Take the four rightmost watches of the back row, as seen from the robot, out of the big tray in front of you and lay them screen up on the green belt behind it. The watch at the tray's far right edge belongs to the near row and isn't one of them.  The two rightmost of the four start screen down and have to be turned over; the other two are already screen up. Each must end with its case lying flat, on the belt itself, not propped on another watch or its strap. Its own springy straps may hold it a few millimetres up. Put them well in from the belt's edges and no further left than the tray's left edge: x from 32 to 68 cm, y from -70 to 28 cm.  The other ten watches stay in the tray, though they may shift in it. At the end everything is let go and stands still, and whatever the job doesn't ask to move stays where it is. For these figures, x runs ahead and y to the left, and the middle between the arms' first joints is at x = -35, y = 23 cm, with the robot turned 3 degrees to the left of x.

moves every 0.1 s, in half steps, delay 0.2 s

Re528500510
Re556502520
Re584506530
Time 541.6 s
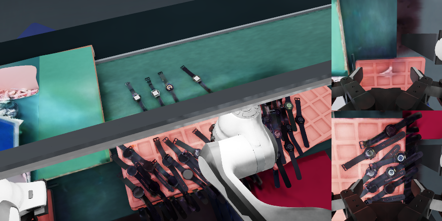C563 R542711316501600499529499404085e578617206 L399713267501600495529495405085e432617159

Re600510536
Re603514539
R500498496e602520537
R501496493e600526536
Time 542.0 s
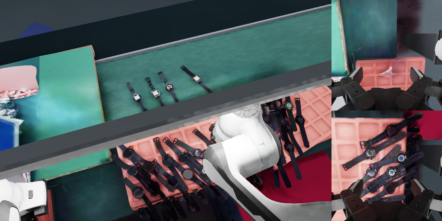C563 R542711317501600499530499405085e587617210 L399713267501600495529495405085e432617159

R503494492e598532537
R504496494e596536538
R503498497e594538543
Re589540547
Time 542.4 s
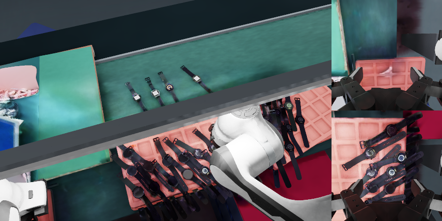C563 R542711317501600499529499404085e601620216 L399713267501600495529495405085e432617159

Re584542551
Re579544554
Re575548555
Re571552557
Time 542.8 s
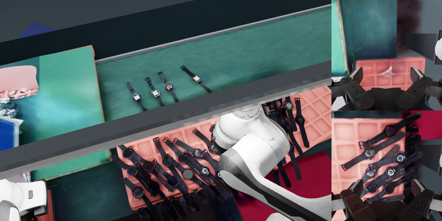C563 R543711316501600499529499404085e613626222 L399713267501600495529495405085e432617159

Re571556557
Re570560558
Re565566557
Re563568558
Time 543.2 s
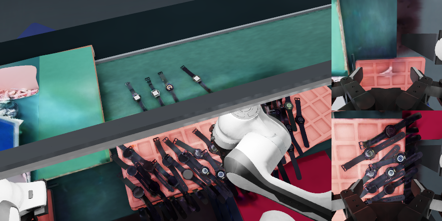C563 R542711316501600499529499404085e624633230 L399713267501600495529495405085e432617159

Re559572558
Re553574560
Re543564551
hold
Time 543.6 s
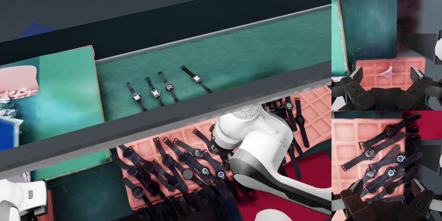C563 R543711316501600499529499404085e632642238 L399713267501600495529495405085e432617159

hold
R503500503
R506500504
R504502505
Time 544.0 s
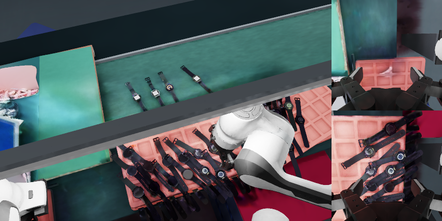C563 R542711316499600499530499404085e637650243 L399713267501600495529495405085e432617159

R503500503
hold
R497502503501496497460
R493504505501492497460
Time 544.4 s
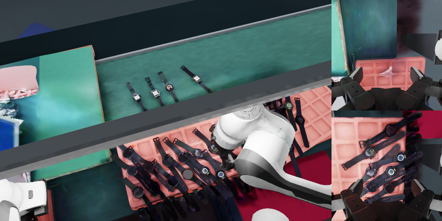C563 R542711316500600499529499404085e637650243 L399713267501600495529495405085e432617159

R487508510501482497460
R481512512501472497465
R475518517499458498481
R470520521500448500489
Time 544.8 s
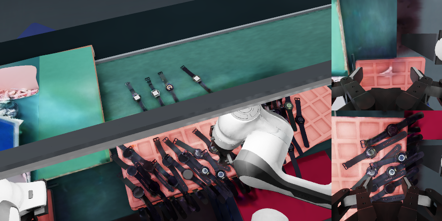C563 R541711317501600501532500405048e637650245 L399713267501600495529495405085e432617159

R465522525500444500500
R461522527502442499500
R460522528503440501500
R458522529503440501500
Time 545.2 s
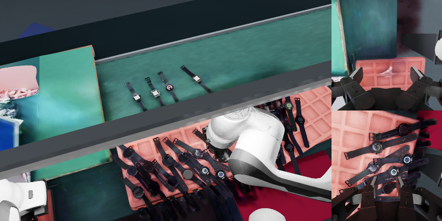C563 R538714319502600501553500415033e637651252 L399713267501600495529495405085e432617159

R458522529503440501500
R458522529503440501500
R458522530503438503500
R458522530502438504500
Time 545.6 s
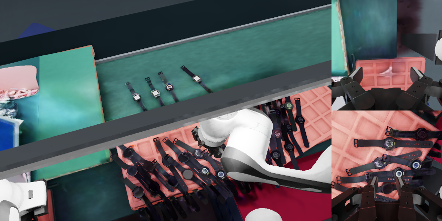C563 R532717322502600503575500434033e635652260 L399713267501600495529495405085e432617159

R460522528502440504500
R460522528501440502500
R457520527503440503500
R457520527503440503500
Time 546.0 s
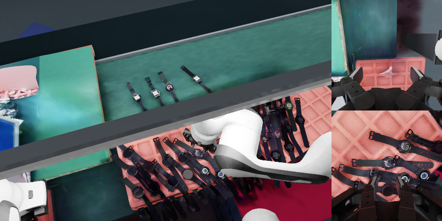C563 R527720325501600504591500459033e633653268 L399713267501600495529495405085e432617159

R455520527502440504500
R457520527502438504500
R457520527502438504500
R457518527502438506500
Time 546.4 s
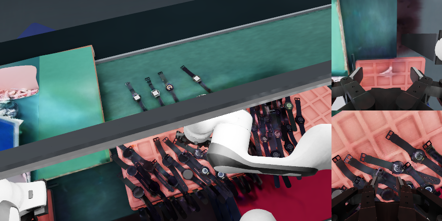C563 R522724328501600505599500486033e630655275 L399713267501600495529495405085e432617159

R455518527502440506500
R454518526500440506500
R454518526500440506500
R454518524499438507500
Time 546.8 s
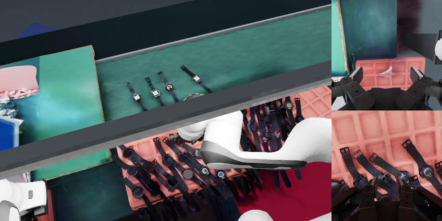C563 R517727332501600507599498515033e626656281 L399713267501600495529495405085e432617159

R454518524499438509500
R452518525499438509500
R451522523499442509500
R450526521498446510500
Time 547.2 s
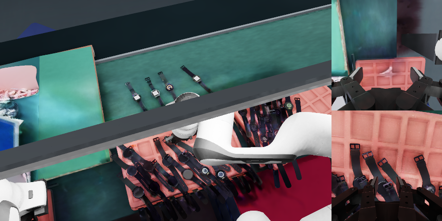C563 R512730335500600508590496543033e623658287 L399713267501600495529495405085e432617159

R459520515498462510500
R464522513498472510500
R469520513498478510500
R472520512498482512500
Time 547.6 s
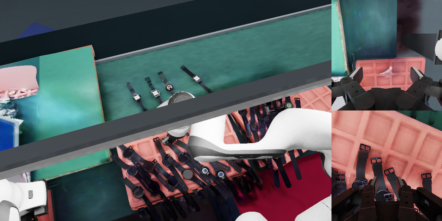C563 R507734338499600507578496562033e619660292 L399713267501600495529495405085e432617159

R474518511498484512500
R477516507498488510500
R479514507498490510500
R479514507498492510500
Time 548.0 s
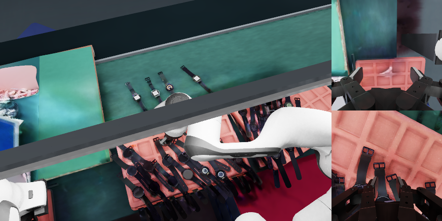C563 R504737339498600507574496567033e618662294 L399713267501600495529495405085e432617159

R478514509498492510500
R482510508498492512500
R483508507498494512500
R484504504498494512500
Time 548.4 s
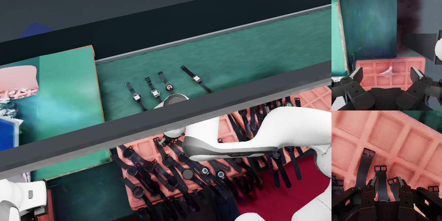C563 R503740339499600507573496568033e616663296 L399713267501600495529495405085e432617159

R486500504498494510500
R486498504499494509500
R486498504499494509500
R488498503499494509500
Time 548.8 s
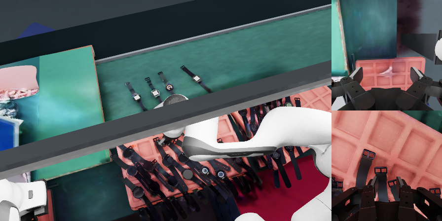C563 R503741340498600507573497568033e616663296 L399713267501600495529495405085e432617159

R489498505498494510500
R491498504499496509500
R494498502499496507500
hold
hold
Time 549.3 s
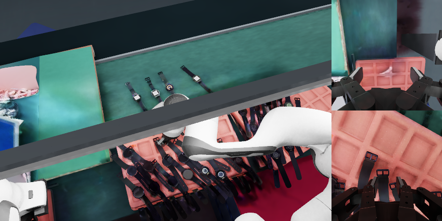C563 R501741340495600507572499570033e616664297 L399713267501600495529495405085e432617159

R504500500
R506500500
R506500500
R504500498
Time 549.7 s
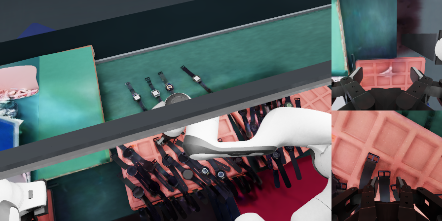C563 R500741340493600506571501570033e617666297 L399713267501600495529495405085e432617159

hold
hold
R501500497
R501500497
R501500497
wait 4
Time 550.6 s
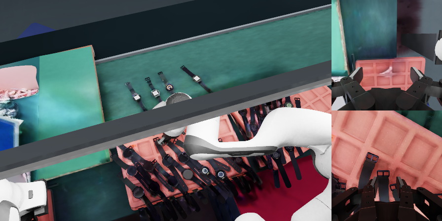C563 R501741340493600506571501570033e617666296 L399713267501600495529495405085e432617159

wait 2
R501500497
R498502494501498497500
R496504491
R494508490502496499500
R494512492
R496516495
R499520498
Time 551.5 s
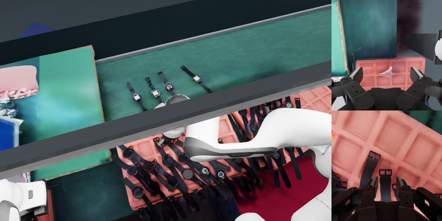C563 R500741339493600506570500571033e617666296 L399713267501600495529495405085e432617159

R500520500
R498518501
R498516501
R497512499
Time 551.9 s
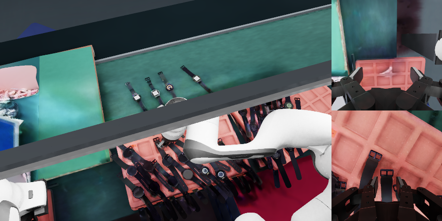C563 R500743338493600507569500572033e618666296 L399713267501600495529495405085e432617159

R496510500
R496508500
R496506500
R496506500
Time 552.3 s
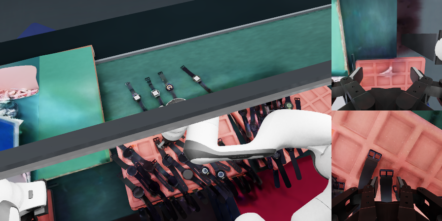C563 R500745338493600507569500572033e618666297 L399713267501600495529495405085e432617159

R496506500
R496506500
R496504500
R496502500
R496500502
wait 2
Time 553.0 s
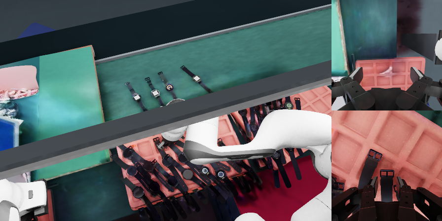C563 R500745338493600507569500572033e617667297 L399713267501600495529495405085e432617159

hold
hold
hold
hold
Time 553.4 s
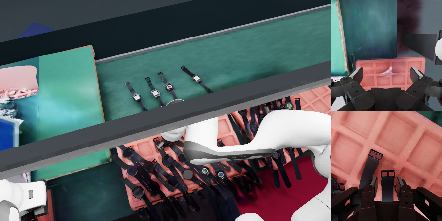C563 R500745338493600507569500572034e617667297 L399713267501600495529495405085e432617159

hold
hold
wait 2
R500500500499500498466
R499500498499500498466
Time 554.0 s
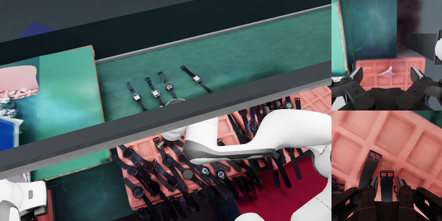C563 R500745339493600507570500572034e617667297 L399713267501600495529495405085e432617159

R499500498499500498467
R502500499499500498482
R504500498499500498482
R504500498499500498482
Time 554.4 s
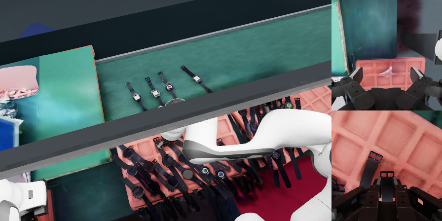C563 R500745339493600507570500572017e617667297 L399713267501600495529495405085e432617159

hold
hold
hold
R504500500
R504500500
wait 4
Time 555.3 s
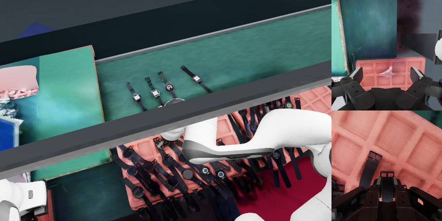C563 R500745339494600507570499572017e617666297 L399713267501600495529495405085e432617159

hold
R499494498
R497488499
R497476499
R497466499
R494454500
R491450504
R476450516
R466452527
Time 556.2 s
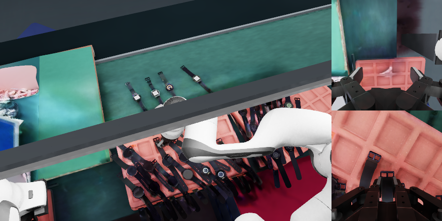C563 R500742339495600507570499571017e616666298 L399713267501600495529495405085e432617159

R448452541494496496490
R437450552491496493490
R438454550490496491490
R437450557486496488490
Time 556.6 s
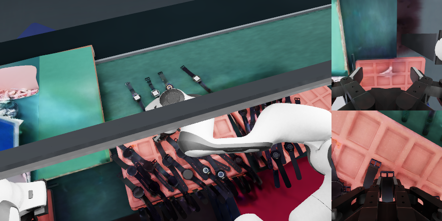C563 R496736343495600506571499571017e612664300 L399713267501600495529495405085e432617159

R443450561483498485490
R451454564482498484490
R469456576483502485490
R487458583481506486490
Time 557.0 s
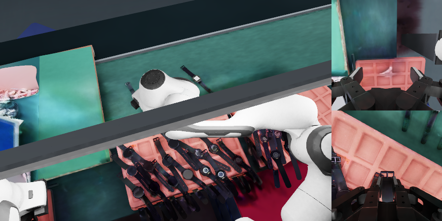C563 R488729350502600500571499571017e598661306 L399713267501600495529495405085e432617159

R500468574485506489490
R524476572489508494490
R543484571493512499490
R557490569494514500490
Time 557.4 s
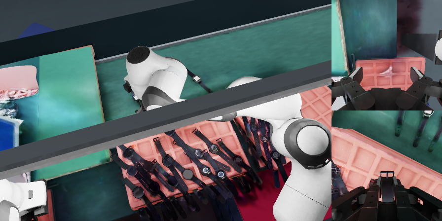C563 R485723361509599494573498568017e586659310 L399713267501600495529495405085e432617159

R568494569494514502490
R572496569495514504490
R576498568495514504490
R560500551497510503490
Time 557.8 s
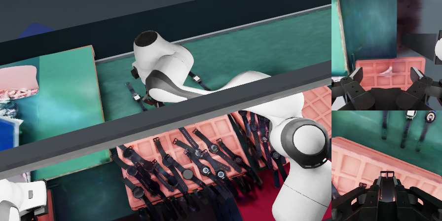C563 R492720372509599493579497562017e585659310 L399713267501600495529495405085e432617159

R559502549497510503490
R560502551497510503490
R569502560500512504490
R558504551499510503490
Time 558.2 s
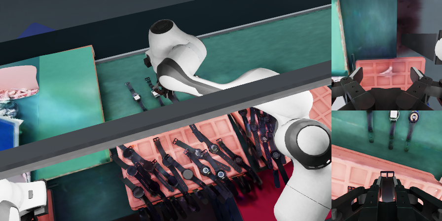C563 R501718381507599492583498555017e587659309 L399713267501600495529495405085e432617159

R561504557502510504490
R561506563504510505490
R565508573507512506490
R555512564509508505490
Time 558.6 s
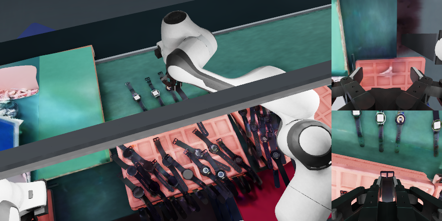C563 R509716389505600493587499549017e589659309 L399713267501600495529495405085e432617159

R554514573514508507490
R552518578516508508490
R552520582519508509490
R543522573516504508490
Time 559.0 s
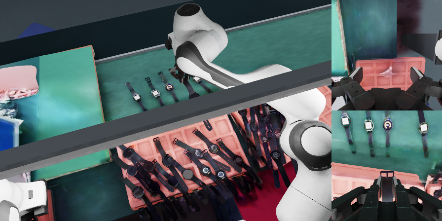C563 R517715397503600496591499542017e591659308 L399713267501600495529495405085e432617159

R538524564515504509490
R528526558515502509490
R524526553512502508490
R519528546512500508490
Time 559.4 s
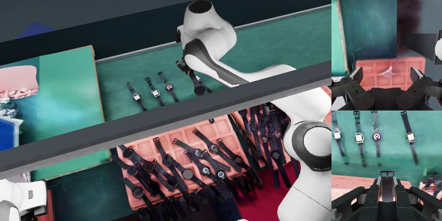C563 R523714406500600504593498537017e593660308 L399713267501600495529495405085e432617159

R517530541510500509490
R515530537508498510490
R514530533508498508490
R514530533506498508490
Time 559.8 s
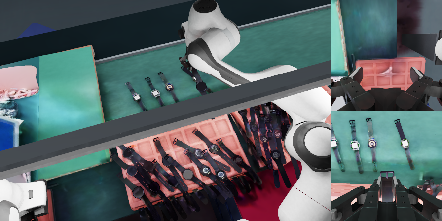C563 R526714411499600509594498535017e594660308 L399713267501600495529495405085e432617159

R512530534508498508490
R511530532508498508490
R509530527505498507490
R507530521503498507490
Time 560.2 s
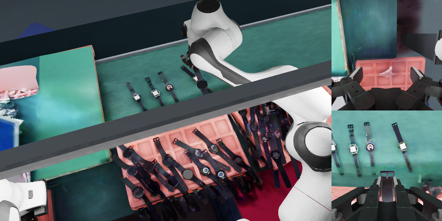C563 R527714414498599511594498534017e595661308 L399713267501600495529495405085e432617159

R505530517503496507490
R504530516502496506490
R504530516502496506490
R504528516502496506490
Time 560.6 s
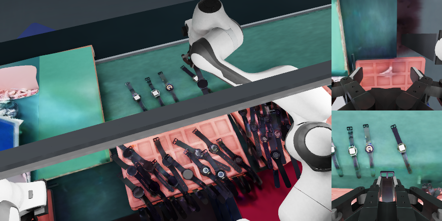C563 R528714415498599512594498533017e595661308 L399713267501600495529495405085e432617159

R504526514502496506490
R501520508502498506490
R499510503
hold
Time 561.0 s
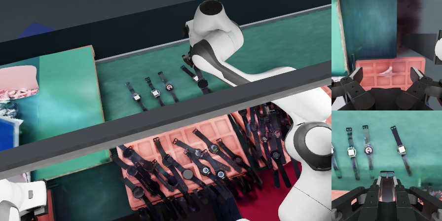C563 R528717417496599513594499534017e596663308 L399713267501600495529495405085e432617159

R498490494
R498488494
R500490494
R504498494
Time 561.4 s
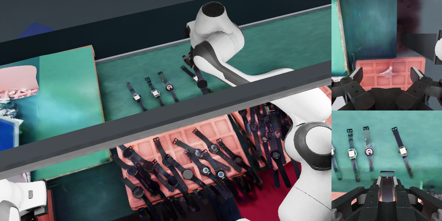C563 R528719417494599513594501535017e597665309 L399713267501600495529495405085e432617159

R506502493
R506502493
R506502493
R505500496
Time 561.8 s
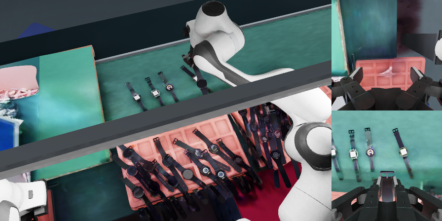C563 R528718417494599514594501535017e597665309 L399713267501600495529495405085e432617159

R503500497
hold
hold
hold
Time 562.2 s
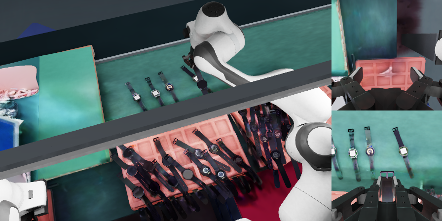C563 R528718417494599513594501535017e597665308 L399713267501600495529495405085e432617159

hold
hold
hold
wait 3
R496502510
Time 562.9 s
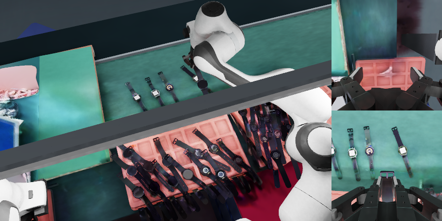C563 R528718416495599514594500535017e597664308 L399713267501600495529495405085e432617159

R493502520500496500490
R483504546503492501490
R472506572505490502490
R463518593509484505490
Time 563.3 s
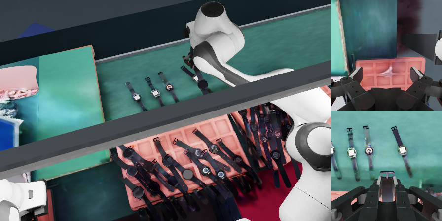C563 R528718417496599513594500535017e596665309 L399713267501600495529495405085e432617159

R453530606510482509490
R455536595509482511490
R458560587512482514490
R463580578514482518490
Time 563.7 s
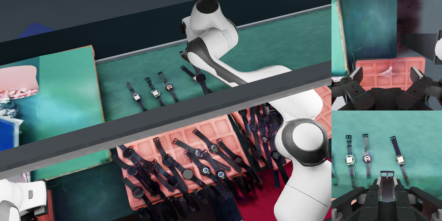C563 R525719426496598518592496540017e589666312 L399713267501600495529495405085e432617159

R469586567515482520490
R472596557517482519490
R473602550519482520490
R473604544519484520490
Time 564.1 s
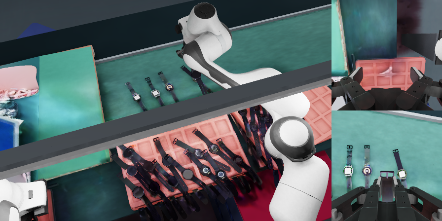C563 R521727435491596525589497546017e585673315 L399713267501600495529495405085e432617159

R472608538518484518490
R472608531517484519490
R474598526516486517490
R476592525512488514490e492556506
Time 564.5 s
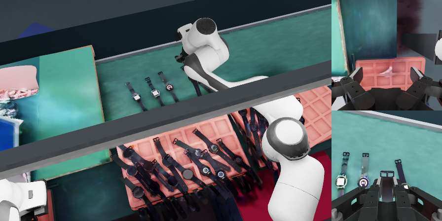C563 R518741441484593533586497550017e586682316 L399713267501600495529495405085e432617159

R478582524509490511490e481546506
R480572526508492508490
R479550522504494509490
R477542523502494510490
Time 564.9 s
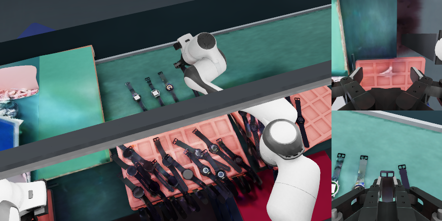C563 R516754444479590538584497554017e586689317 L399713267501600495529495405085e432617159

R480538524501496508490
R482540525501496508490e458522509
R483542522501496508490e457520507
R487538521500498506490
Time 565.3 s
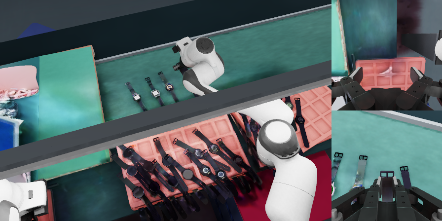C563 R515758445478589539583497555017e584691317 L399713267501600495529495405085e432617159

R491528521
R491520519
R489518520
R488520518500498506490
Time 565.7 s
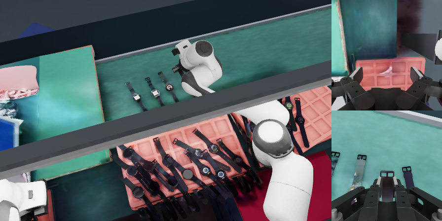C563 R514763446477589539583498555017e582693318 L399713267501600495529495405085e432617159

R489520515500498506490
R488520514500496506490e471508503
R488518514499496507490e473508503
R491516515500498506490
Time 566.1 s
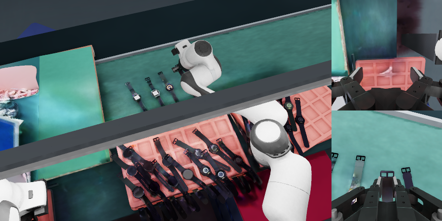C563 R514764447477589539583497555017e580693318 L399713267501600495529495405085e432617159

R493506514
R492502512
R493502509
R497504508
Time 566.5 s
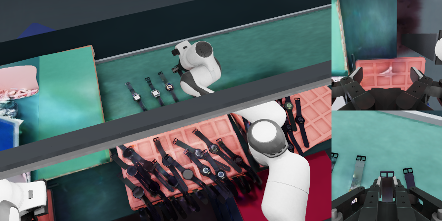C563 R513765447475589539583499556017e579693318 L399713267501600495529495405085e432617159

R498504505
R498504501
R499504498
R499506498
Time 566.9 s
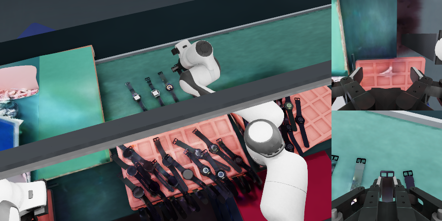C563 R513765448474589539583499556017e577693318 L399713267501600495529495405085e432617159

R499504498
R499504498
R499504498
R499504498
R499504498
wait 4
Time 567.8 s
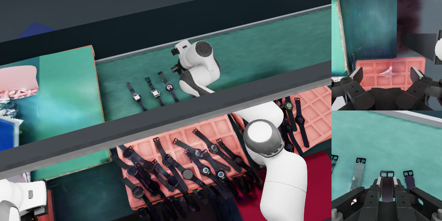C563 R512766448474589539583500556017e577694318 L399713267501600495529495405085e432617159

hold
hold
R502496499500500500523
R502494499500500500523
R500480496500498500523
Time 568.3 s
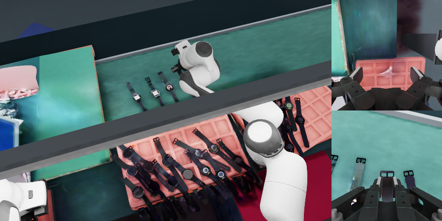C563 R512766448474588539583500556017e577694318 L399713267501600495529495405085e432617159

R501466491500498500515
R501442471497500499500
R503422451496500495500
R503412414490502491500e575386477
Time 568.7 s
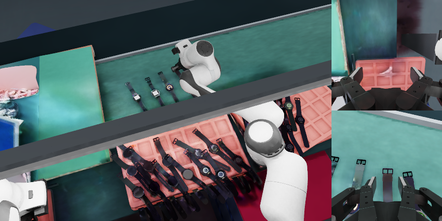C563 R512764449473588539583500556040e578693318 L399713267501600495529495405085e432617159

R505408383484506487500
R506426365480508484500
R512448358479510481500
R514464358479510481500
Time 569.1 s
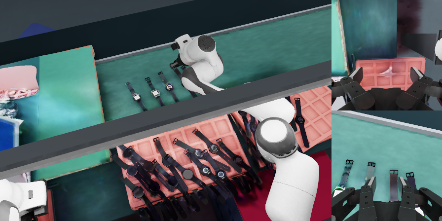C563 R510751443471588539583502556040e584684317 L399713267501600495529495405085e432617159

R518484386482508484500
R516486389483510485500
R515486390483510485500
R512480382482512484500
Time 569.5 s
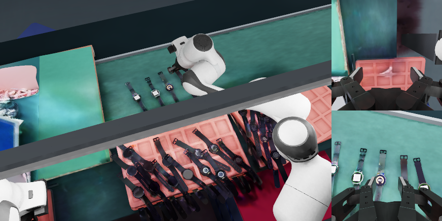C563 R509743428476591533584502554040e591671312 L399713267501600495529495405085e432617159

R515484401485510485500
R516486398487510484500e527438465
R516490394487510484500
R512492382487512484500
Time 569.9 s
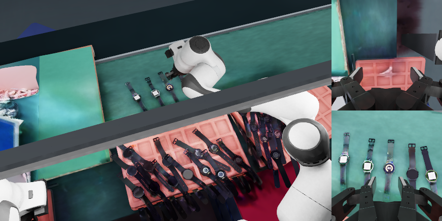C563 R507740417479594528585504552040e595664309 L399713267501600495529495405085e432617159

R516498402489510485500
R514502399489510485500
R514504394489510485500
R512506382489510485500
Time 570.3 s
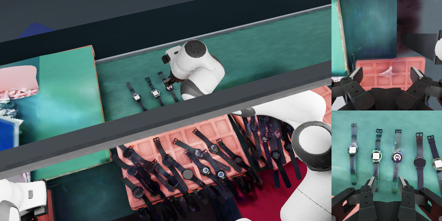C563 R504737406481595524586504551040e597659306 L399713267501600495529495405085e432617159

R516506402491510484500
R516508398493510483500
R517508395493512483500
R513508386490512482500
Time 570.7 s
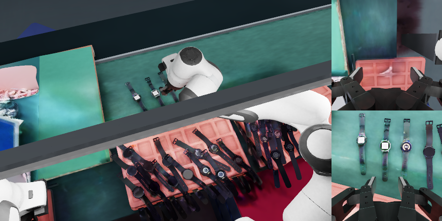C563 R501737394482596521586505550040e599655303 L399713267501600495529495405085e432617159

R518510404493510483500e508456466
R520510403493510483500e508458466
R519510401493510483500
R515512392493512483500
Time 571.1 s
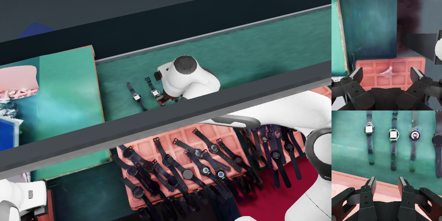C563 R498736382484597518587505549040e600651300 L399713267501600495529495405085e432617159

R521512409493510483500
R519512405493512483500
R520512403494512481500
R518512393494512481500
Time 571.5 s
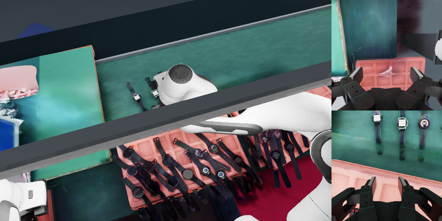C563 R496736370485598515588506548040e602648297 L399713267501600495529495405085e432617159

R521512411495510483500
R522514408495510483500
R523516406495512483500
R520516398494512481500
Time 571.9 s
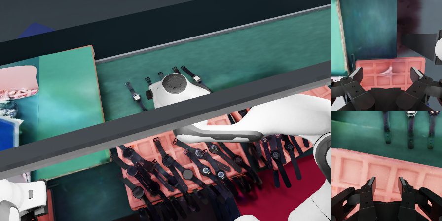C563 R492735358487598512588506547040e602645295 L399713267501600495529495405085e432617159

R524518418497512482500
R527520424499510481500e494468474
R528524432499510483500
R529524434498510484500
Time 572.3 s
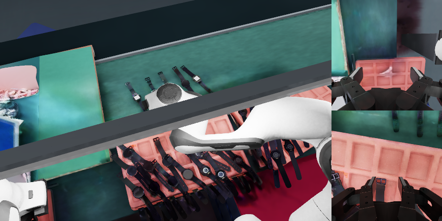C563 R490735347489599509589506545040e602643293 L399713267501600495529495405085e432617159

R529524440498510486500
R531522450500510485500
R531522459500510485500
R531524465500510485500
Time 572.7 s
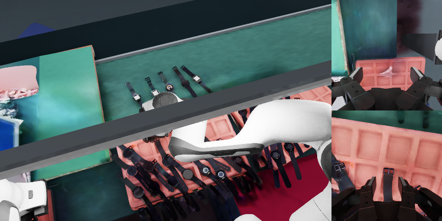C563 R488736339490599507589506545040e602642292 L399713267501600495529495405085e432617159

R532524467500510485500
R531524470503508486500
R530524468503508486500
R530522474503508486500
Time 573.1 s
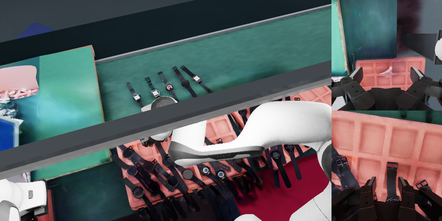C563 R488737335491599506590506544040e602642292 L399713267501600495529495405085e432617159

R530522479503508486500
R530524483504508488500
R531522485504508488500
R530520488504508488500
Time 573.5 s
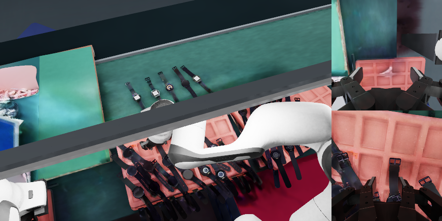C563 R488738333491599506589505544040e602642292 L399713267501600495529495405085e432617159

R530520490505508487500
R529520492505510487500
R529520492505510487500
R528518495504506488500
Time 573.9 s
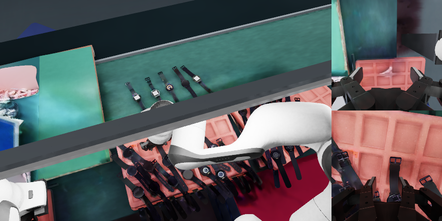C563 R488739332492599506590505544040e601641292 L399713267501600495529495405085e432617159

R523514499504504490500
R516508502502502495500
R508504503
hold
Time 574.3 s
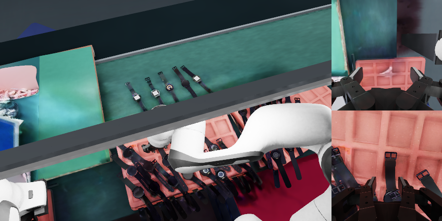C563 R491741331497600508591500541040e600639290 L399713267501600495529495405085e432617159

R496500502
R494500500
R493498499
R491498499
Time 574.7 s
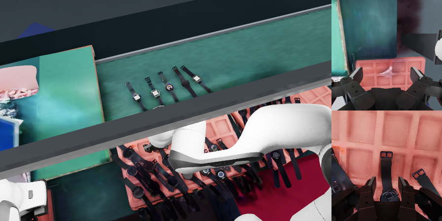C563 R493741331498600508591498540040e599637289 L399713267501600495529495405085e432617159

R491498499
R491498499
R491498499
R493498499
R493498499
R496498500
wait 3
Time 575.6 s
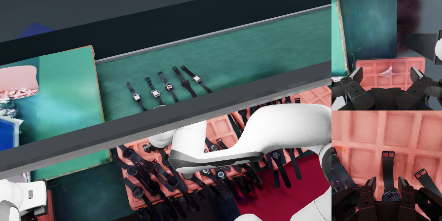C563 R492741331497600507591500540040e600638290 L399713267501600495529495405085e432617159

R502500504
R502500504
R502500504
hold
R502508506503494497500
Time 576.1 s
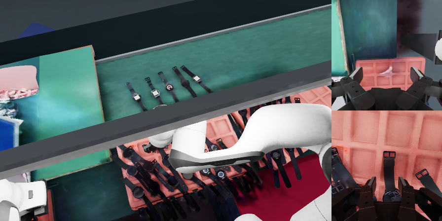C563 R491741331496600507591501541040e600639290 L399713267501600495529495405085e432617159

R504518505503490497500
R504526505501486497500
R503530503501486497500
R500526500500488500500
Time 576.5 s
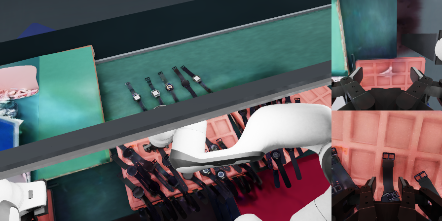C563 R492741332497600508590499544040e600639290 L399713267501600495529495405085e432617159

R495524498501492502500
R492522497
R493518494
R492518492
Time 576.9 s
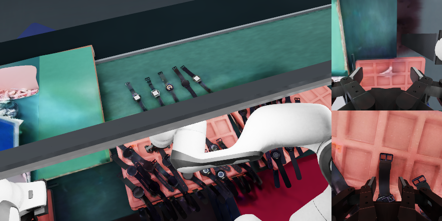C563 R493745333498600509587497548040e600640291 L399713267501600495529495405085e432617159

R492516492
R492516492
R492516492
R495512493
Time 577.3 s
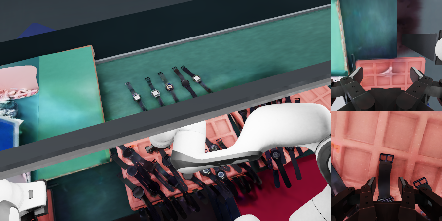C563 R493746333498600509587497549040e600640292 L399713267501600495529495405085e432617159

R495510493
R495508493
R495508493
R495508493
R495508493
R495508493
R495508493
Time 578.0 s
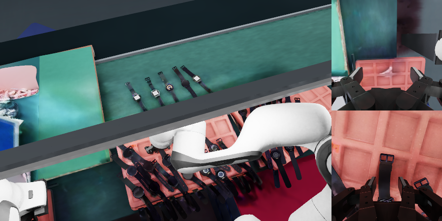C563 R493747333498600509587498549040e599640292 L399713267501600495529495405085e432617159

R496506495
R498504494
R498502494
R500500496
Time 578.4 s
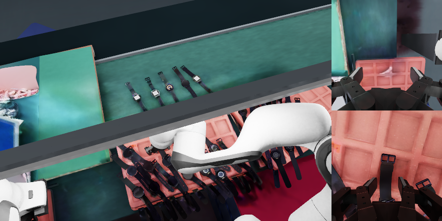C563 R492748333496600509587499550040e599641292 L399713267501600495529495405085e432617159

R500500496
R500500496
R500500496
R500500496
R500498496
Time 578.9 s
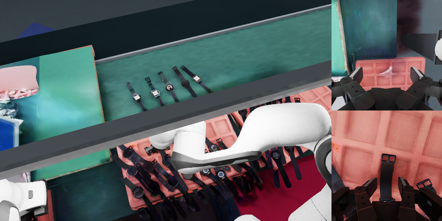C563 R492748333496600509587499549040e599641293 L399713267501600495529495405085e432617159

R501496497
R501496497500500500460
R501494497500500500460
R501494497499500498460
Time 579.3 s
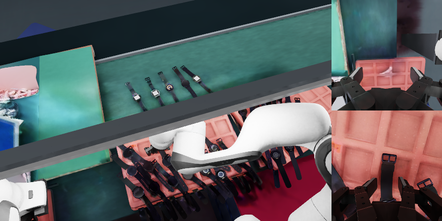C563 R492748332496600509587499549040e599641293 L399713267501600495529495405085e432617159

R508496503499502498476
R511496506498502496479
R511496506498502496479
R511496506498502496479
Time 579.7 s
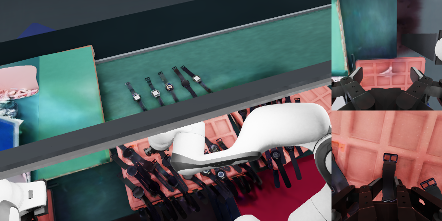C563 R491748331495600509587500549021e599641293 L399713267501600495529495405085e432617159

R511496506
R511496506
R511496506
R509496505
R506496504
R503496503
R503496503
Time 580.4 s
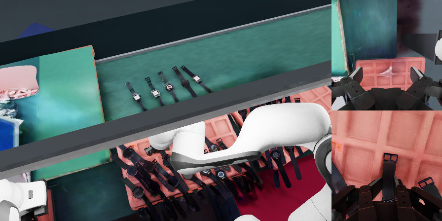C563 R492748332497600508587499548021e599641293 L399713267501600495529495405085e432617159

R503496503
R503496503
R502498504
hold
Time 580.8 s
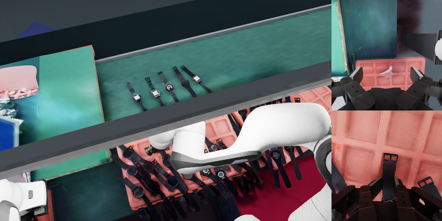C563 R492747332497600508588499548021e599641293 L399713267501600495529495405085e432617159

hold
R501498502502498499514
R501498502502498499508
R501494502502498499508
R499490503
R494478500501500502509
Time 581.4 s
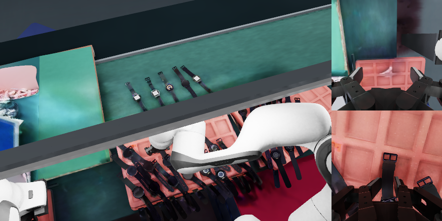C563 R493747332497600508587499548028e600641292 L399713267501600495529495405085e432617159

R491470495502500504511
R488466492502500504511
R487468490
R486480488
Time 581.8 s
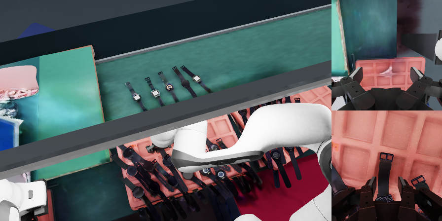C563 R494744333498600509587497549039e601640291 L399713267501600495529495405085e432617159

R486492486
R486498486
R486502486
R486502486
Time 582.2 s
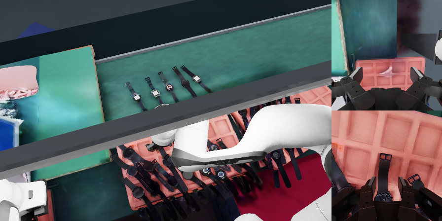C563 R494741333498600509587497549040e602640290 L399713267501600495529495405085e432617159

R484502487
R484502487
R485502489
R487502490
R491502493
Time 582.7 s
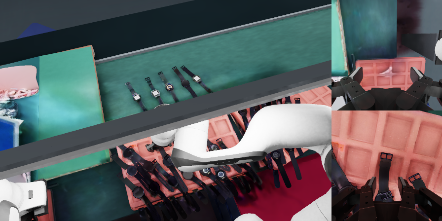C563 R494741333498600509587498549040e602639290 L399713267501600495529495405085e432617159

R495502498
hold
hold
hold
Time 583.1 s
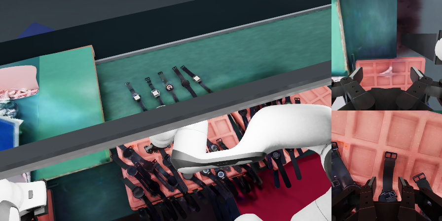C563 R492741331496600508587499550040e602639290 L399713267501600495529495405085e432617159

hold
hold
hold
hold
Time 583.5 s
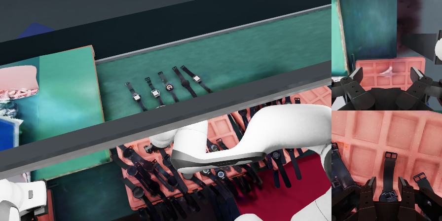C563 R492741331496600508587499549040e602639290 L399713267501600495529495405085e432617159

hold
hold
hold
hold
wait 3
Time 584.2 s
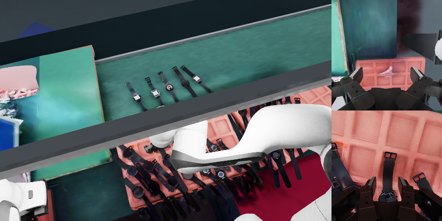C563 R493741332497600509587499549040e601639290 L399713267501600495529495405085e432617159

hold
R500508500498502501500
R503518501
R504524500500504500500
R504526500
R503520501502504499500
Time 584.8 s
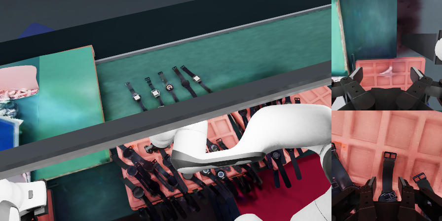C563 R493742332497600508588499548040e601639290 L399713267501600495529495405085e432617159

R501518502
R501518502
R502516504
R502514504
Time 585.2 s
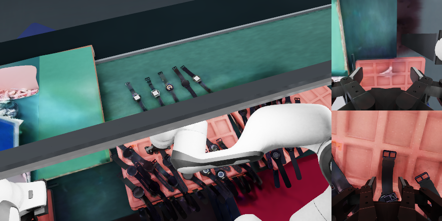C563 R493745331497600506589500546040e600639291 L399713267501600495529495405085e432617159

R502514504
R502512504
R502510504
R502510504
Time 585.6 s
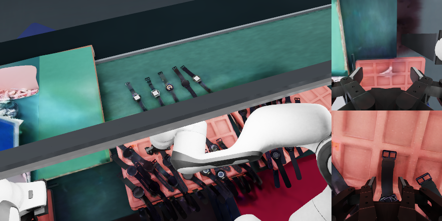C563 R493747331497600506589500546040e599640291 L399713267501600495529495405085e432617159

R502510504
R502510504
R502510504
R502510504
R502508504
R504508505
R504508505
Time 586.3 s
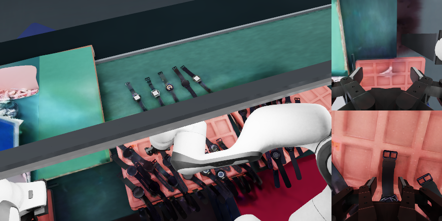C563 R493747331497600507589499546040e599640292 L399713267501600495529495405085e432617159

R504506505
R504500505
R506494504
R506492504502500499460
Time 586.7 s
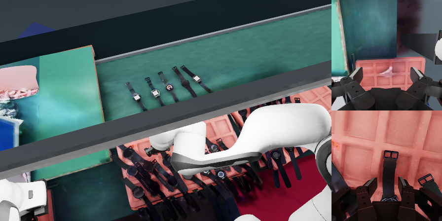C563 R493748331497600508589499546040e599640292 L399713267501600495529495405085e432617159

R506492504502500499460
R506492504502500499461
R508494503502500499476
R510494504501500497479
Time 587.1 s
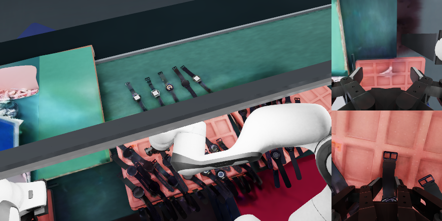C563 R492748331496600508589500546022e599640292 L399713267501600495529495405085e432617159

R510494504501500497479
R510494504501500497479
R510494504
R508494503
R508494503
R507494501
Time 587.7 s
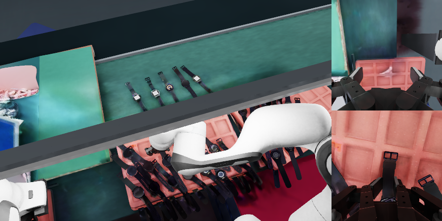C563 R492747331496600508589499546021e599640292 L399713267501600495529495405085e432617159

R504496500
R504496500
R504494500500500500514
R504496500500500500508
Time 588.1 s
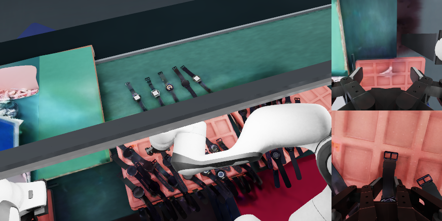C563 R493747332497600509589499546021e599640291 L399713267501600495529495405085e432617159

R503492501498500501508
R502492499
R491482493497498503509
R486472488497496503511
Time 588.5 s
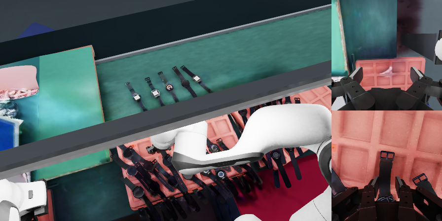C563 R495746333499600510589497545029e600639291 L399713267501600495529495405085e432617159

R482470484497494503511
R483472481495496504500
R483484479493496505500
R484494476492496506500
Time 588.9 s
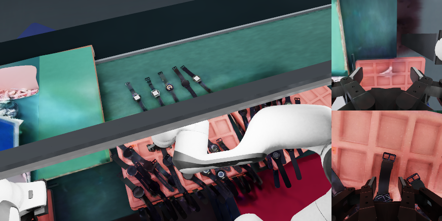C563 R495743334499599512589495545039e601639289 L399713267501600495529495405085e432617159

R485500474489496505500
R485502474489496505500
R483502475489496505500
R483502475489496505500
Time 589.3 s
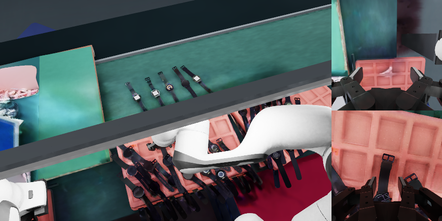C563 R496741334499599513589495545039e602638289 L399713267501600495529495405085e432617159

R483502479492496506500
R485500485493498505500
R485500491
R488500496
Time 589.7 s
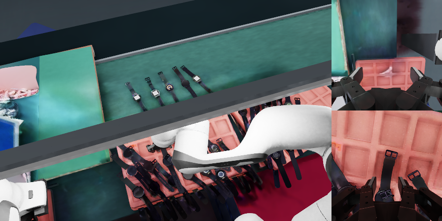C563 R495741332499600510589497546039e602638289 L399713267501600495529495405085e432617159

R491502499
R494502500
R496502502
R498502501
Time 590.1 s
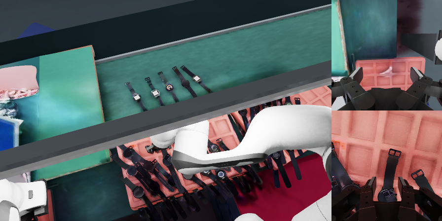C563 R494741331497600509589498546039e602638289 L399713267501600495529495405085e432617159

hold
hold
hold
hold
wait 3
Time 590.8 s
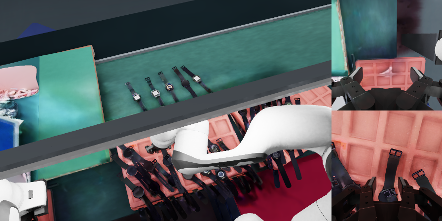C563 R494741331497600508589499546039e602639289 L399713267501600495529495405085e432617159

hold
R499500503
R500500504
R500500504
R500502515502510499500
R499504524502522499500
R501508532502532499500
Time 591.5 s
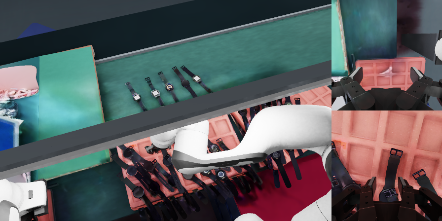C563 R494741331497600508589499546039e602639289 L399713267501600495529495405085e432617159

R499510535504538498500
R501506528504530498500
R501510519506520498500
R503512512505512496500
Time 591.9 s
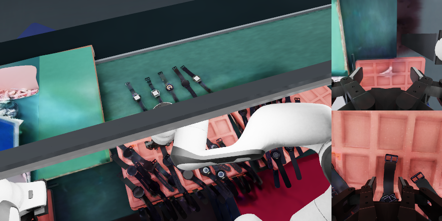C563 R493743334497600507594501535039e601640291 L399713267501600495529495405085e432617159

R506510508505508496500
R506512508507506495500
R506512508507504495500
R505508511507504497500
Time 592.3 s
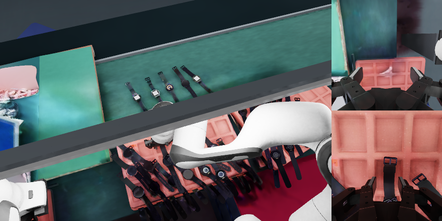C563 R493745335496600506595502530039e600640292 L399713267501600495529495405085e432617159

R505508511509504496500
R505508513509504496500
R505506513509504496500
R506506515511504495500
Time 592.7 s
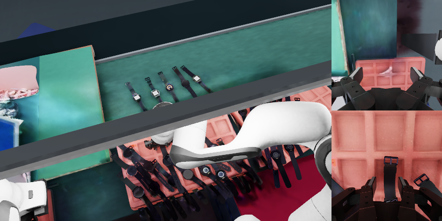C563 R493747335496600505595502530039e599641293 L399713267501600495529495405085e432617159

R506502515511504495500
R506502515511504495500
R506502515511504495500
R506502515511504495500
R508502514511504495500
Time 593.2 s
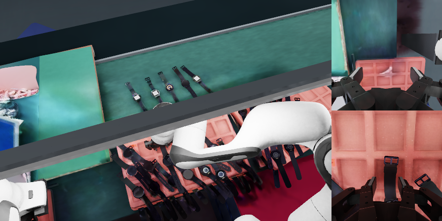C563 R493747334496600505595502530039e599641293 L399713267501600495529495405085e432617159

R509502511508502494500
R510502509505500496500
R511502506
R511498506
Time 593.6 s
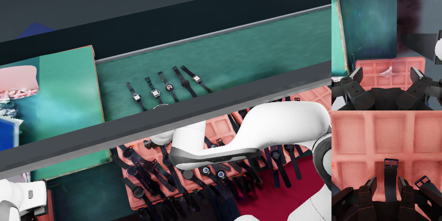C563 R492747336497600508596501529039e598640293 L399713267501600495529495405085e432617159

R510496502
R509496501501502497460
R509496501499502498460
R509496501499502498461
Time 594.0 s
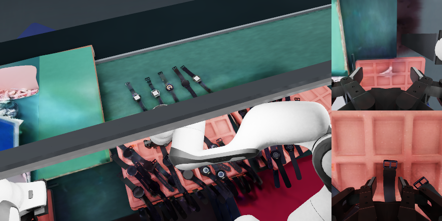C563 R492747336498600509596500529039e597639292 L399713267501600495529495405085e432617159

R514498498498500496476
R516498498498500496482
R516498498498500496482
R514498496498500496482
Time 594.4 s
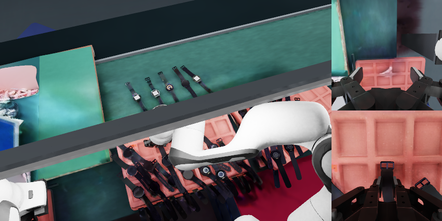C563 R492746337497599510596500528018e597639292 L399713267501600495529495405085e432617159

R514498496
R514498496
R514498496
R514498496
R514498496
R506492500
R499484503
R499474503
R498464501
R494452502
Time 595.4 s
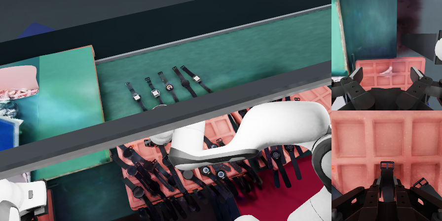C563 R492746337498599510596499528018e597638292 L399713267501600495529495405085e432617159

R493444505
R489442520
R483444531492498501490
R475446549487498499490 L504502505500504500460
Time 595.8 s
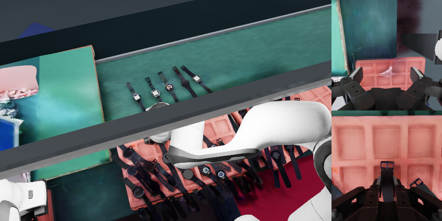C563 R492742339499599512596497527018e597638291 L399713267501600495529495405085e432617159

R468446563482496499490 L509504511500506500460
R462452559480496500490 L510504513500508500460
R459456563473496498490 L522510526501516502473
R459458563469496498490 L529514538501522502488
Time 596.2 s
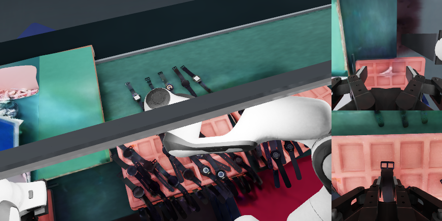C563 R492736347501599510596496526018e594637292 L399713267501600495529495404062e432617159

R463462561465496499490 L533518547503526501500
R475464565466496501490 L543524560503532501500
R489470563465496504490 L550528572501538502500
R496480554466496506490 L548528573500538500500
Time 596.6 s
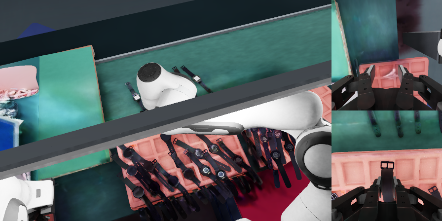C563 R491729359507600503596493526018e587639296 L403714270499600496520497402043e431617160

R514492548469496509490 L549528577500538500500
R525500544472494512490 L548526578500538500500
R537504541477494512490 L548526579500538500500
R520506522479494513490 L537520563500528500500
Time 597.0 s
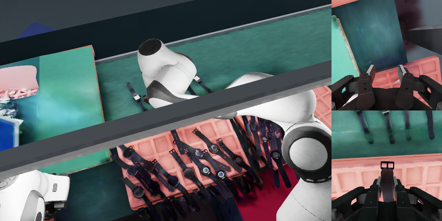C563 R495723371510599497596491525018e582642300 L410717278497600498503498400043e428614167

R526506520481496512490e525544524 L536520561500530500500
R535504522484494513490e531542522 L537520563500532500500
R547504530486494512490 L542522569501536502500
R539504525486494512490 L536520561501528502500
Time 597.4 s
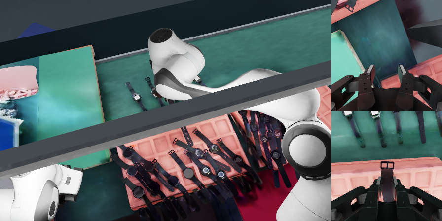C563 R503722378510599494597492525018e584644301 L416720285496600499488498401043e426612176

R544506532488494512490 L540522564501530502500
R545506535489494511490 L539524566501534502500
R552508541490494513490 L541524572502538504500
R540510533489494511490 L533522562502530504500
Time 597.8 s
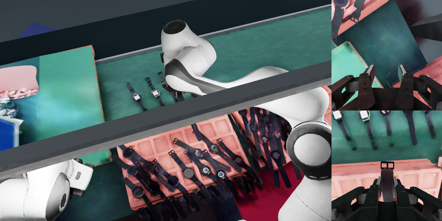C563 R512721384509599493597493524018e587645301 L422722292496600500474499403043e425611183

R543512536491492510490 L536522565502530504500
R547512539491492510490 L539524566502534504500
R553512545491492510490 L542524574502538504500
R541514535491494510490 L534522561502530504500
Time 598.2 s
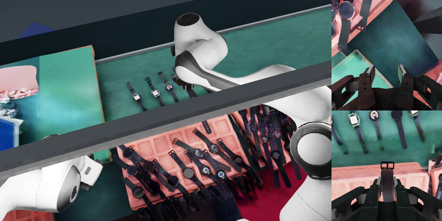C563 R521719391508599493597493524018e590646301 L427725299495600501461500408043e425610191

R544514538492494512490 L540524564502528504500
R547516541492494512490 L544524564502530504500
R556516546491492510490 L550524568502532504500
R542516539491492510490 L544520558502526504500
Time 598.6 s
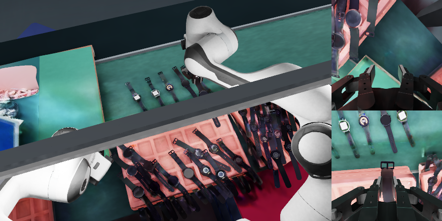C563 R531718397508600494597493524018e592647301 L433727305495600503448500414043e425610198

R542518543492492512490 L553520558502522504500
R543520547494492511490 L563520556503520503500
R548520553494492511490 L575520560503520501500
R532524541494492511490e504556531 L559518549503516501500
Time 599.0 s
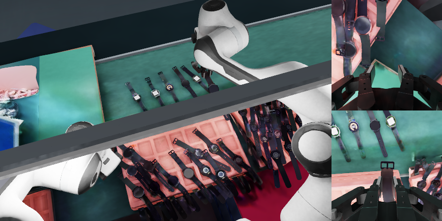C563 R541717404508600496597494524018e593649302 L440729311494600504439499421043e426611205

R524528546496490512490e501558532 L565518547501512502500
R513532553499488513490 L573516545501506502500
R508532562501484517490 L585516547
R501530554501486517490 L575514540
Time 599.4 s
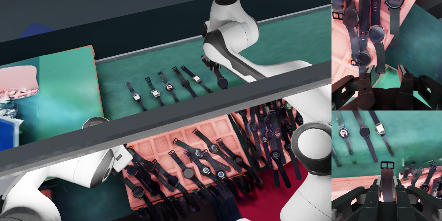C563 R550716412508600498597493525018e594652304 L450731316494600505433500426043e427613211

R494536563506484519490 L579514539
R490540574510482520490 L581514538499502503500
R487544583515478520490 L586514540
R485544569511480517490 L573512535
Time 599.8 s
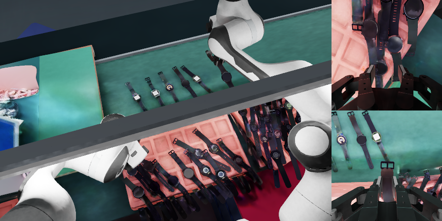C563 R554716420505600503596494529018e593656306 L461732320495600506432501426043e429615217

R484548572512480519490 L578512537
R484550576514480518490 L581514538
R483552585518478518490 L589514541
R484550572513480516490 L576514536
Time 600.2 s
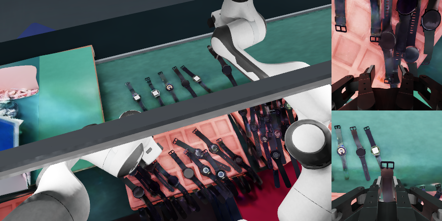C563 R555717430500599513593495536018e593660308 L473733323495600506432501427043e432617223

R484562565514482518490 L578514537
R482572562514484518490 L581514538
R481580564517484519490 L589514541
R482576551513486516490 L576512536
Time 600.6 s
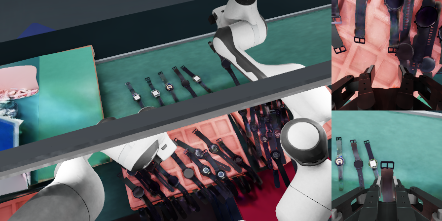C563 R555719440494597523591495542018e592665310 L484734326495600505431501427043e435620229

R482590544513488516490 L581514538
R479600539513490516490 L583516539
R479610537516490517490 L591516542
R478600526511492515490 L576514537
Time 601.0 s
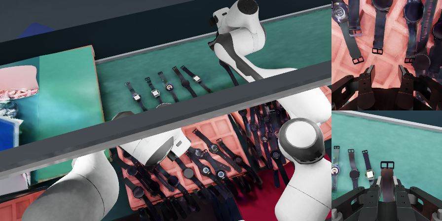C563 R555725447488594532589496546018e593671312 L496735329495600505431500427043e439625234

R477606518511492515490 L581514538
R475610513511494515490 L583514539502500504500
R475614513513494516490 L591514542
R476600506511494515490 L576514537
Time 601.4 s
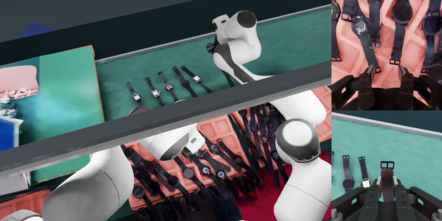C563 R554736453484591539588495547018e594678313 L508736332495600505431500427043e444630240

R477602503508494514490 L578516541
R479600502505494513490 L577518544
R479596502505496513490 L575516545
R481582501503496512490 L560514540
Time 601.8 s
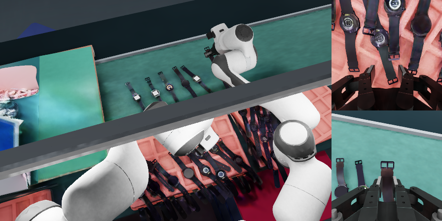C563 R552747456480587545588495547018e595685314 L519737335495600505430500428043e449636244

R482576503502496510490 L551516539
R483570505501496508490 L541516537
R486566508500498506490 L537516537
R487564510e470534510 L532514534
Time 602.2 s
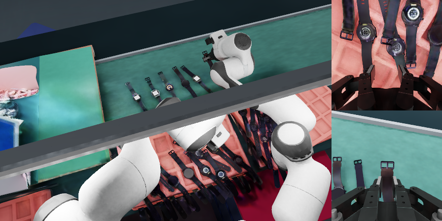C563 R551754456477585547588497548018e595689314 L528738338495600505430500428043e454643248

R486562508e468530511 L528512530
R483560507498498505490 L522512528502496506500
R484554504496498506490 L520512526502496506500
R484548504497498508490 L519514525
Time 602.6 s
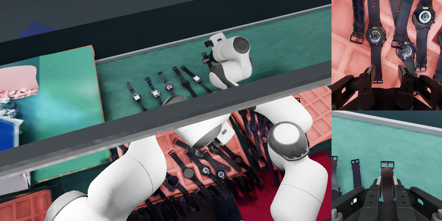C563 R551759457478585548588496548018e594692315 L533739341495600504430500428043e458649251

R484546502497498508490 L517514525
R483548501498498510490 L511514521
R482550499496498510490 L506512519
R482550499496498510490e476524506 L502510516
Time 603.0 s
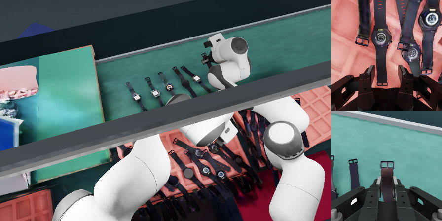C563 R551760458479585548587494548018e592692315 L535741342495600504431499428043e460653252

R484548498496498510490e478522505 L500506515
R484544498497498508490 L499504513
R486536497496498506490 L499504513
R485530495496498506490 L502504510
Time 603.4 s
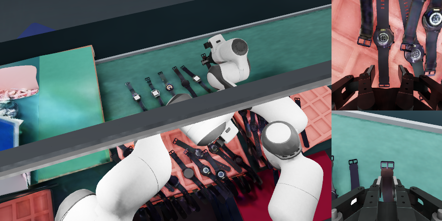C563 R550762458477585548587496548018e590693316 L536741343495600504431499428043e461654252

R488526496496498506490 L503506507
R493522499 L502504504
R496518500
R498512501
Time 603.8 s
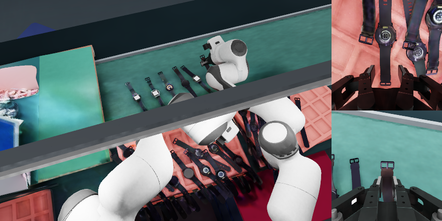C563 R549764458476585547587498549018e589694316 L536742344493600505431499427043e462656253

R500508500
hold
R498496501
R496494502
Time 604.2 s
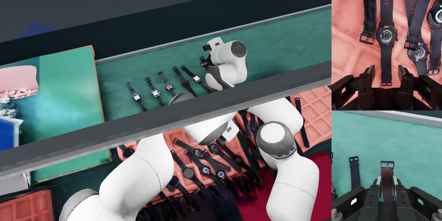C563 R549767458475585546587499549018e588695316 L536742345493600505432499427043e462657253

R496494500
R496496500
hold
hold
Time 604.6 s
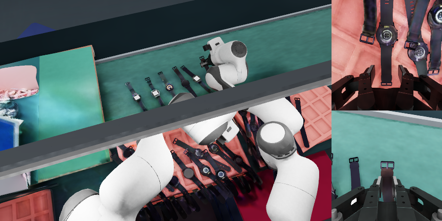C563 R549766458475585547587499549018e588695316 L536742345493600505432499427043e462657253

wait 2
L502508499
L504516500
L506524500
L509530501
L510532502
L512532504
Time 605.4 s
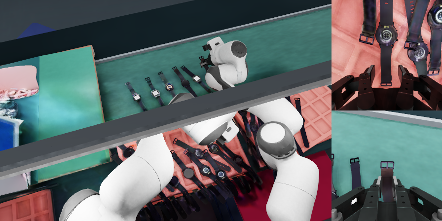C563 R548766458474585547587499549018e588695316 L536743344493600505432499427043e462657253

L513530505
L512524508
L513522510
L513520510505498496500
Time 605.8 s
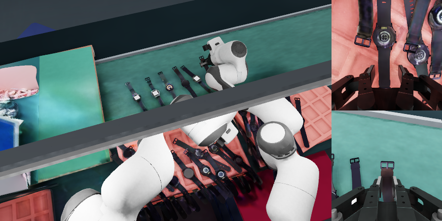C563 R548766458474585547587499549018e588695316 L536746344492600504432497427043e462658254

L514520512505498496500
L513520510505498496500
L513520510505500496500
L513520510
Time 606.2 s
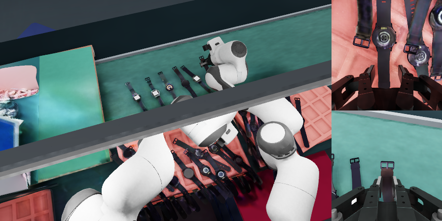C563 R548766458474585547587499549018e588695316 L536747343492600503432497427043e462658254

L513520510
L513520510
L513520510
L513520510
L513520510
L513520510
L513508510
L513496510
L513496510505500496460
L512496508503500497460
L509498505504500498460
L509500507504500498472
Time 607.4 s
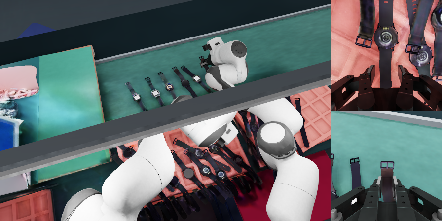C563 R548766458474585547587499549018e588695316 L536746344492600504432498427035e462658254

L509504505502500499482
L507504506502500499482
L507504506502500499482
L507504506
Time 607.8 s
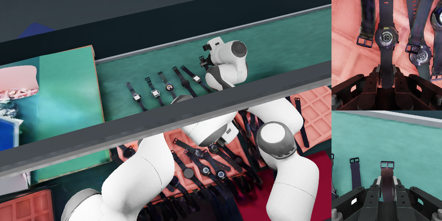C563 R548766458474585546587499549018e588695316 L537746344493600505432498427018e463658254

L507502506
L506502504
L504502505
L503502503
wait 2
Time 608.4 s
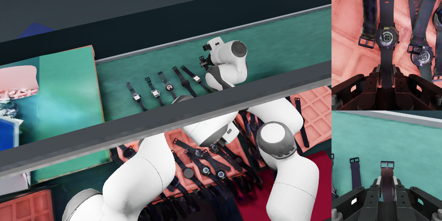C563 R548766458474585546587499549018e588695316 L537746345493600505432499427018e463659253

hold
hold
R499490492498500501518 L500494500
R498480486497500503518 L499486498
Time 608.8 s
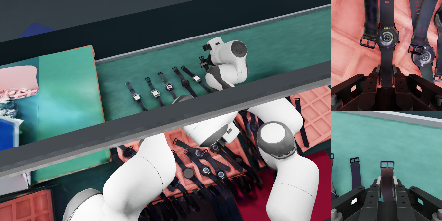C563 R548766458474585546587499549018e588695316 L538746345493600506432499427018e463659254

R495456467490502508518 L499474498
R495436452485502511512 L498464496
R498440453484502509500 L496464495
R496432443482504510500 L493462494500500500490
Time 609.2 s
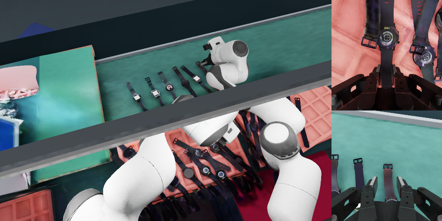C563 R547764456471584545587503550035e591694315 L538745345494600506432500427018e463659254

R493430436479506513500 L492460497
R490428428476506514500 L490454498501500497490
R492446440480506510500 L490456498
R496446439479506513534 L482454503505502491490
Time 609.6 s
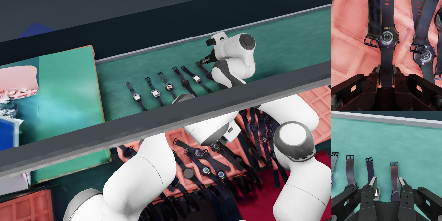C563 R547753451467586540586511550036e598687313 L538744346494600506432500427018e463659253

R496446432476508516534 L474456511509502485490
R495446431473508518533 L469460513512502482490
R500444422470508521521 L458462518518504475490
R504444416466508523508 L444466512519506473490
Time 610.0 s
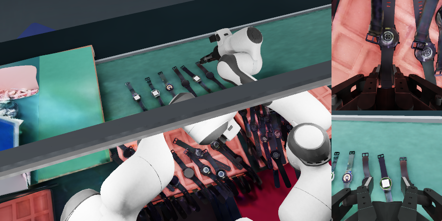C563 R546744443461586532585521548056e604680309 L539741348497599510432506427018e462656253

R504456427469508519500 L445472497514508477490
R507460423466510523500 L440472491515510474490
R507462419462510524500 L442470490520510470490
R504472431468510522500 L452472483516510476490
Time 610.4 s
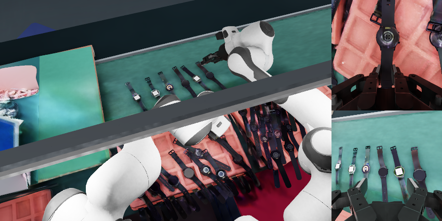C563 R546735433452585521582536544070e610676305 L535739356511597523434524429018e455650253

R507468428466510523500 L448472480517510473490
R504464422465510525500 L451468481518510471490
R501470435468508522500 L459470480516508476490
R504466431466510523500 L456466488518508475490
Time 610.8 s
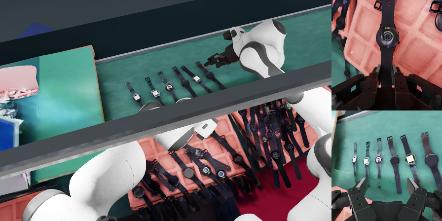C563 R548729423442581510578551536070e616675301 L530737360525590534437542435018e447644252

R504464427463510526500 L457462496519506473490
R500472437468510522500 L465464495516506476490
R501468435467508525500 L464456513513504475490
R499466431464510528500 L469450530511500474490
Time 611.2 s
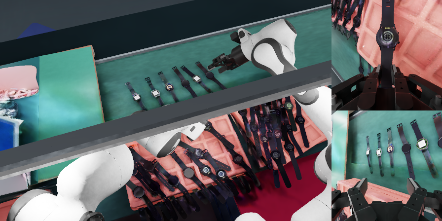C563 R549722413434575500572564527070e621674296 L527733364539581544443559442018e441642253

R496470439465508525500 L477452533510500476490
R498470442466510527500 L485452547509498475490
R497470445466510527500 L492450558508496473490
R494470448467510529500 L498450564508496473490
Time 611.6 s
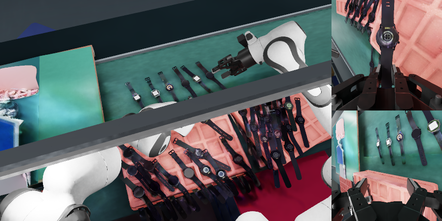C563 R551716403427568491566573517070e625673292 L523727369548573549452569445018e434643255

R491468452462510533500e525540483 L501446571509494466490
R488464455457510537500 L501442575511492459490
R481464471452510542500 L502442573512490452490
R479466485451510542500 L501444569513488447490
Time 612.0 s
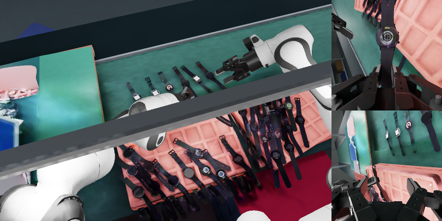C563 R552711395420558484558581505070e629675288 L522720379555563554465577446018e429648260

R477468501449508543500 L500446567514486446490
R477468512449508543500 L501446565514486444490
R476468521449508543500e478542535 L504448557513486449490
R474470526450508541500e477536533 L505446552513488453490
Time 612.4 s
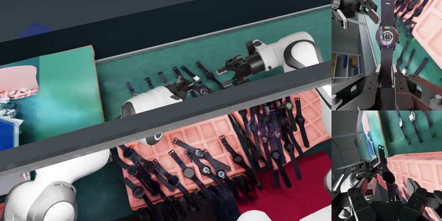C563 R550705390411539476543589486070e631680288 L521714389564545562490585449018e423660266

R464480522454508535500 L506452541512492467490
R454490519459506526500 L506456530512496476490
R445498514469506519500 L504460516510498487490
R444504512477506512500e485496517 L507462506508500494490
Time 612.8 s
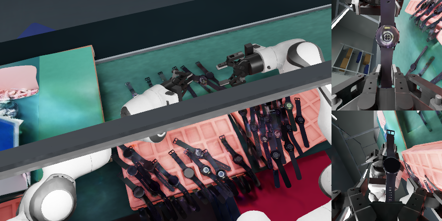C563 R547699389405517473525591468070e630684289 L521710397567528569513587452018e420673271

R446510512482506510500e488486512 L507462497508502499490
R454514509484506504500 L512462493509504501490
R469518513487506501500 L513464490509506501490
R476518514490506498500 L513466490507506501490
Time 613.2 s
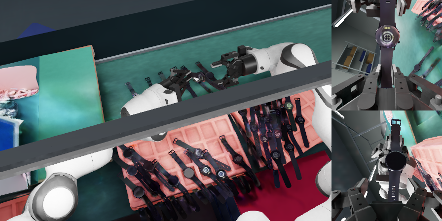C563 R540697389405507471519590461070e629686291 L520710399567524570518586453018e421678271

R478518516492506497500 L510472492507504501490
R474518515492508497500e488464507 L504482494
R471520514492508497500e488460507 L498494496
R474522515493508494500 L497500497
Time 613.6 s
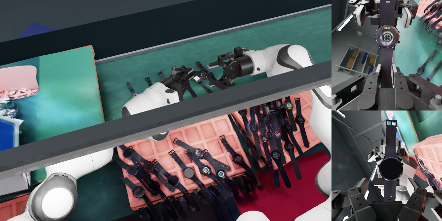C563 R537697388405505471517590460070e629686291 L522706399568522570518588455018e421677271

R478524516494506492500 L496504495
R481520517495506493500 L498504494
R486520519494506496500 L501504493
R489520520494508496500 L502502495
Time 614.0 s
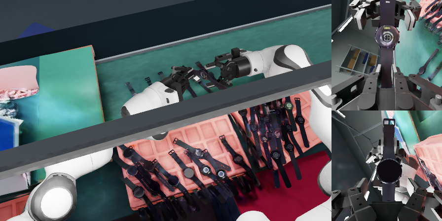C563 R535697387405506471518590459070e629684291 L522705399568522570517588456018e421677271

R490522522494508496500 L502500495
R491522521494508496500
R491520519494508496500
R492518516494506496500
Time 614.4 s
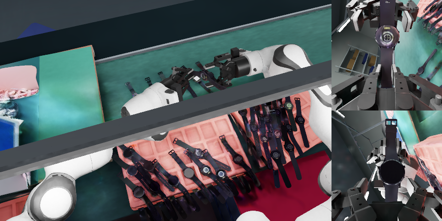C563 R534697387404506471518590459070e628683291 L522706398568522570517588456018e420677271

R494510511 L498496501
R496504506
hold
hold
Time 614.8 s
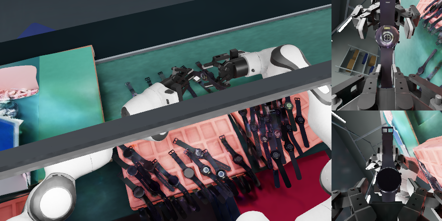C563 R533700389404506474518588456070e628681291 L522706398568522570517588456018e420677271

hold
hold
hold
hold
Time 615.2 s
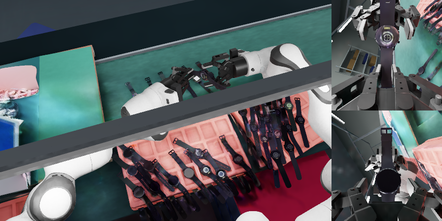C563 R533700389404508474519588456070e627680292 L522705398568522570517588456018e420677271

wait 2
R500498500501500502460
R500498500501500502460
R500498500501500502460
R500498500501500502460
R500498500501500502461
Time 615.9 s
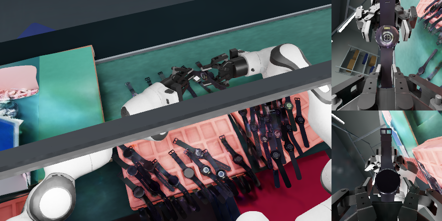C563 R533700389404508474519588456046e627680292 L522705398568522570517588456018e420677271

R500498500501500502461
R500498500501500502461
hold
hold
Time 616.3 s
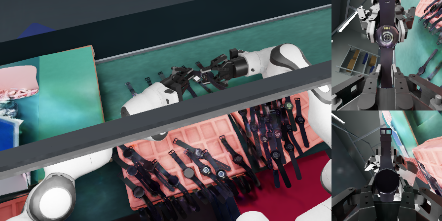C563 R533700389404507474519588456039e627680292 L522705398568522570517588456018e420677271

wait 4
R500496500
R500496500
hold
hold
L502504499
L502504499
R503498501 L501504497497500499525
L500504496497500499525
R515498505 L497502493497500499525
R526500506 L491498489500500500518
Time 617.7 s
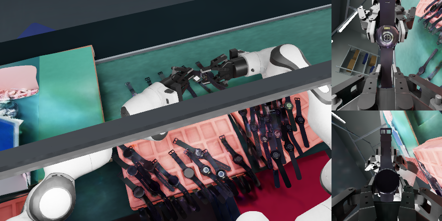C563 R533700389404507474518588456039e627680292 L522705398568522570517588456022e420676271

R545512514503498492490 L482492488503500501506
R559518517508496488490 L477490486
R563530521517494478490 L475490487
R560540525524494470490 L476486488
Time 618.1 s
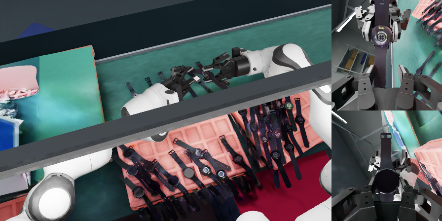C563 R536699391403507475517589458039e628681291 L522706397569523569517587454043e419676271

R548548526530492464490 L482488488503498503500
R537552526534490457490 L489490483502498506500
R530554524536488452490 L492502471495498513500
R530554524537488450490 L491516458491498519500
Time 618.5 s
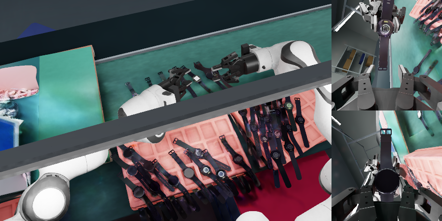C563 R545704394405519477526592469039e627681292 L520707395569525568516587453043e417674270

R533552523537490448490 L491528443484500528500
R537552526537492448490 L494534429480500534500
R533544521527494456490 L495522441484500530500
R535546522527496456490 L497522436483500533500
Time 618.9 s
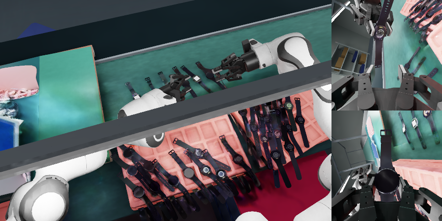C563 R548710398410539479542590488039e625678294 L520713389567535565508584446043e418666268

R537552526528496454490 L500526433480502534500
R533548521524496460490 L502524443484502528500
R536550528525494457490 L503526436483502531500
R540554538528494454490 L507530428481504532500
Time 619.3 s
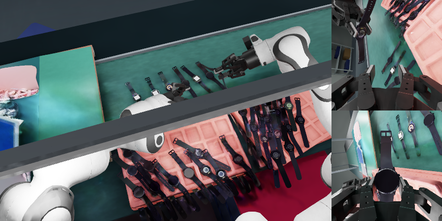C563 R552715403417554485554584501039e624674294 L518720381560553560495577436043e424652262

R536548535523496458490 L509526438484504528500
R541546546523496458490 L507522434484504528500
R548548558527496456490 L507520428480504530500
R547540554524496460490 L508516436485506526500
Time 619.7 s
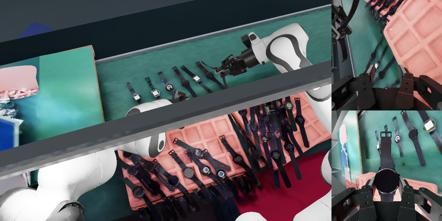C563 R554721408425566492565575512039e622671295 L517726372551568552484567428043e432642255

R550540563526496459490 L506512430484506528500
R555540570527496456490e459480526 L503512425480508530500
R552532563524496460490 L503512436483508527500
R552534567526496459490 L502510432482510529500
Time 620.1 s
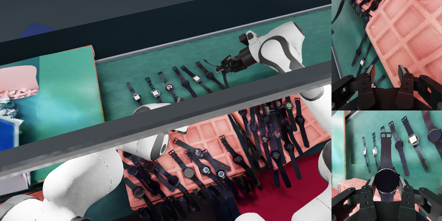C563 R558727416435576501574564522039e619671297 L515731364541580544475556421043e438636248

R553536575528496458490 L500512428481510532500
R551532565525496461490 L502510436486510528500
R553532569525496461490 L503510434484512528500
R555532575528496458490 L502512428483512531500
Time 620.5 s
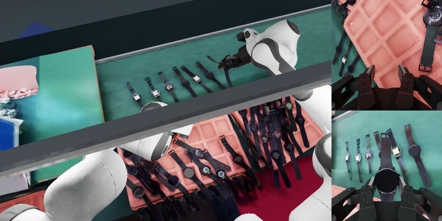C563 R563733425446584511582549531039e616671300 L512733355528590532469541414043e442632243

R554524566526498463490 L504512438486512528500
R553526571527498461490 L513512443484512528500
R558528577529496460490 L520516444481514532500
R555520568526496463490 L525514457483514527500
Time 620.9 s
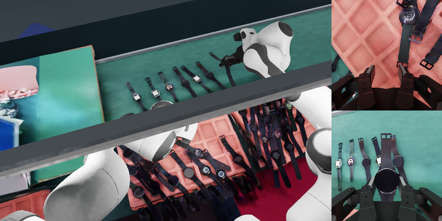C563 R567739434458588521587533537039e612673303 L509735345515596522463526411043e443630239

R553530569525496466490 L538514471485514526500
R551542570525498466490 L547520483486514523500
R546536559521498472490 L548524495489514520500
R542552549516498476490 L554530505491514515500
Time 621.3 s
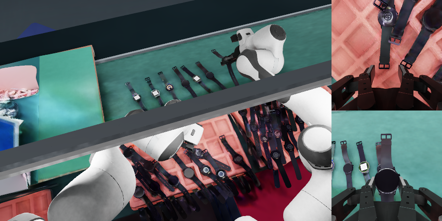C563 R571745442469590531590516541039e608675306 L507737337502599510460510409043e446630238

R540560544513498479490 L555532512494512511500
R540556539512500482490 L552530515495512509500
R537562537509500485490 L546524516499512507500
R535558531507500486490 L541520515502512504500
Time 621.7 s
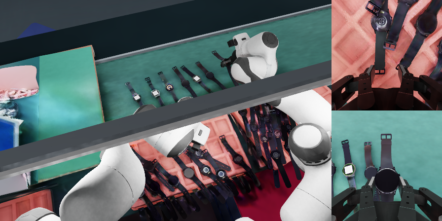C563 R573756447475590537590508543039e606680309 L510739335494600503459501409043e449633241

R534550529505500487490 L538516512503512503500
R531526528505500487490 L536512509503512501500
R530514526507500486490 L535510507503512501500
R532506525507502486490 L535510507503514501500
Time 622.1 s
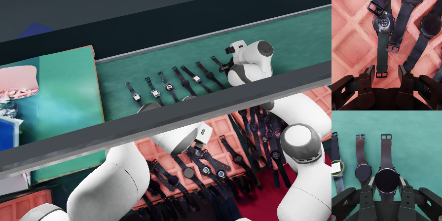C563 R574768448475590537590507543039e604687310 L511740336492600502459499409043e451635243

R532504524507502486490 L535510507503514501500
R533500523505500487490 L535510507503514501500
R533500523505500487490 L533510506500512500500
R532498524505500487490 L524508505500510500500
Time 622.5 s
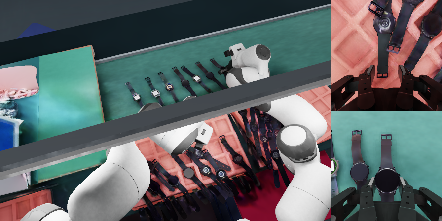C563 R574773448475589537590507543039e602691311 L512740336492600503458499409043e452636243

R532498524507500486490 L510506504500506500500
R531492522507500486490 L500500504
R531490522507500486490 L494496502
R531490522505500487490 L494494500
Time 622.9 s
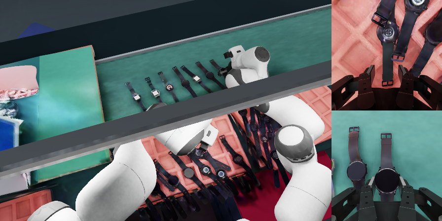C563 R574776448475589537590507543039e602693311 L516742337492600504454500411043e454638244

R533488523505500487490 L493496499
R532486524505500487490 L493496499
R531484522505500487490 L494498496
R531480522505500487490 L496498495
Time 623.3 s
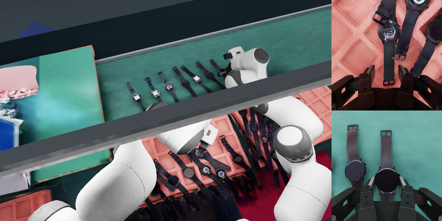C563 R574778448475589537590507543039e601694312 L516742337492600504454500411043e454638244

R530480520505500487490 L500498494
R530480520505500487490 L500498494
R530480520505500487490 L500498494
R527480519505500487490 L500498494
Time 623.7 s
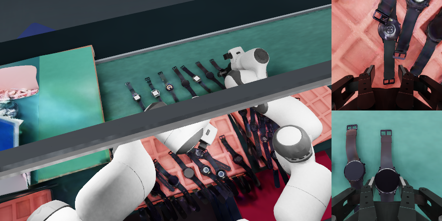C563 R574778449475589538590507543039e601695312 L515742338492600504454500411043e454638244

R521482513504500490490 L500498494
R511484506501500493490 L500498494
R506488500 L500498494
R502494495 L498498496
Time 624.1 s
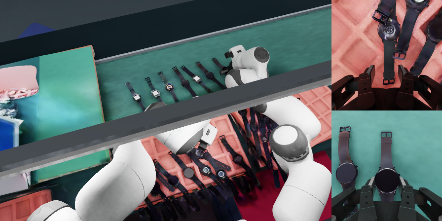C563 R577777451479589540590501543039e599695312 L515742337492600504454500411043e454638244

R500500494
R499504492
R496506491
R494504492
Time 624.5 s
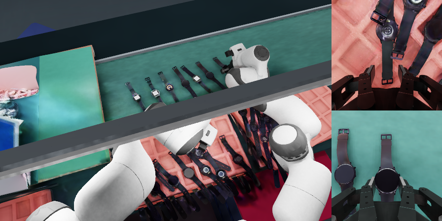C563 R578775452481589541590499543039e599694313 L515741337492600504454499411043e453638244

R494504492
R495502493
R498502494
R500500496
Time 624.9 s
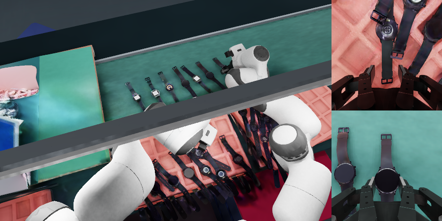C563 R578775452481589540590499544039e599694313 L515741337492600504454499411043e453638244

R500498496
hold
hold
hold
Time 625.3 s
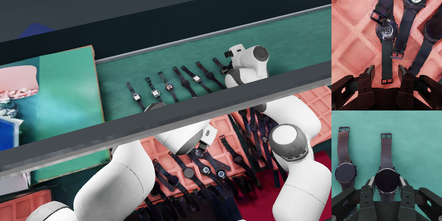C563 R578776451481590540590500543039e599694313 L515741337492600504454499411043e453638244

R499496498
R497496499
R496496502
R496498502
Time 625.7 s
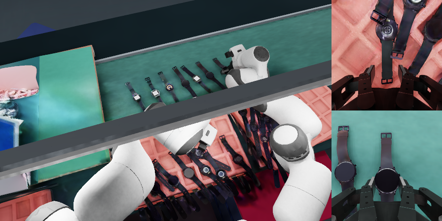C563 R578776451481590540590500543039e599693312 L515741337492600504454499411043e453638244

hold
hold
hold
hold
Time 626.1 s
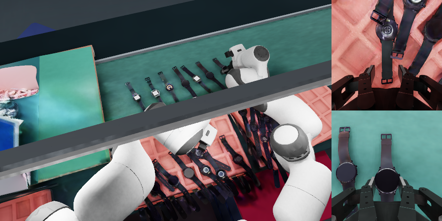C563 R578775451481590540590500543039e599693312 L515741337492600504454500411043e453638244

L503506501
L502510499
L502514499
L501518497500498500500
L500520500
L500520500
L501518502
L502516504
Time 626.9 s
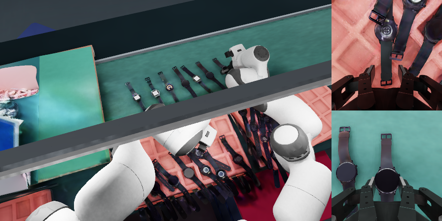C563 R578775451481590540590500543039e599693312 L515743336492600504454499411043e453638244

L502512504
L502512504
L502510504
L502508504
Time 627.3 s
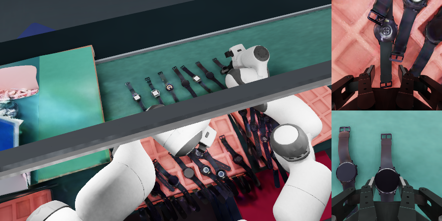C563 R578775451481590540590500543039e599693312 L515744336492600503454499411043e453638244

L502508504
L502508504
L502506504
L501506502
L501502502
hold
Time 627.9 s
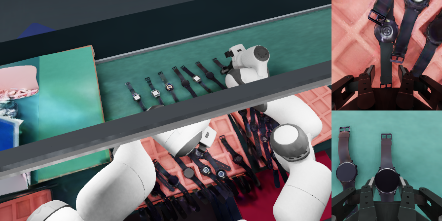C563 R578775451481590540590500543039e599693312 L515745336492600503455499411043e453638244

hold
L499498503
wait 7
L498500501500500500460
L500500500500500500460
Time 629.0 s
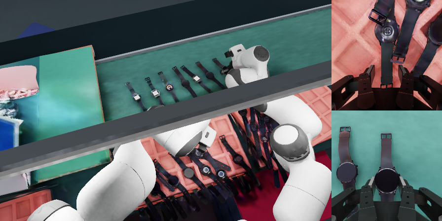C563 R577776451480590540590501543039e599693312 L515745336492600504455500411043e454639245

L500500500500500500460
L500500500500500500472
L500500500500500500482
L500500500500500500482
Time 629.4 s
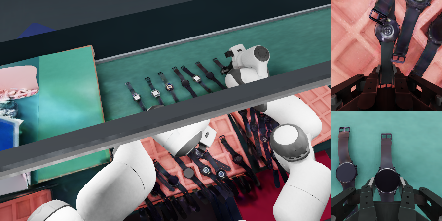C563 R578776451480590540590501543039e599693312 L515745337492600504455500411018e454639245

L500500500500500500482
hold
R500498500500500500518
R500498500500500500518
R499486498500500500518
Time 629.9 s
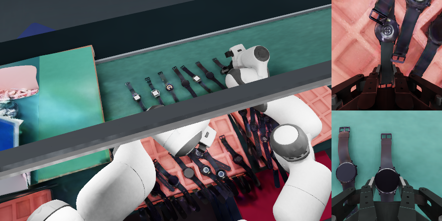C563 R578776451480590540590501543039e599693312 L515745337492600504455500411018e454639245

R500476496500500500514
R501450482498500501500 L500494500
R502428469494500502500 L500486500
R505434465494500500500 L500486500
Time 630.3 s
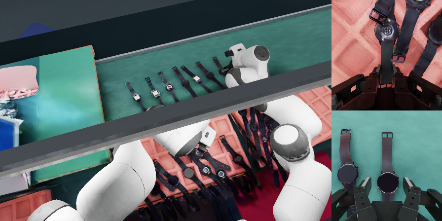C563 R577774452480589540590501543057e600693312 L515745337492600504455500411018e454639245

R502428447488500503500 L499480498
R498424434483500507500 L498474496
R494420424480502508500 L498468494
R493418416477502512500 L495464493
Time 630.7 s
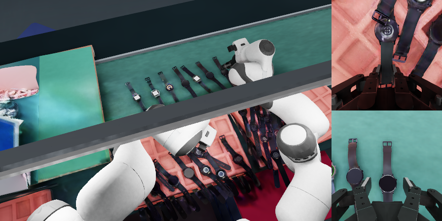C563 R577764451477589540590504543057e602688311 L516744337493600504455501411018e454639245

R493418410475504513500 L492462490
R491420406473504513500 L489462489500502500490
R495448420478504509500 L491470489
R490452420476506510513 L481472491505502496490
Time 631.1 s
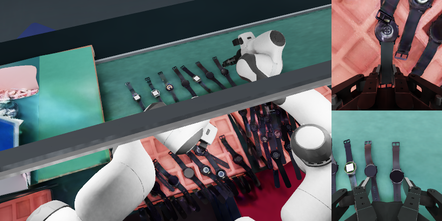C563 R576751445469589533589515543057e608680307 L516741338493600505455502411018e453638244

R484454416471506514513 L472476494508504492490
R482456414471506514512 L466478497511506491490
R477452410468506516500 L452480500520508485490
R475450404463506520500 L441482505526512480490
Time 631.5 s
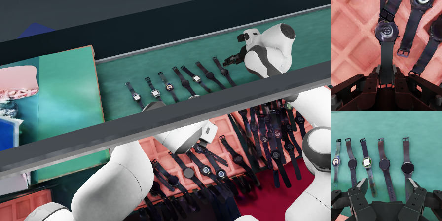C563 R574742437460589524587528541070e612674304 L516738340495600509456506411018e452636243

R480464415469506513500 L445484497523512482490
R477466414466506517500 L439482493525512481490
R471466410462508518500 L439478493530512479490
R476478421469506513500 L454480489525510483490
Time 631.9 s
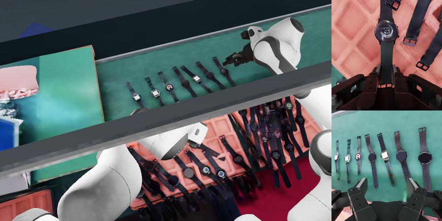C563 R570733428449585513582544536070e614671301 L511737344505598521454521414018e447631240

R475474419467508514500e528488473 L452478488526512480490
R470470413462508518500 L454476489530512479490
R474478422468506516500 L462478488523512482490
R471476421466506518500 L461478490525510481490
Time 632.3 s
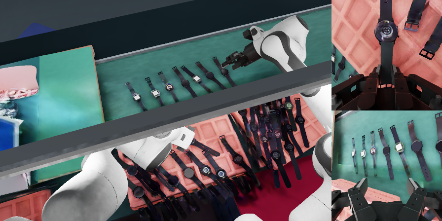C563 R565727420440580502577557528070e616670300 L505735347516592536454539420018e442627237

R465474417462506523500 L462472497528510478490
R470484428466506518500 L472474494522508480490
R466480423465506521500 L476470510521506478490
R463474418462506523500 L484464530520504474490
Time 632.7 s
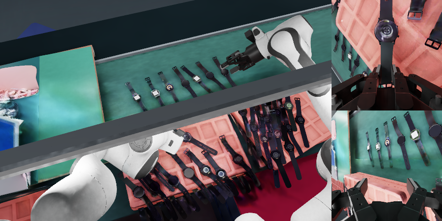C563 R561720412430571492569570519070e618670297 L501733349527584548455555430018e438626237

R469482426466506518500 L491468530517504478490
R471484430468504516500 L503472549512502478490
R471484430468504516500 L514474564510502476490
R468484429464504517500 L526470578511502474490
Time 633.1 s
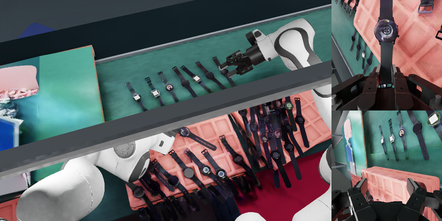C563 R557714404422560485560580509070e621671295 L499728353537575555460566436018e431627239

R465484432462504518500 L536464591511502469490
R467486438463504520500 L536462597510500468490
R470488443463504520500 L535464598510500468490
R470490450461504521500 L535462598511500465490
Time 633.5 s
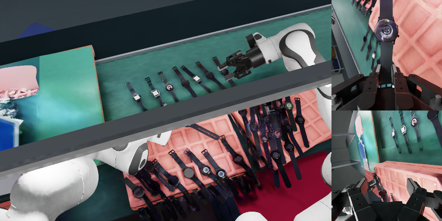C563 R553709399415549479550586498070e623673294 L502723362545568558469573439018e425632246

R470490454459502521500 L536458597514500462490
R472494460461502521500 L532462586513502464490
R469494463461502521500 L531458589514502462490
R468492466457500522500 L530454592515500457490
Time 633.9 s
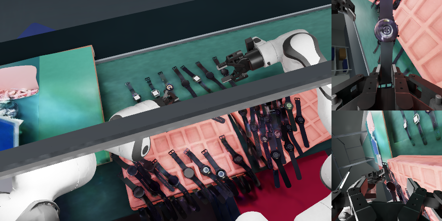C563 R550705395409534475538591486070e625676293 L507718374555558561482579441018e419642255

R473494466462500518500 L523458581514500462490
R467492464459498521500 L521456582514498462490
R461488464458500524500 L521456580514498462490
R448486459457498522500 L519458570514498466490
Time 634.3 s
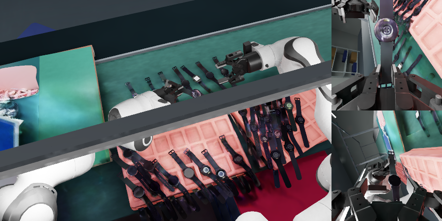C563 R547702394406518472526593472070e626681294 L511713385564545563496583445018e414655263

R438490456461498521500e517514484 L512462560512498471490
R432496457470498510500e516498482 L503474542509498481490
R435504458477498503500 L498478527508498488490
R444514459481498495500 L497478514508500494490
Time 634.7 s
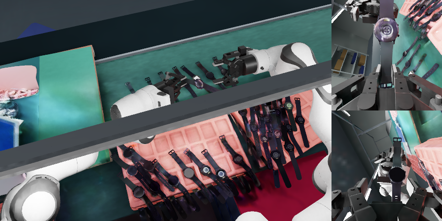C563 R541698392404499471512591460070e626686294 L515710393569533565509585448018e412668269

R454516463482500492500 L499476509507500497490
R469518467484500492500e514468481 L499474507507500497490
R473518468485500491500e512464482 L498476505506500498490
R475522467486500488500 L498482505
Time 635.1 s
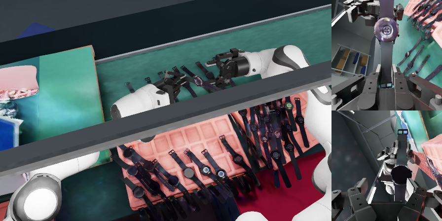C563 R534697390405494470508590457070e626686294 L515710395569530565512585449018e412672270

R473528468489500485500 L497490503
R473530466491498484500
R475530467491498484500 L497504499
R478530468491498484500 L499504498
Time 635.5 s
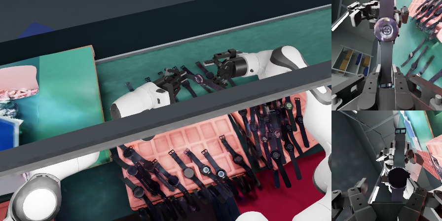C563 R532695389405491471506589455070e626686294 L515707396570528566512586451018e412672270

R479530470491500484500
R481530471491500484500
R484530472491500484500
R487530473491500484500
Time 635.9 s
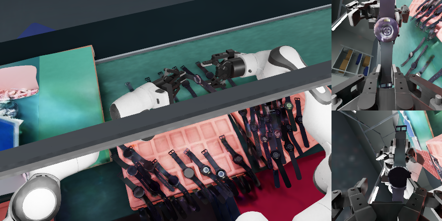C563 R530695388405491470506589455070e626685293 L514707396570528566512586451018e412673270

R488530472492500486500
R490528472492498486500
R489518474494496490500
R487508479497496493500
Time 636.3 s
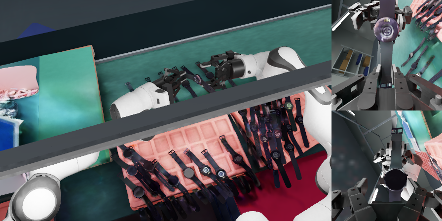C563 R530697388404494472508588453070e627684293 L514707396570528566513586451018e412673270

R487500490
R490496498
R496496502
R500496504
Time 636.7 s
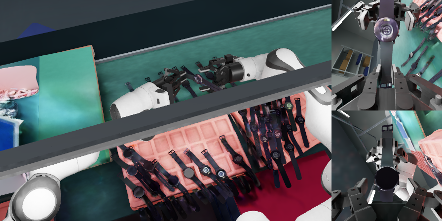C563 R529700384404498471513587452070e628681291 L515707396570528566513586451018e412673270

R500498506
R500498506
R500498506
R500498506
R500498506
R500498506
R500498506
R500498504
R500498504
hold
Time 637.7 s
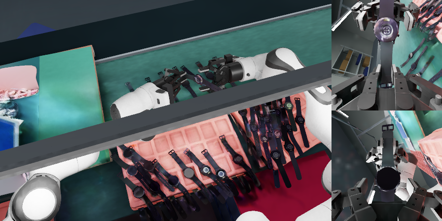C563 R529699384404498471513587452070e628680291 L515707395570528566512586451018e412673270

hold
hold
R501496497
R501496497
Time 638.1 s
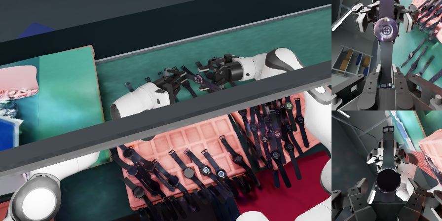C563 R528700385404497471512587451070e627681292 L515707395570528566512586451018e412673270

R502496495
R502498495
R502500495
R503502497
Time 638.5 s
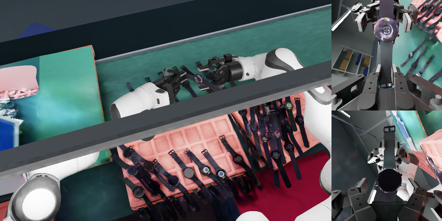C563 R528699385404496471512587451070e627681292 L514707395570528566512586451018e412672270

R503502497
R503502497
hold
R500508500499500498490
R498514501499500498490
R496518502499500498490
R496518502500500500493
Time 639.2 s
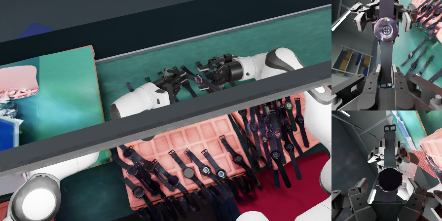C563 R528699385405496470512587451065e627681292 L515707395570528566512586450018e412672270

R496518502500500500494
R496516502502500499494
R496514502
R496512502
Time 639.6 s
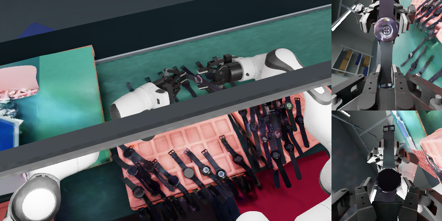C563 R528699385405496470511586451054e627682292 L515707395570528566512586450018e412672270

R496512502
R496510502
R496508502
R496506502
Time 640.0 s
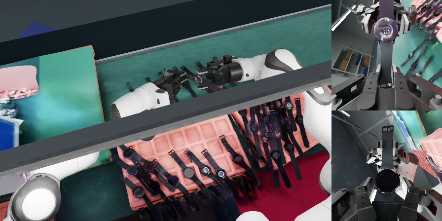C563 R528700385405495470511586450054e627682292 L515707395570528566512586450018e412672270

R499502503
R499502503502500499460
R499500503500500500460
R501500502500500500460
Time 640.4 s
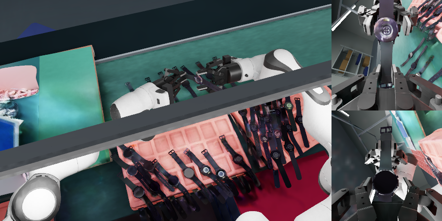C563 R528701385405496470512587451053e627682292 L515707395570528566512586450018e412672270

R500500500500500500461e498486501
R500500500500500500461e498486501 L500496500
R500500500500500500461 L500496500
L500496500
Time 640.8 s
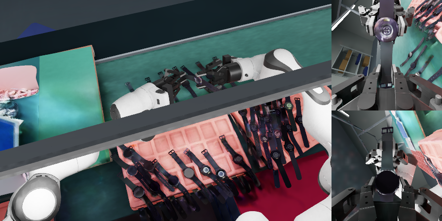C563 R528701385405497470512587452039e627682292 L514708395570528566512586450018e412672270

L500494500
L500494500
L500494500
L500494500
L500496500
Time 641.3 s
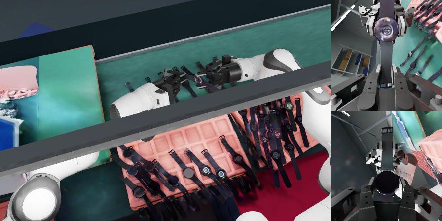C563 R528701385405496470512587452039e627682293 L514708395570529566512586450018e412672270

hold
hold
hold
hold
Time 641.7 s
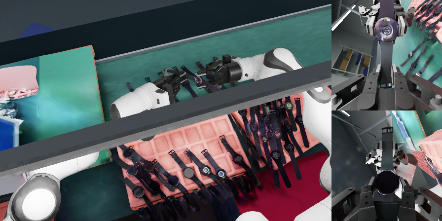C563 R528701385405496470512587452039e626681293 L514707395570528566512586451018e412672270

hold
L499500498500502500518
L498500496500502500518
R514504503 L493498494500502500518
R525504507 L489498489500502500512
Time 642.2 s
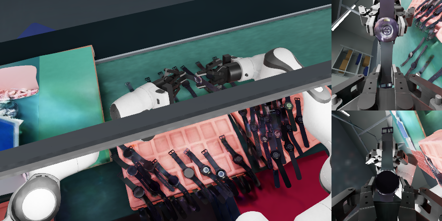C563 R528701385405496470512587452039e626681293 L514707395570528566512586451021e412672270

R543502515504500494490 L485504485
R555506518509500490490 L480504484
R564514523520500481490 L478506488
R563522526530498472490 L478508488
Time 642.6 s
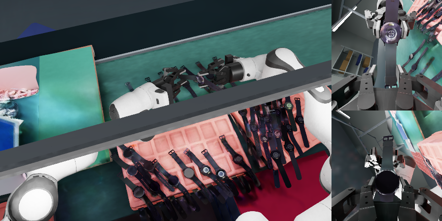C563 R531702387404497472512587452039e626680293 L514705394570527566513586450036e410672269

R555526529535498466490 L484512487
R545528529538498462490 L490514487
R538530529541498459490 L495514489
R536532530541500457490 L496516491
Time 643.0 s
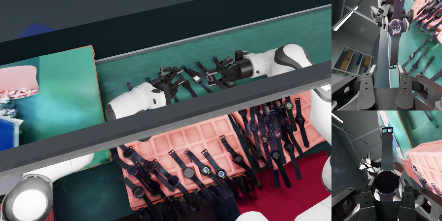C563 R541706391404513474522590463039e626678292 L512704394570527566514586450036e408671269

R535534533542502456490 L495516493
R537536537543502458490 L495516493
R539538536543502458490e500464485 L493514494
R538542534541502459490 L494512496
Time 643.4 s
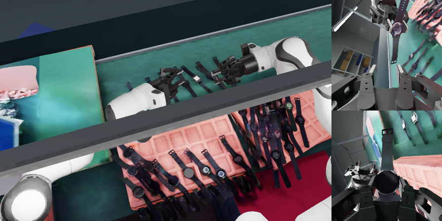C563 R547711396409536479540589481039e624671292 L512704393571527566514586450036e408670268

R540544539542502461490 L495508498
R542544543540502461490
R548546547539502464490
R551546555537502465490
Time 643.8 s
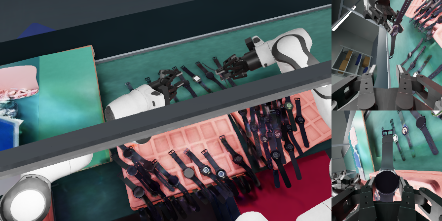C563 R554717403419558490558581498039e623666292 L511706392570528565512586450036e407670268

R541538546531502470490
R539536551530500472490
R539536557529500471490
R537532558528500473490
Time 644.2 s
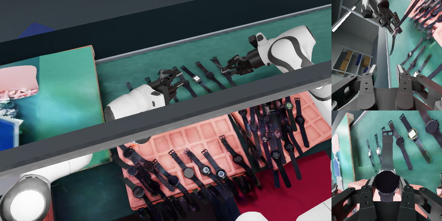C563 R563723411430571502571570510039e622663291 L511706392570528566511586451036e407670268

R540532565528502473490e492516516
R545534572530502472490e492520518
R539530568528502478490
R540534570529502477490
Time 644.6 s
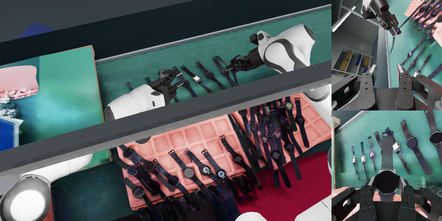C563 R570728419441580513580557518039e620663293 L511706392570528566511586451036e407670268

R542538574529502477490
R536536570528502480490
R537538573528500480490
R539538577529500477490
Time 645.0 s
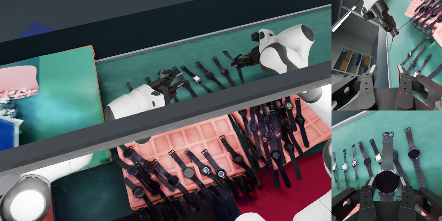C563 R579732428453585525588542524039e618664295 L511706392570528566511586451036e407670268

R535538572528502480490
R533542575528502480490
R534548577531502481490
R528546573530500483490
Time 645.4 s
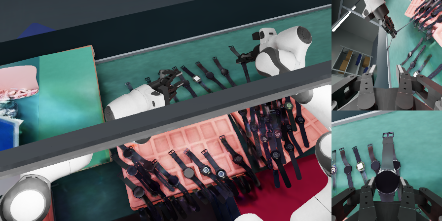C563 R587736437466587536593525528039e616665298 L511706392570528566512586451036e407670268

R527560571528500484490
R525574570526500485490
R517572560521500489490
R508588551517500495490
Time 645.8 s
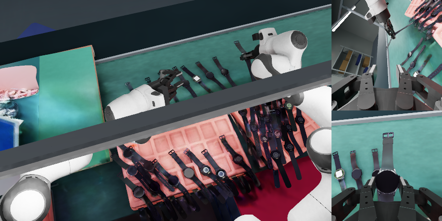C563 R595740446477585548595509530039e613669301 L511706392570528566512586451036e407670268

R501600543514500498490
R498600538512500502490
R493608531508502503490
R490608524507502506490
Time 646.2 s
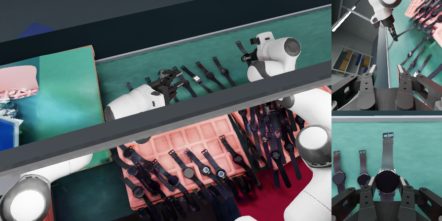C563 R599749452483583553595500531039e611676305 L511706392570528566512586451036e407670268

R487602521507502506490e487596516
R485578517507502506490
R486568512505502507490
R483558511506502508490
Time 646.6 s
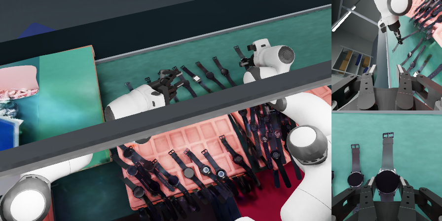C563 R599761454484583554595498531039e609684307 L511706392570528565512586451036e407670268

R483552511506502508490
R480548510506502508490
R480548510506502508490
R480548508506502508490
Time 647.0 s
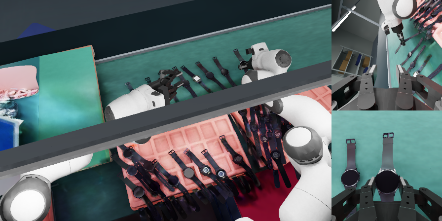C563 R600767454485583554595497531039e608689308 L511706392570528565512586451036e407670268

R482548508506502508490
R482544508506502508490
R483544507506502508490
R483542505504502509490
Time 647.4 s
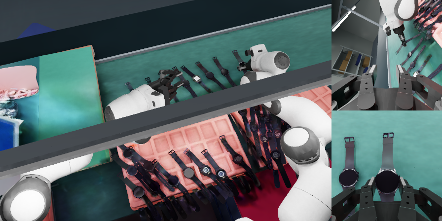C563 R600770455484582555595498531039e607691309 L511706392570528565512586451036e407670268

R483540505504502509490e487532505
R481538506503502507490e487530505
R481534506504502509490
R480530504504502509490
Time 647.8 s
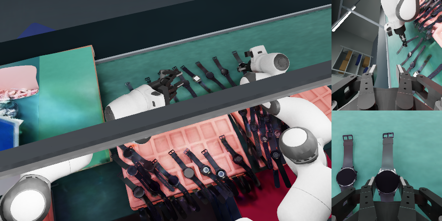C563 R600772455484582555595498531039e607693309 L511706392570528565512586451036e407670268

R480528504504502509490
R481530501502502510490
R481530501502504510490
R481528501502502510490
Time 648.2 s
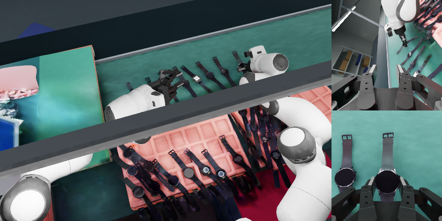C563 R600772455485582555595497531039e606693309 L511706392570528565512586451036e407670268

R486520502503502507490
R493510503502502506490
R497498503
R499492503
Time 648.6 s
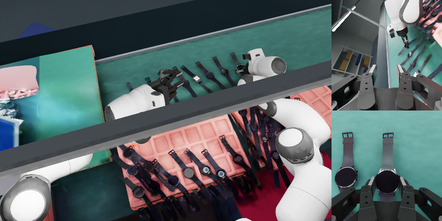C563 R598776455483581556595499530039e605696310 L511706392570528566512586451036e407670268

R499488503
R499492498
R498498496
R500502494
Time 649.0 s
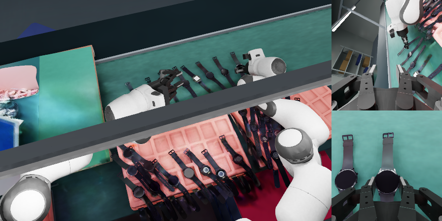C563 R597776456482580557596501529039e605697310 L511706392570528566512586451036e407670268

R500502494
R500502494
R500502494
R500502494
R500502494
R500502496
R500500496
R500500496
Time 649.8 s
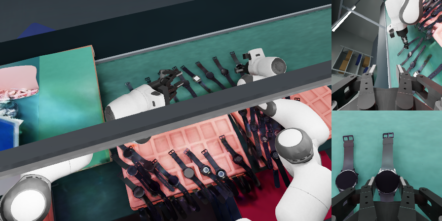C563 R597776456482580557595501530039e605697310 L511706392570528566512586451036e407670268

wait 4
R503498497
R504498498
hold
hold
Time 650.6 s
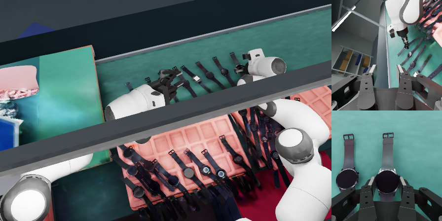C563 R597776455481580556595501530039e605697310 L511706392570528566512586451036e407670268

hold
hold
hold
R500500500500500500518
R500498500500500500518
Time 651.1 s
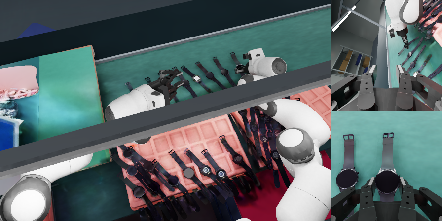C563 R597776455482580557595501530039e606696309 L511706392570528566512586451036e407670268

R499488498500500500518
R500478496500500500513
R496456484497500499500
R492436475495502498500
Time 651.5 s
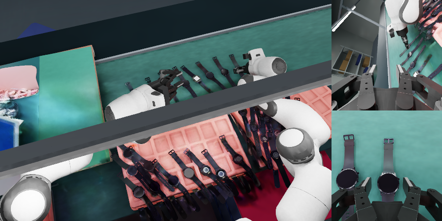C563 R597775455482580557595501530057e606695309 L511706392570528566512586451036e407670268

R475414456488504498500
R461400443483504496500
R441396425474504494500
R428396415468506492500
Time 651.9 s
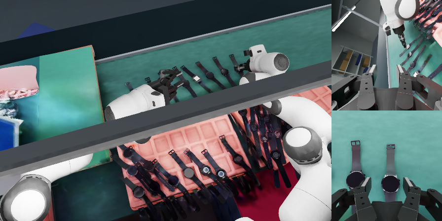C563 R596766453482581555595501531057e608687308 L511706392570528566512586451036e407670268

R417398409467506488500
R411398411468508490500
R414406419471508493500
R419414430474506496500
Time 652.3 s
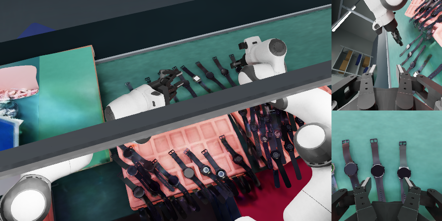C563 R586751443487590543596500529057e608668304 L511706392570528566512586451036e407670268

R433434450480506500500
R447452468486504502500
R462472488492504506500
R470484500497504508500
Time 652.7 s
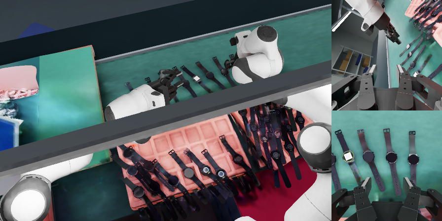C563 R577740432494595530596497528057e604654300 L511706392570528566512586451036e407670268

R471490508499504509500
R472492510502504510500
R472490512502504510500
R473490513502504510500
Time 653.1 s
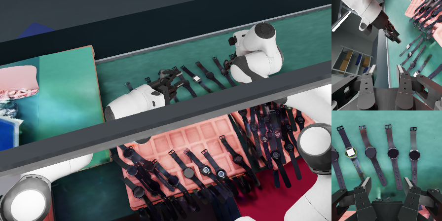C563 R576738429495596527596497528057e603652299 L511706392570528566512586451036e407670268

R475488513501502508500
R480490515502502506500
R488492514
R496496512
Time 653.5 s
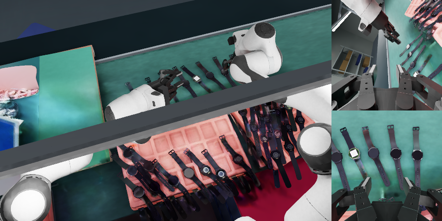C563 R574738429493596527596500526057e603652299 L511706392570528566512586451036e407670268

R500498511
R504500509
R503504507
R500506504
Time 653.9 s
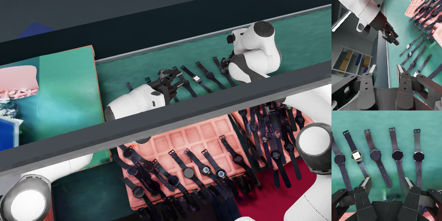C563 R573736430493596528597500526057e602652299 L511706392570528566512586451036e407670268

R499508503
R499508503
R499504503
hold
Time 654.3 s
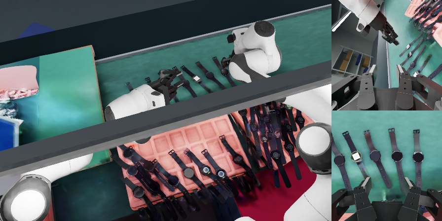C563 R573737431492596528597500525057e602652300 L511706392570528566512586451036e407670268

hold
hold
hold
hold
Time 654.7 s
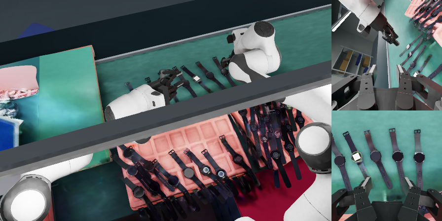C563 R573737431492596528597501525057e602653300 L511706392570528566512586451036e407670268

hold
hold
hold
hold
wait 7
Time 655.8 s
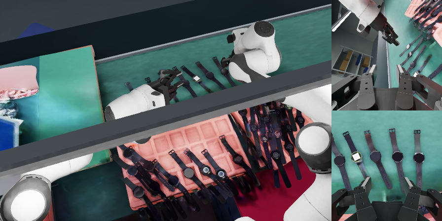C563 R573737431492596528597501526057e602653300 L511706392570528566512586451036e407670268

done
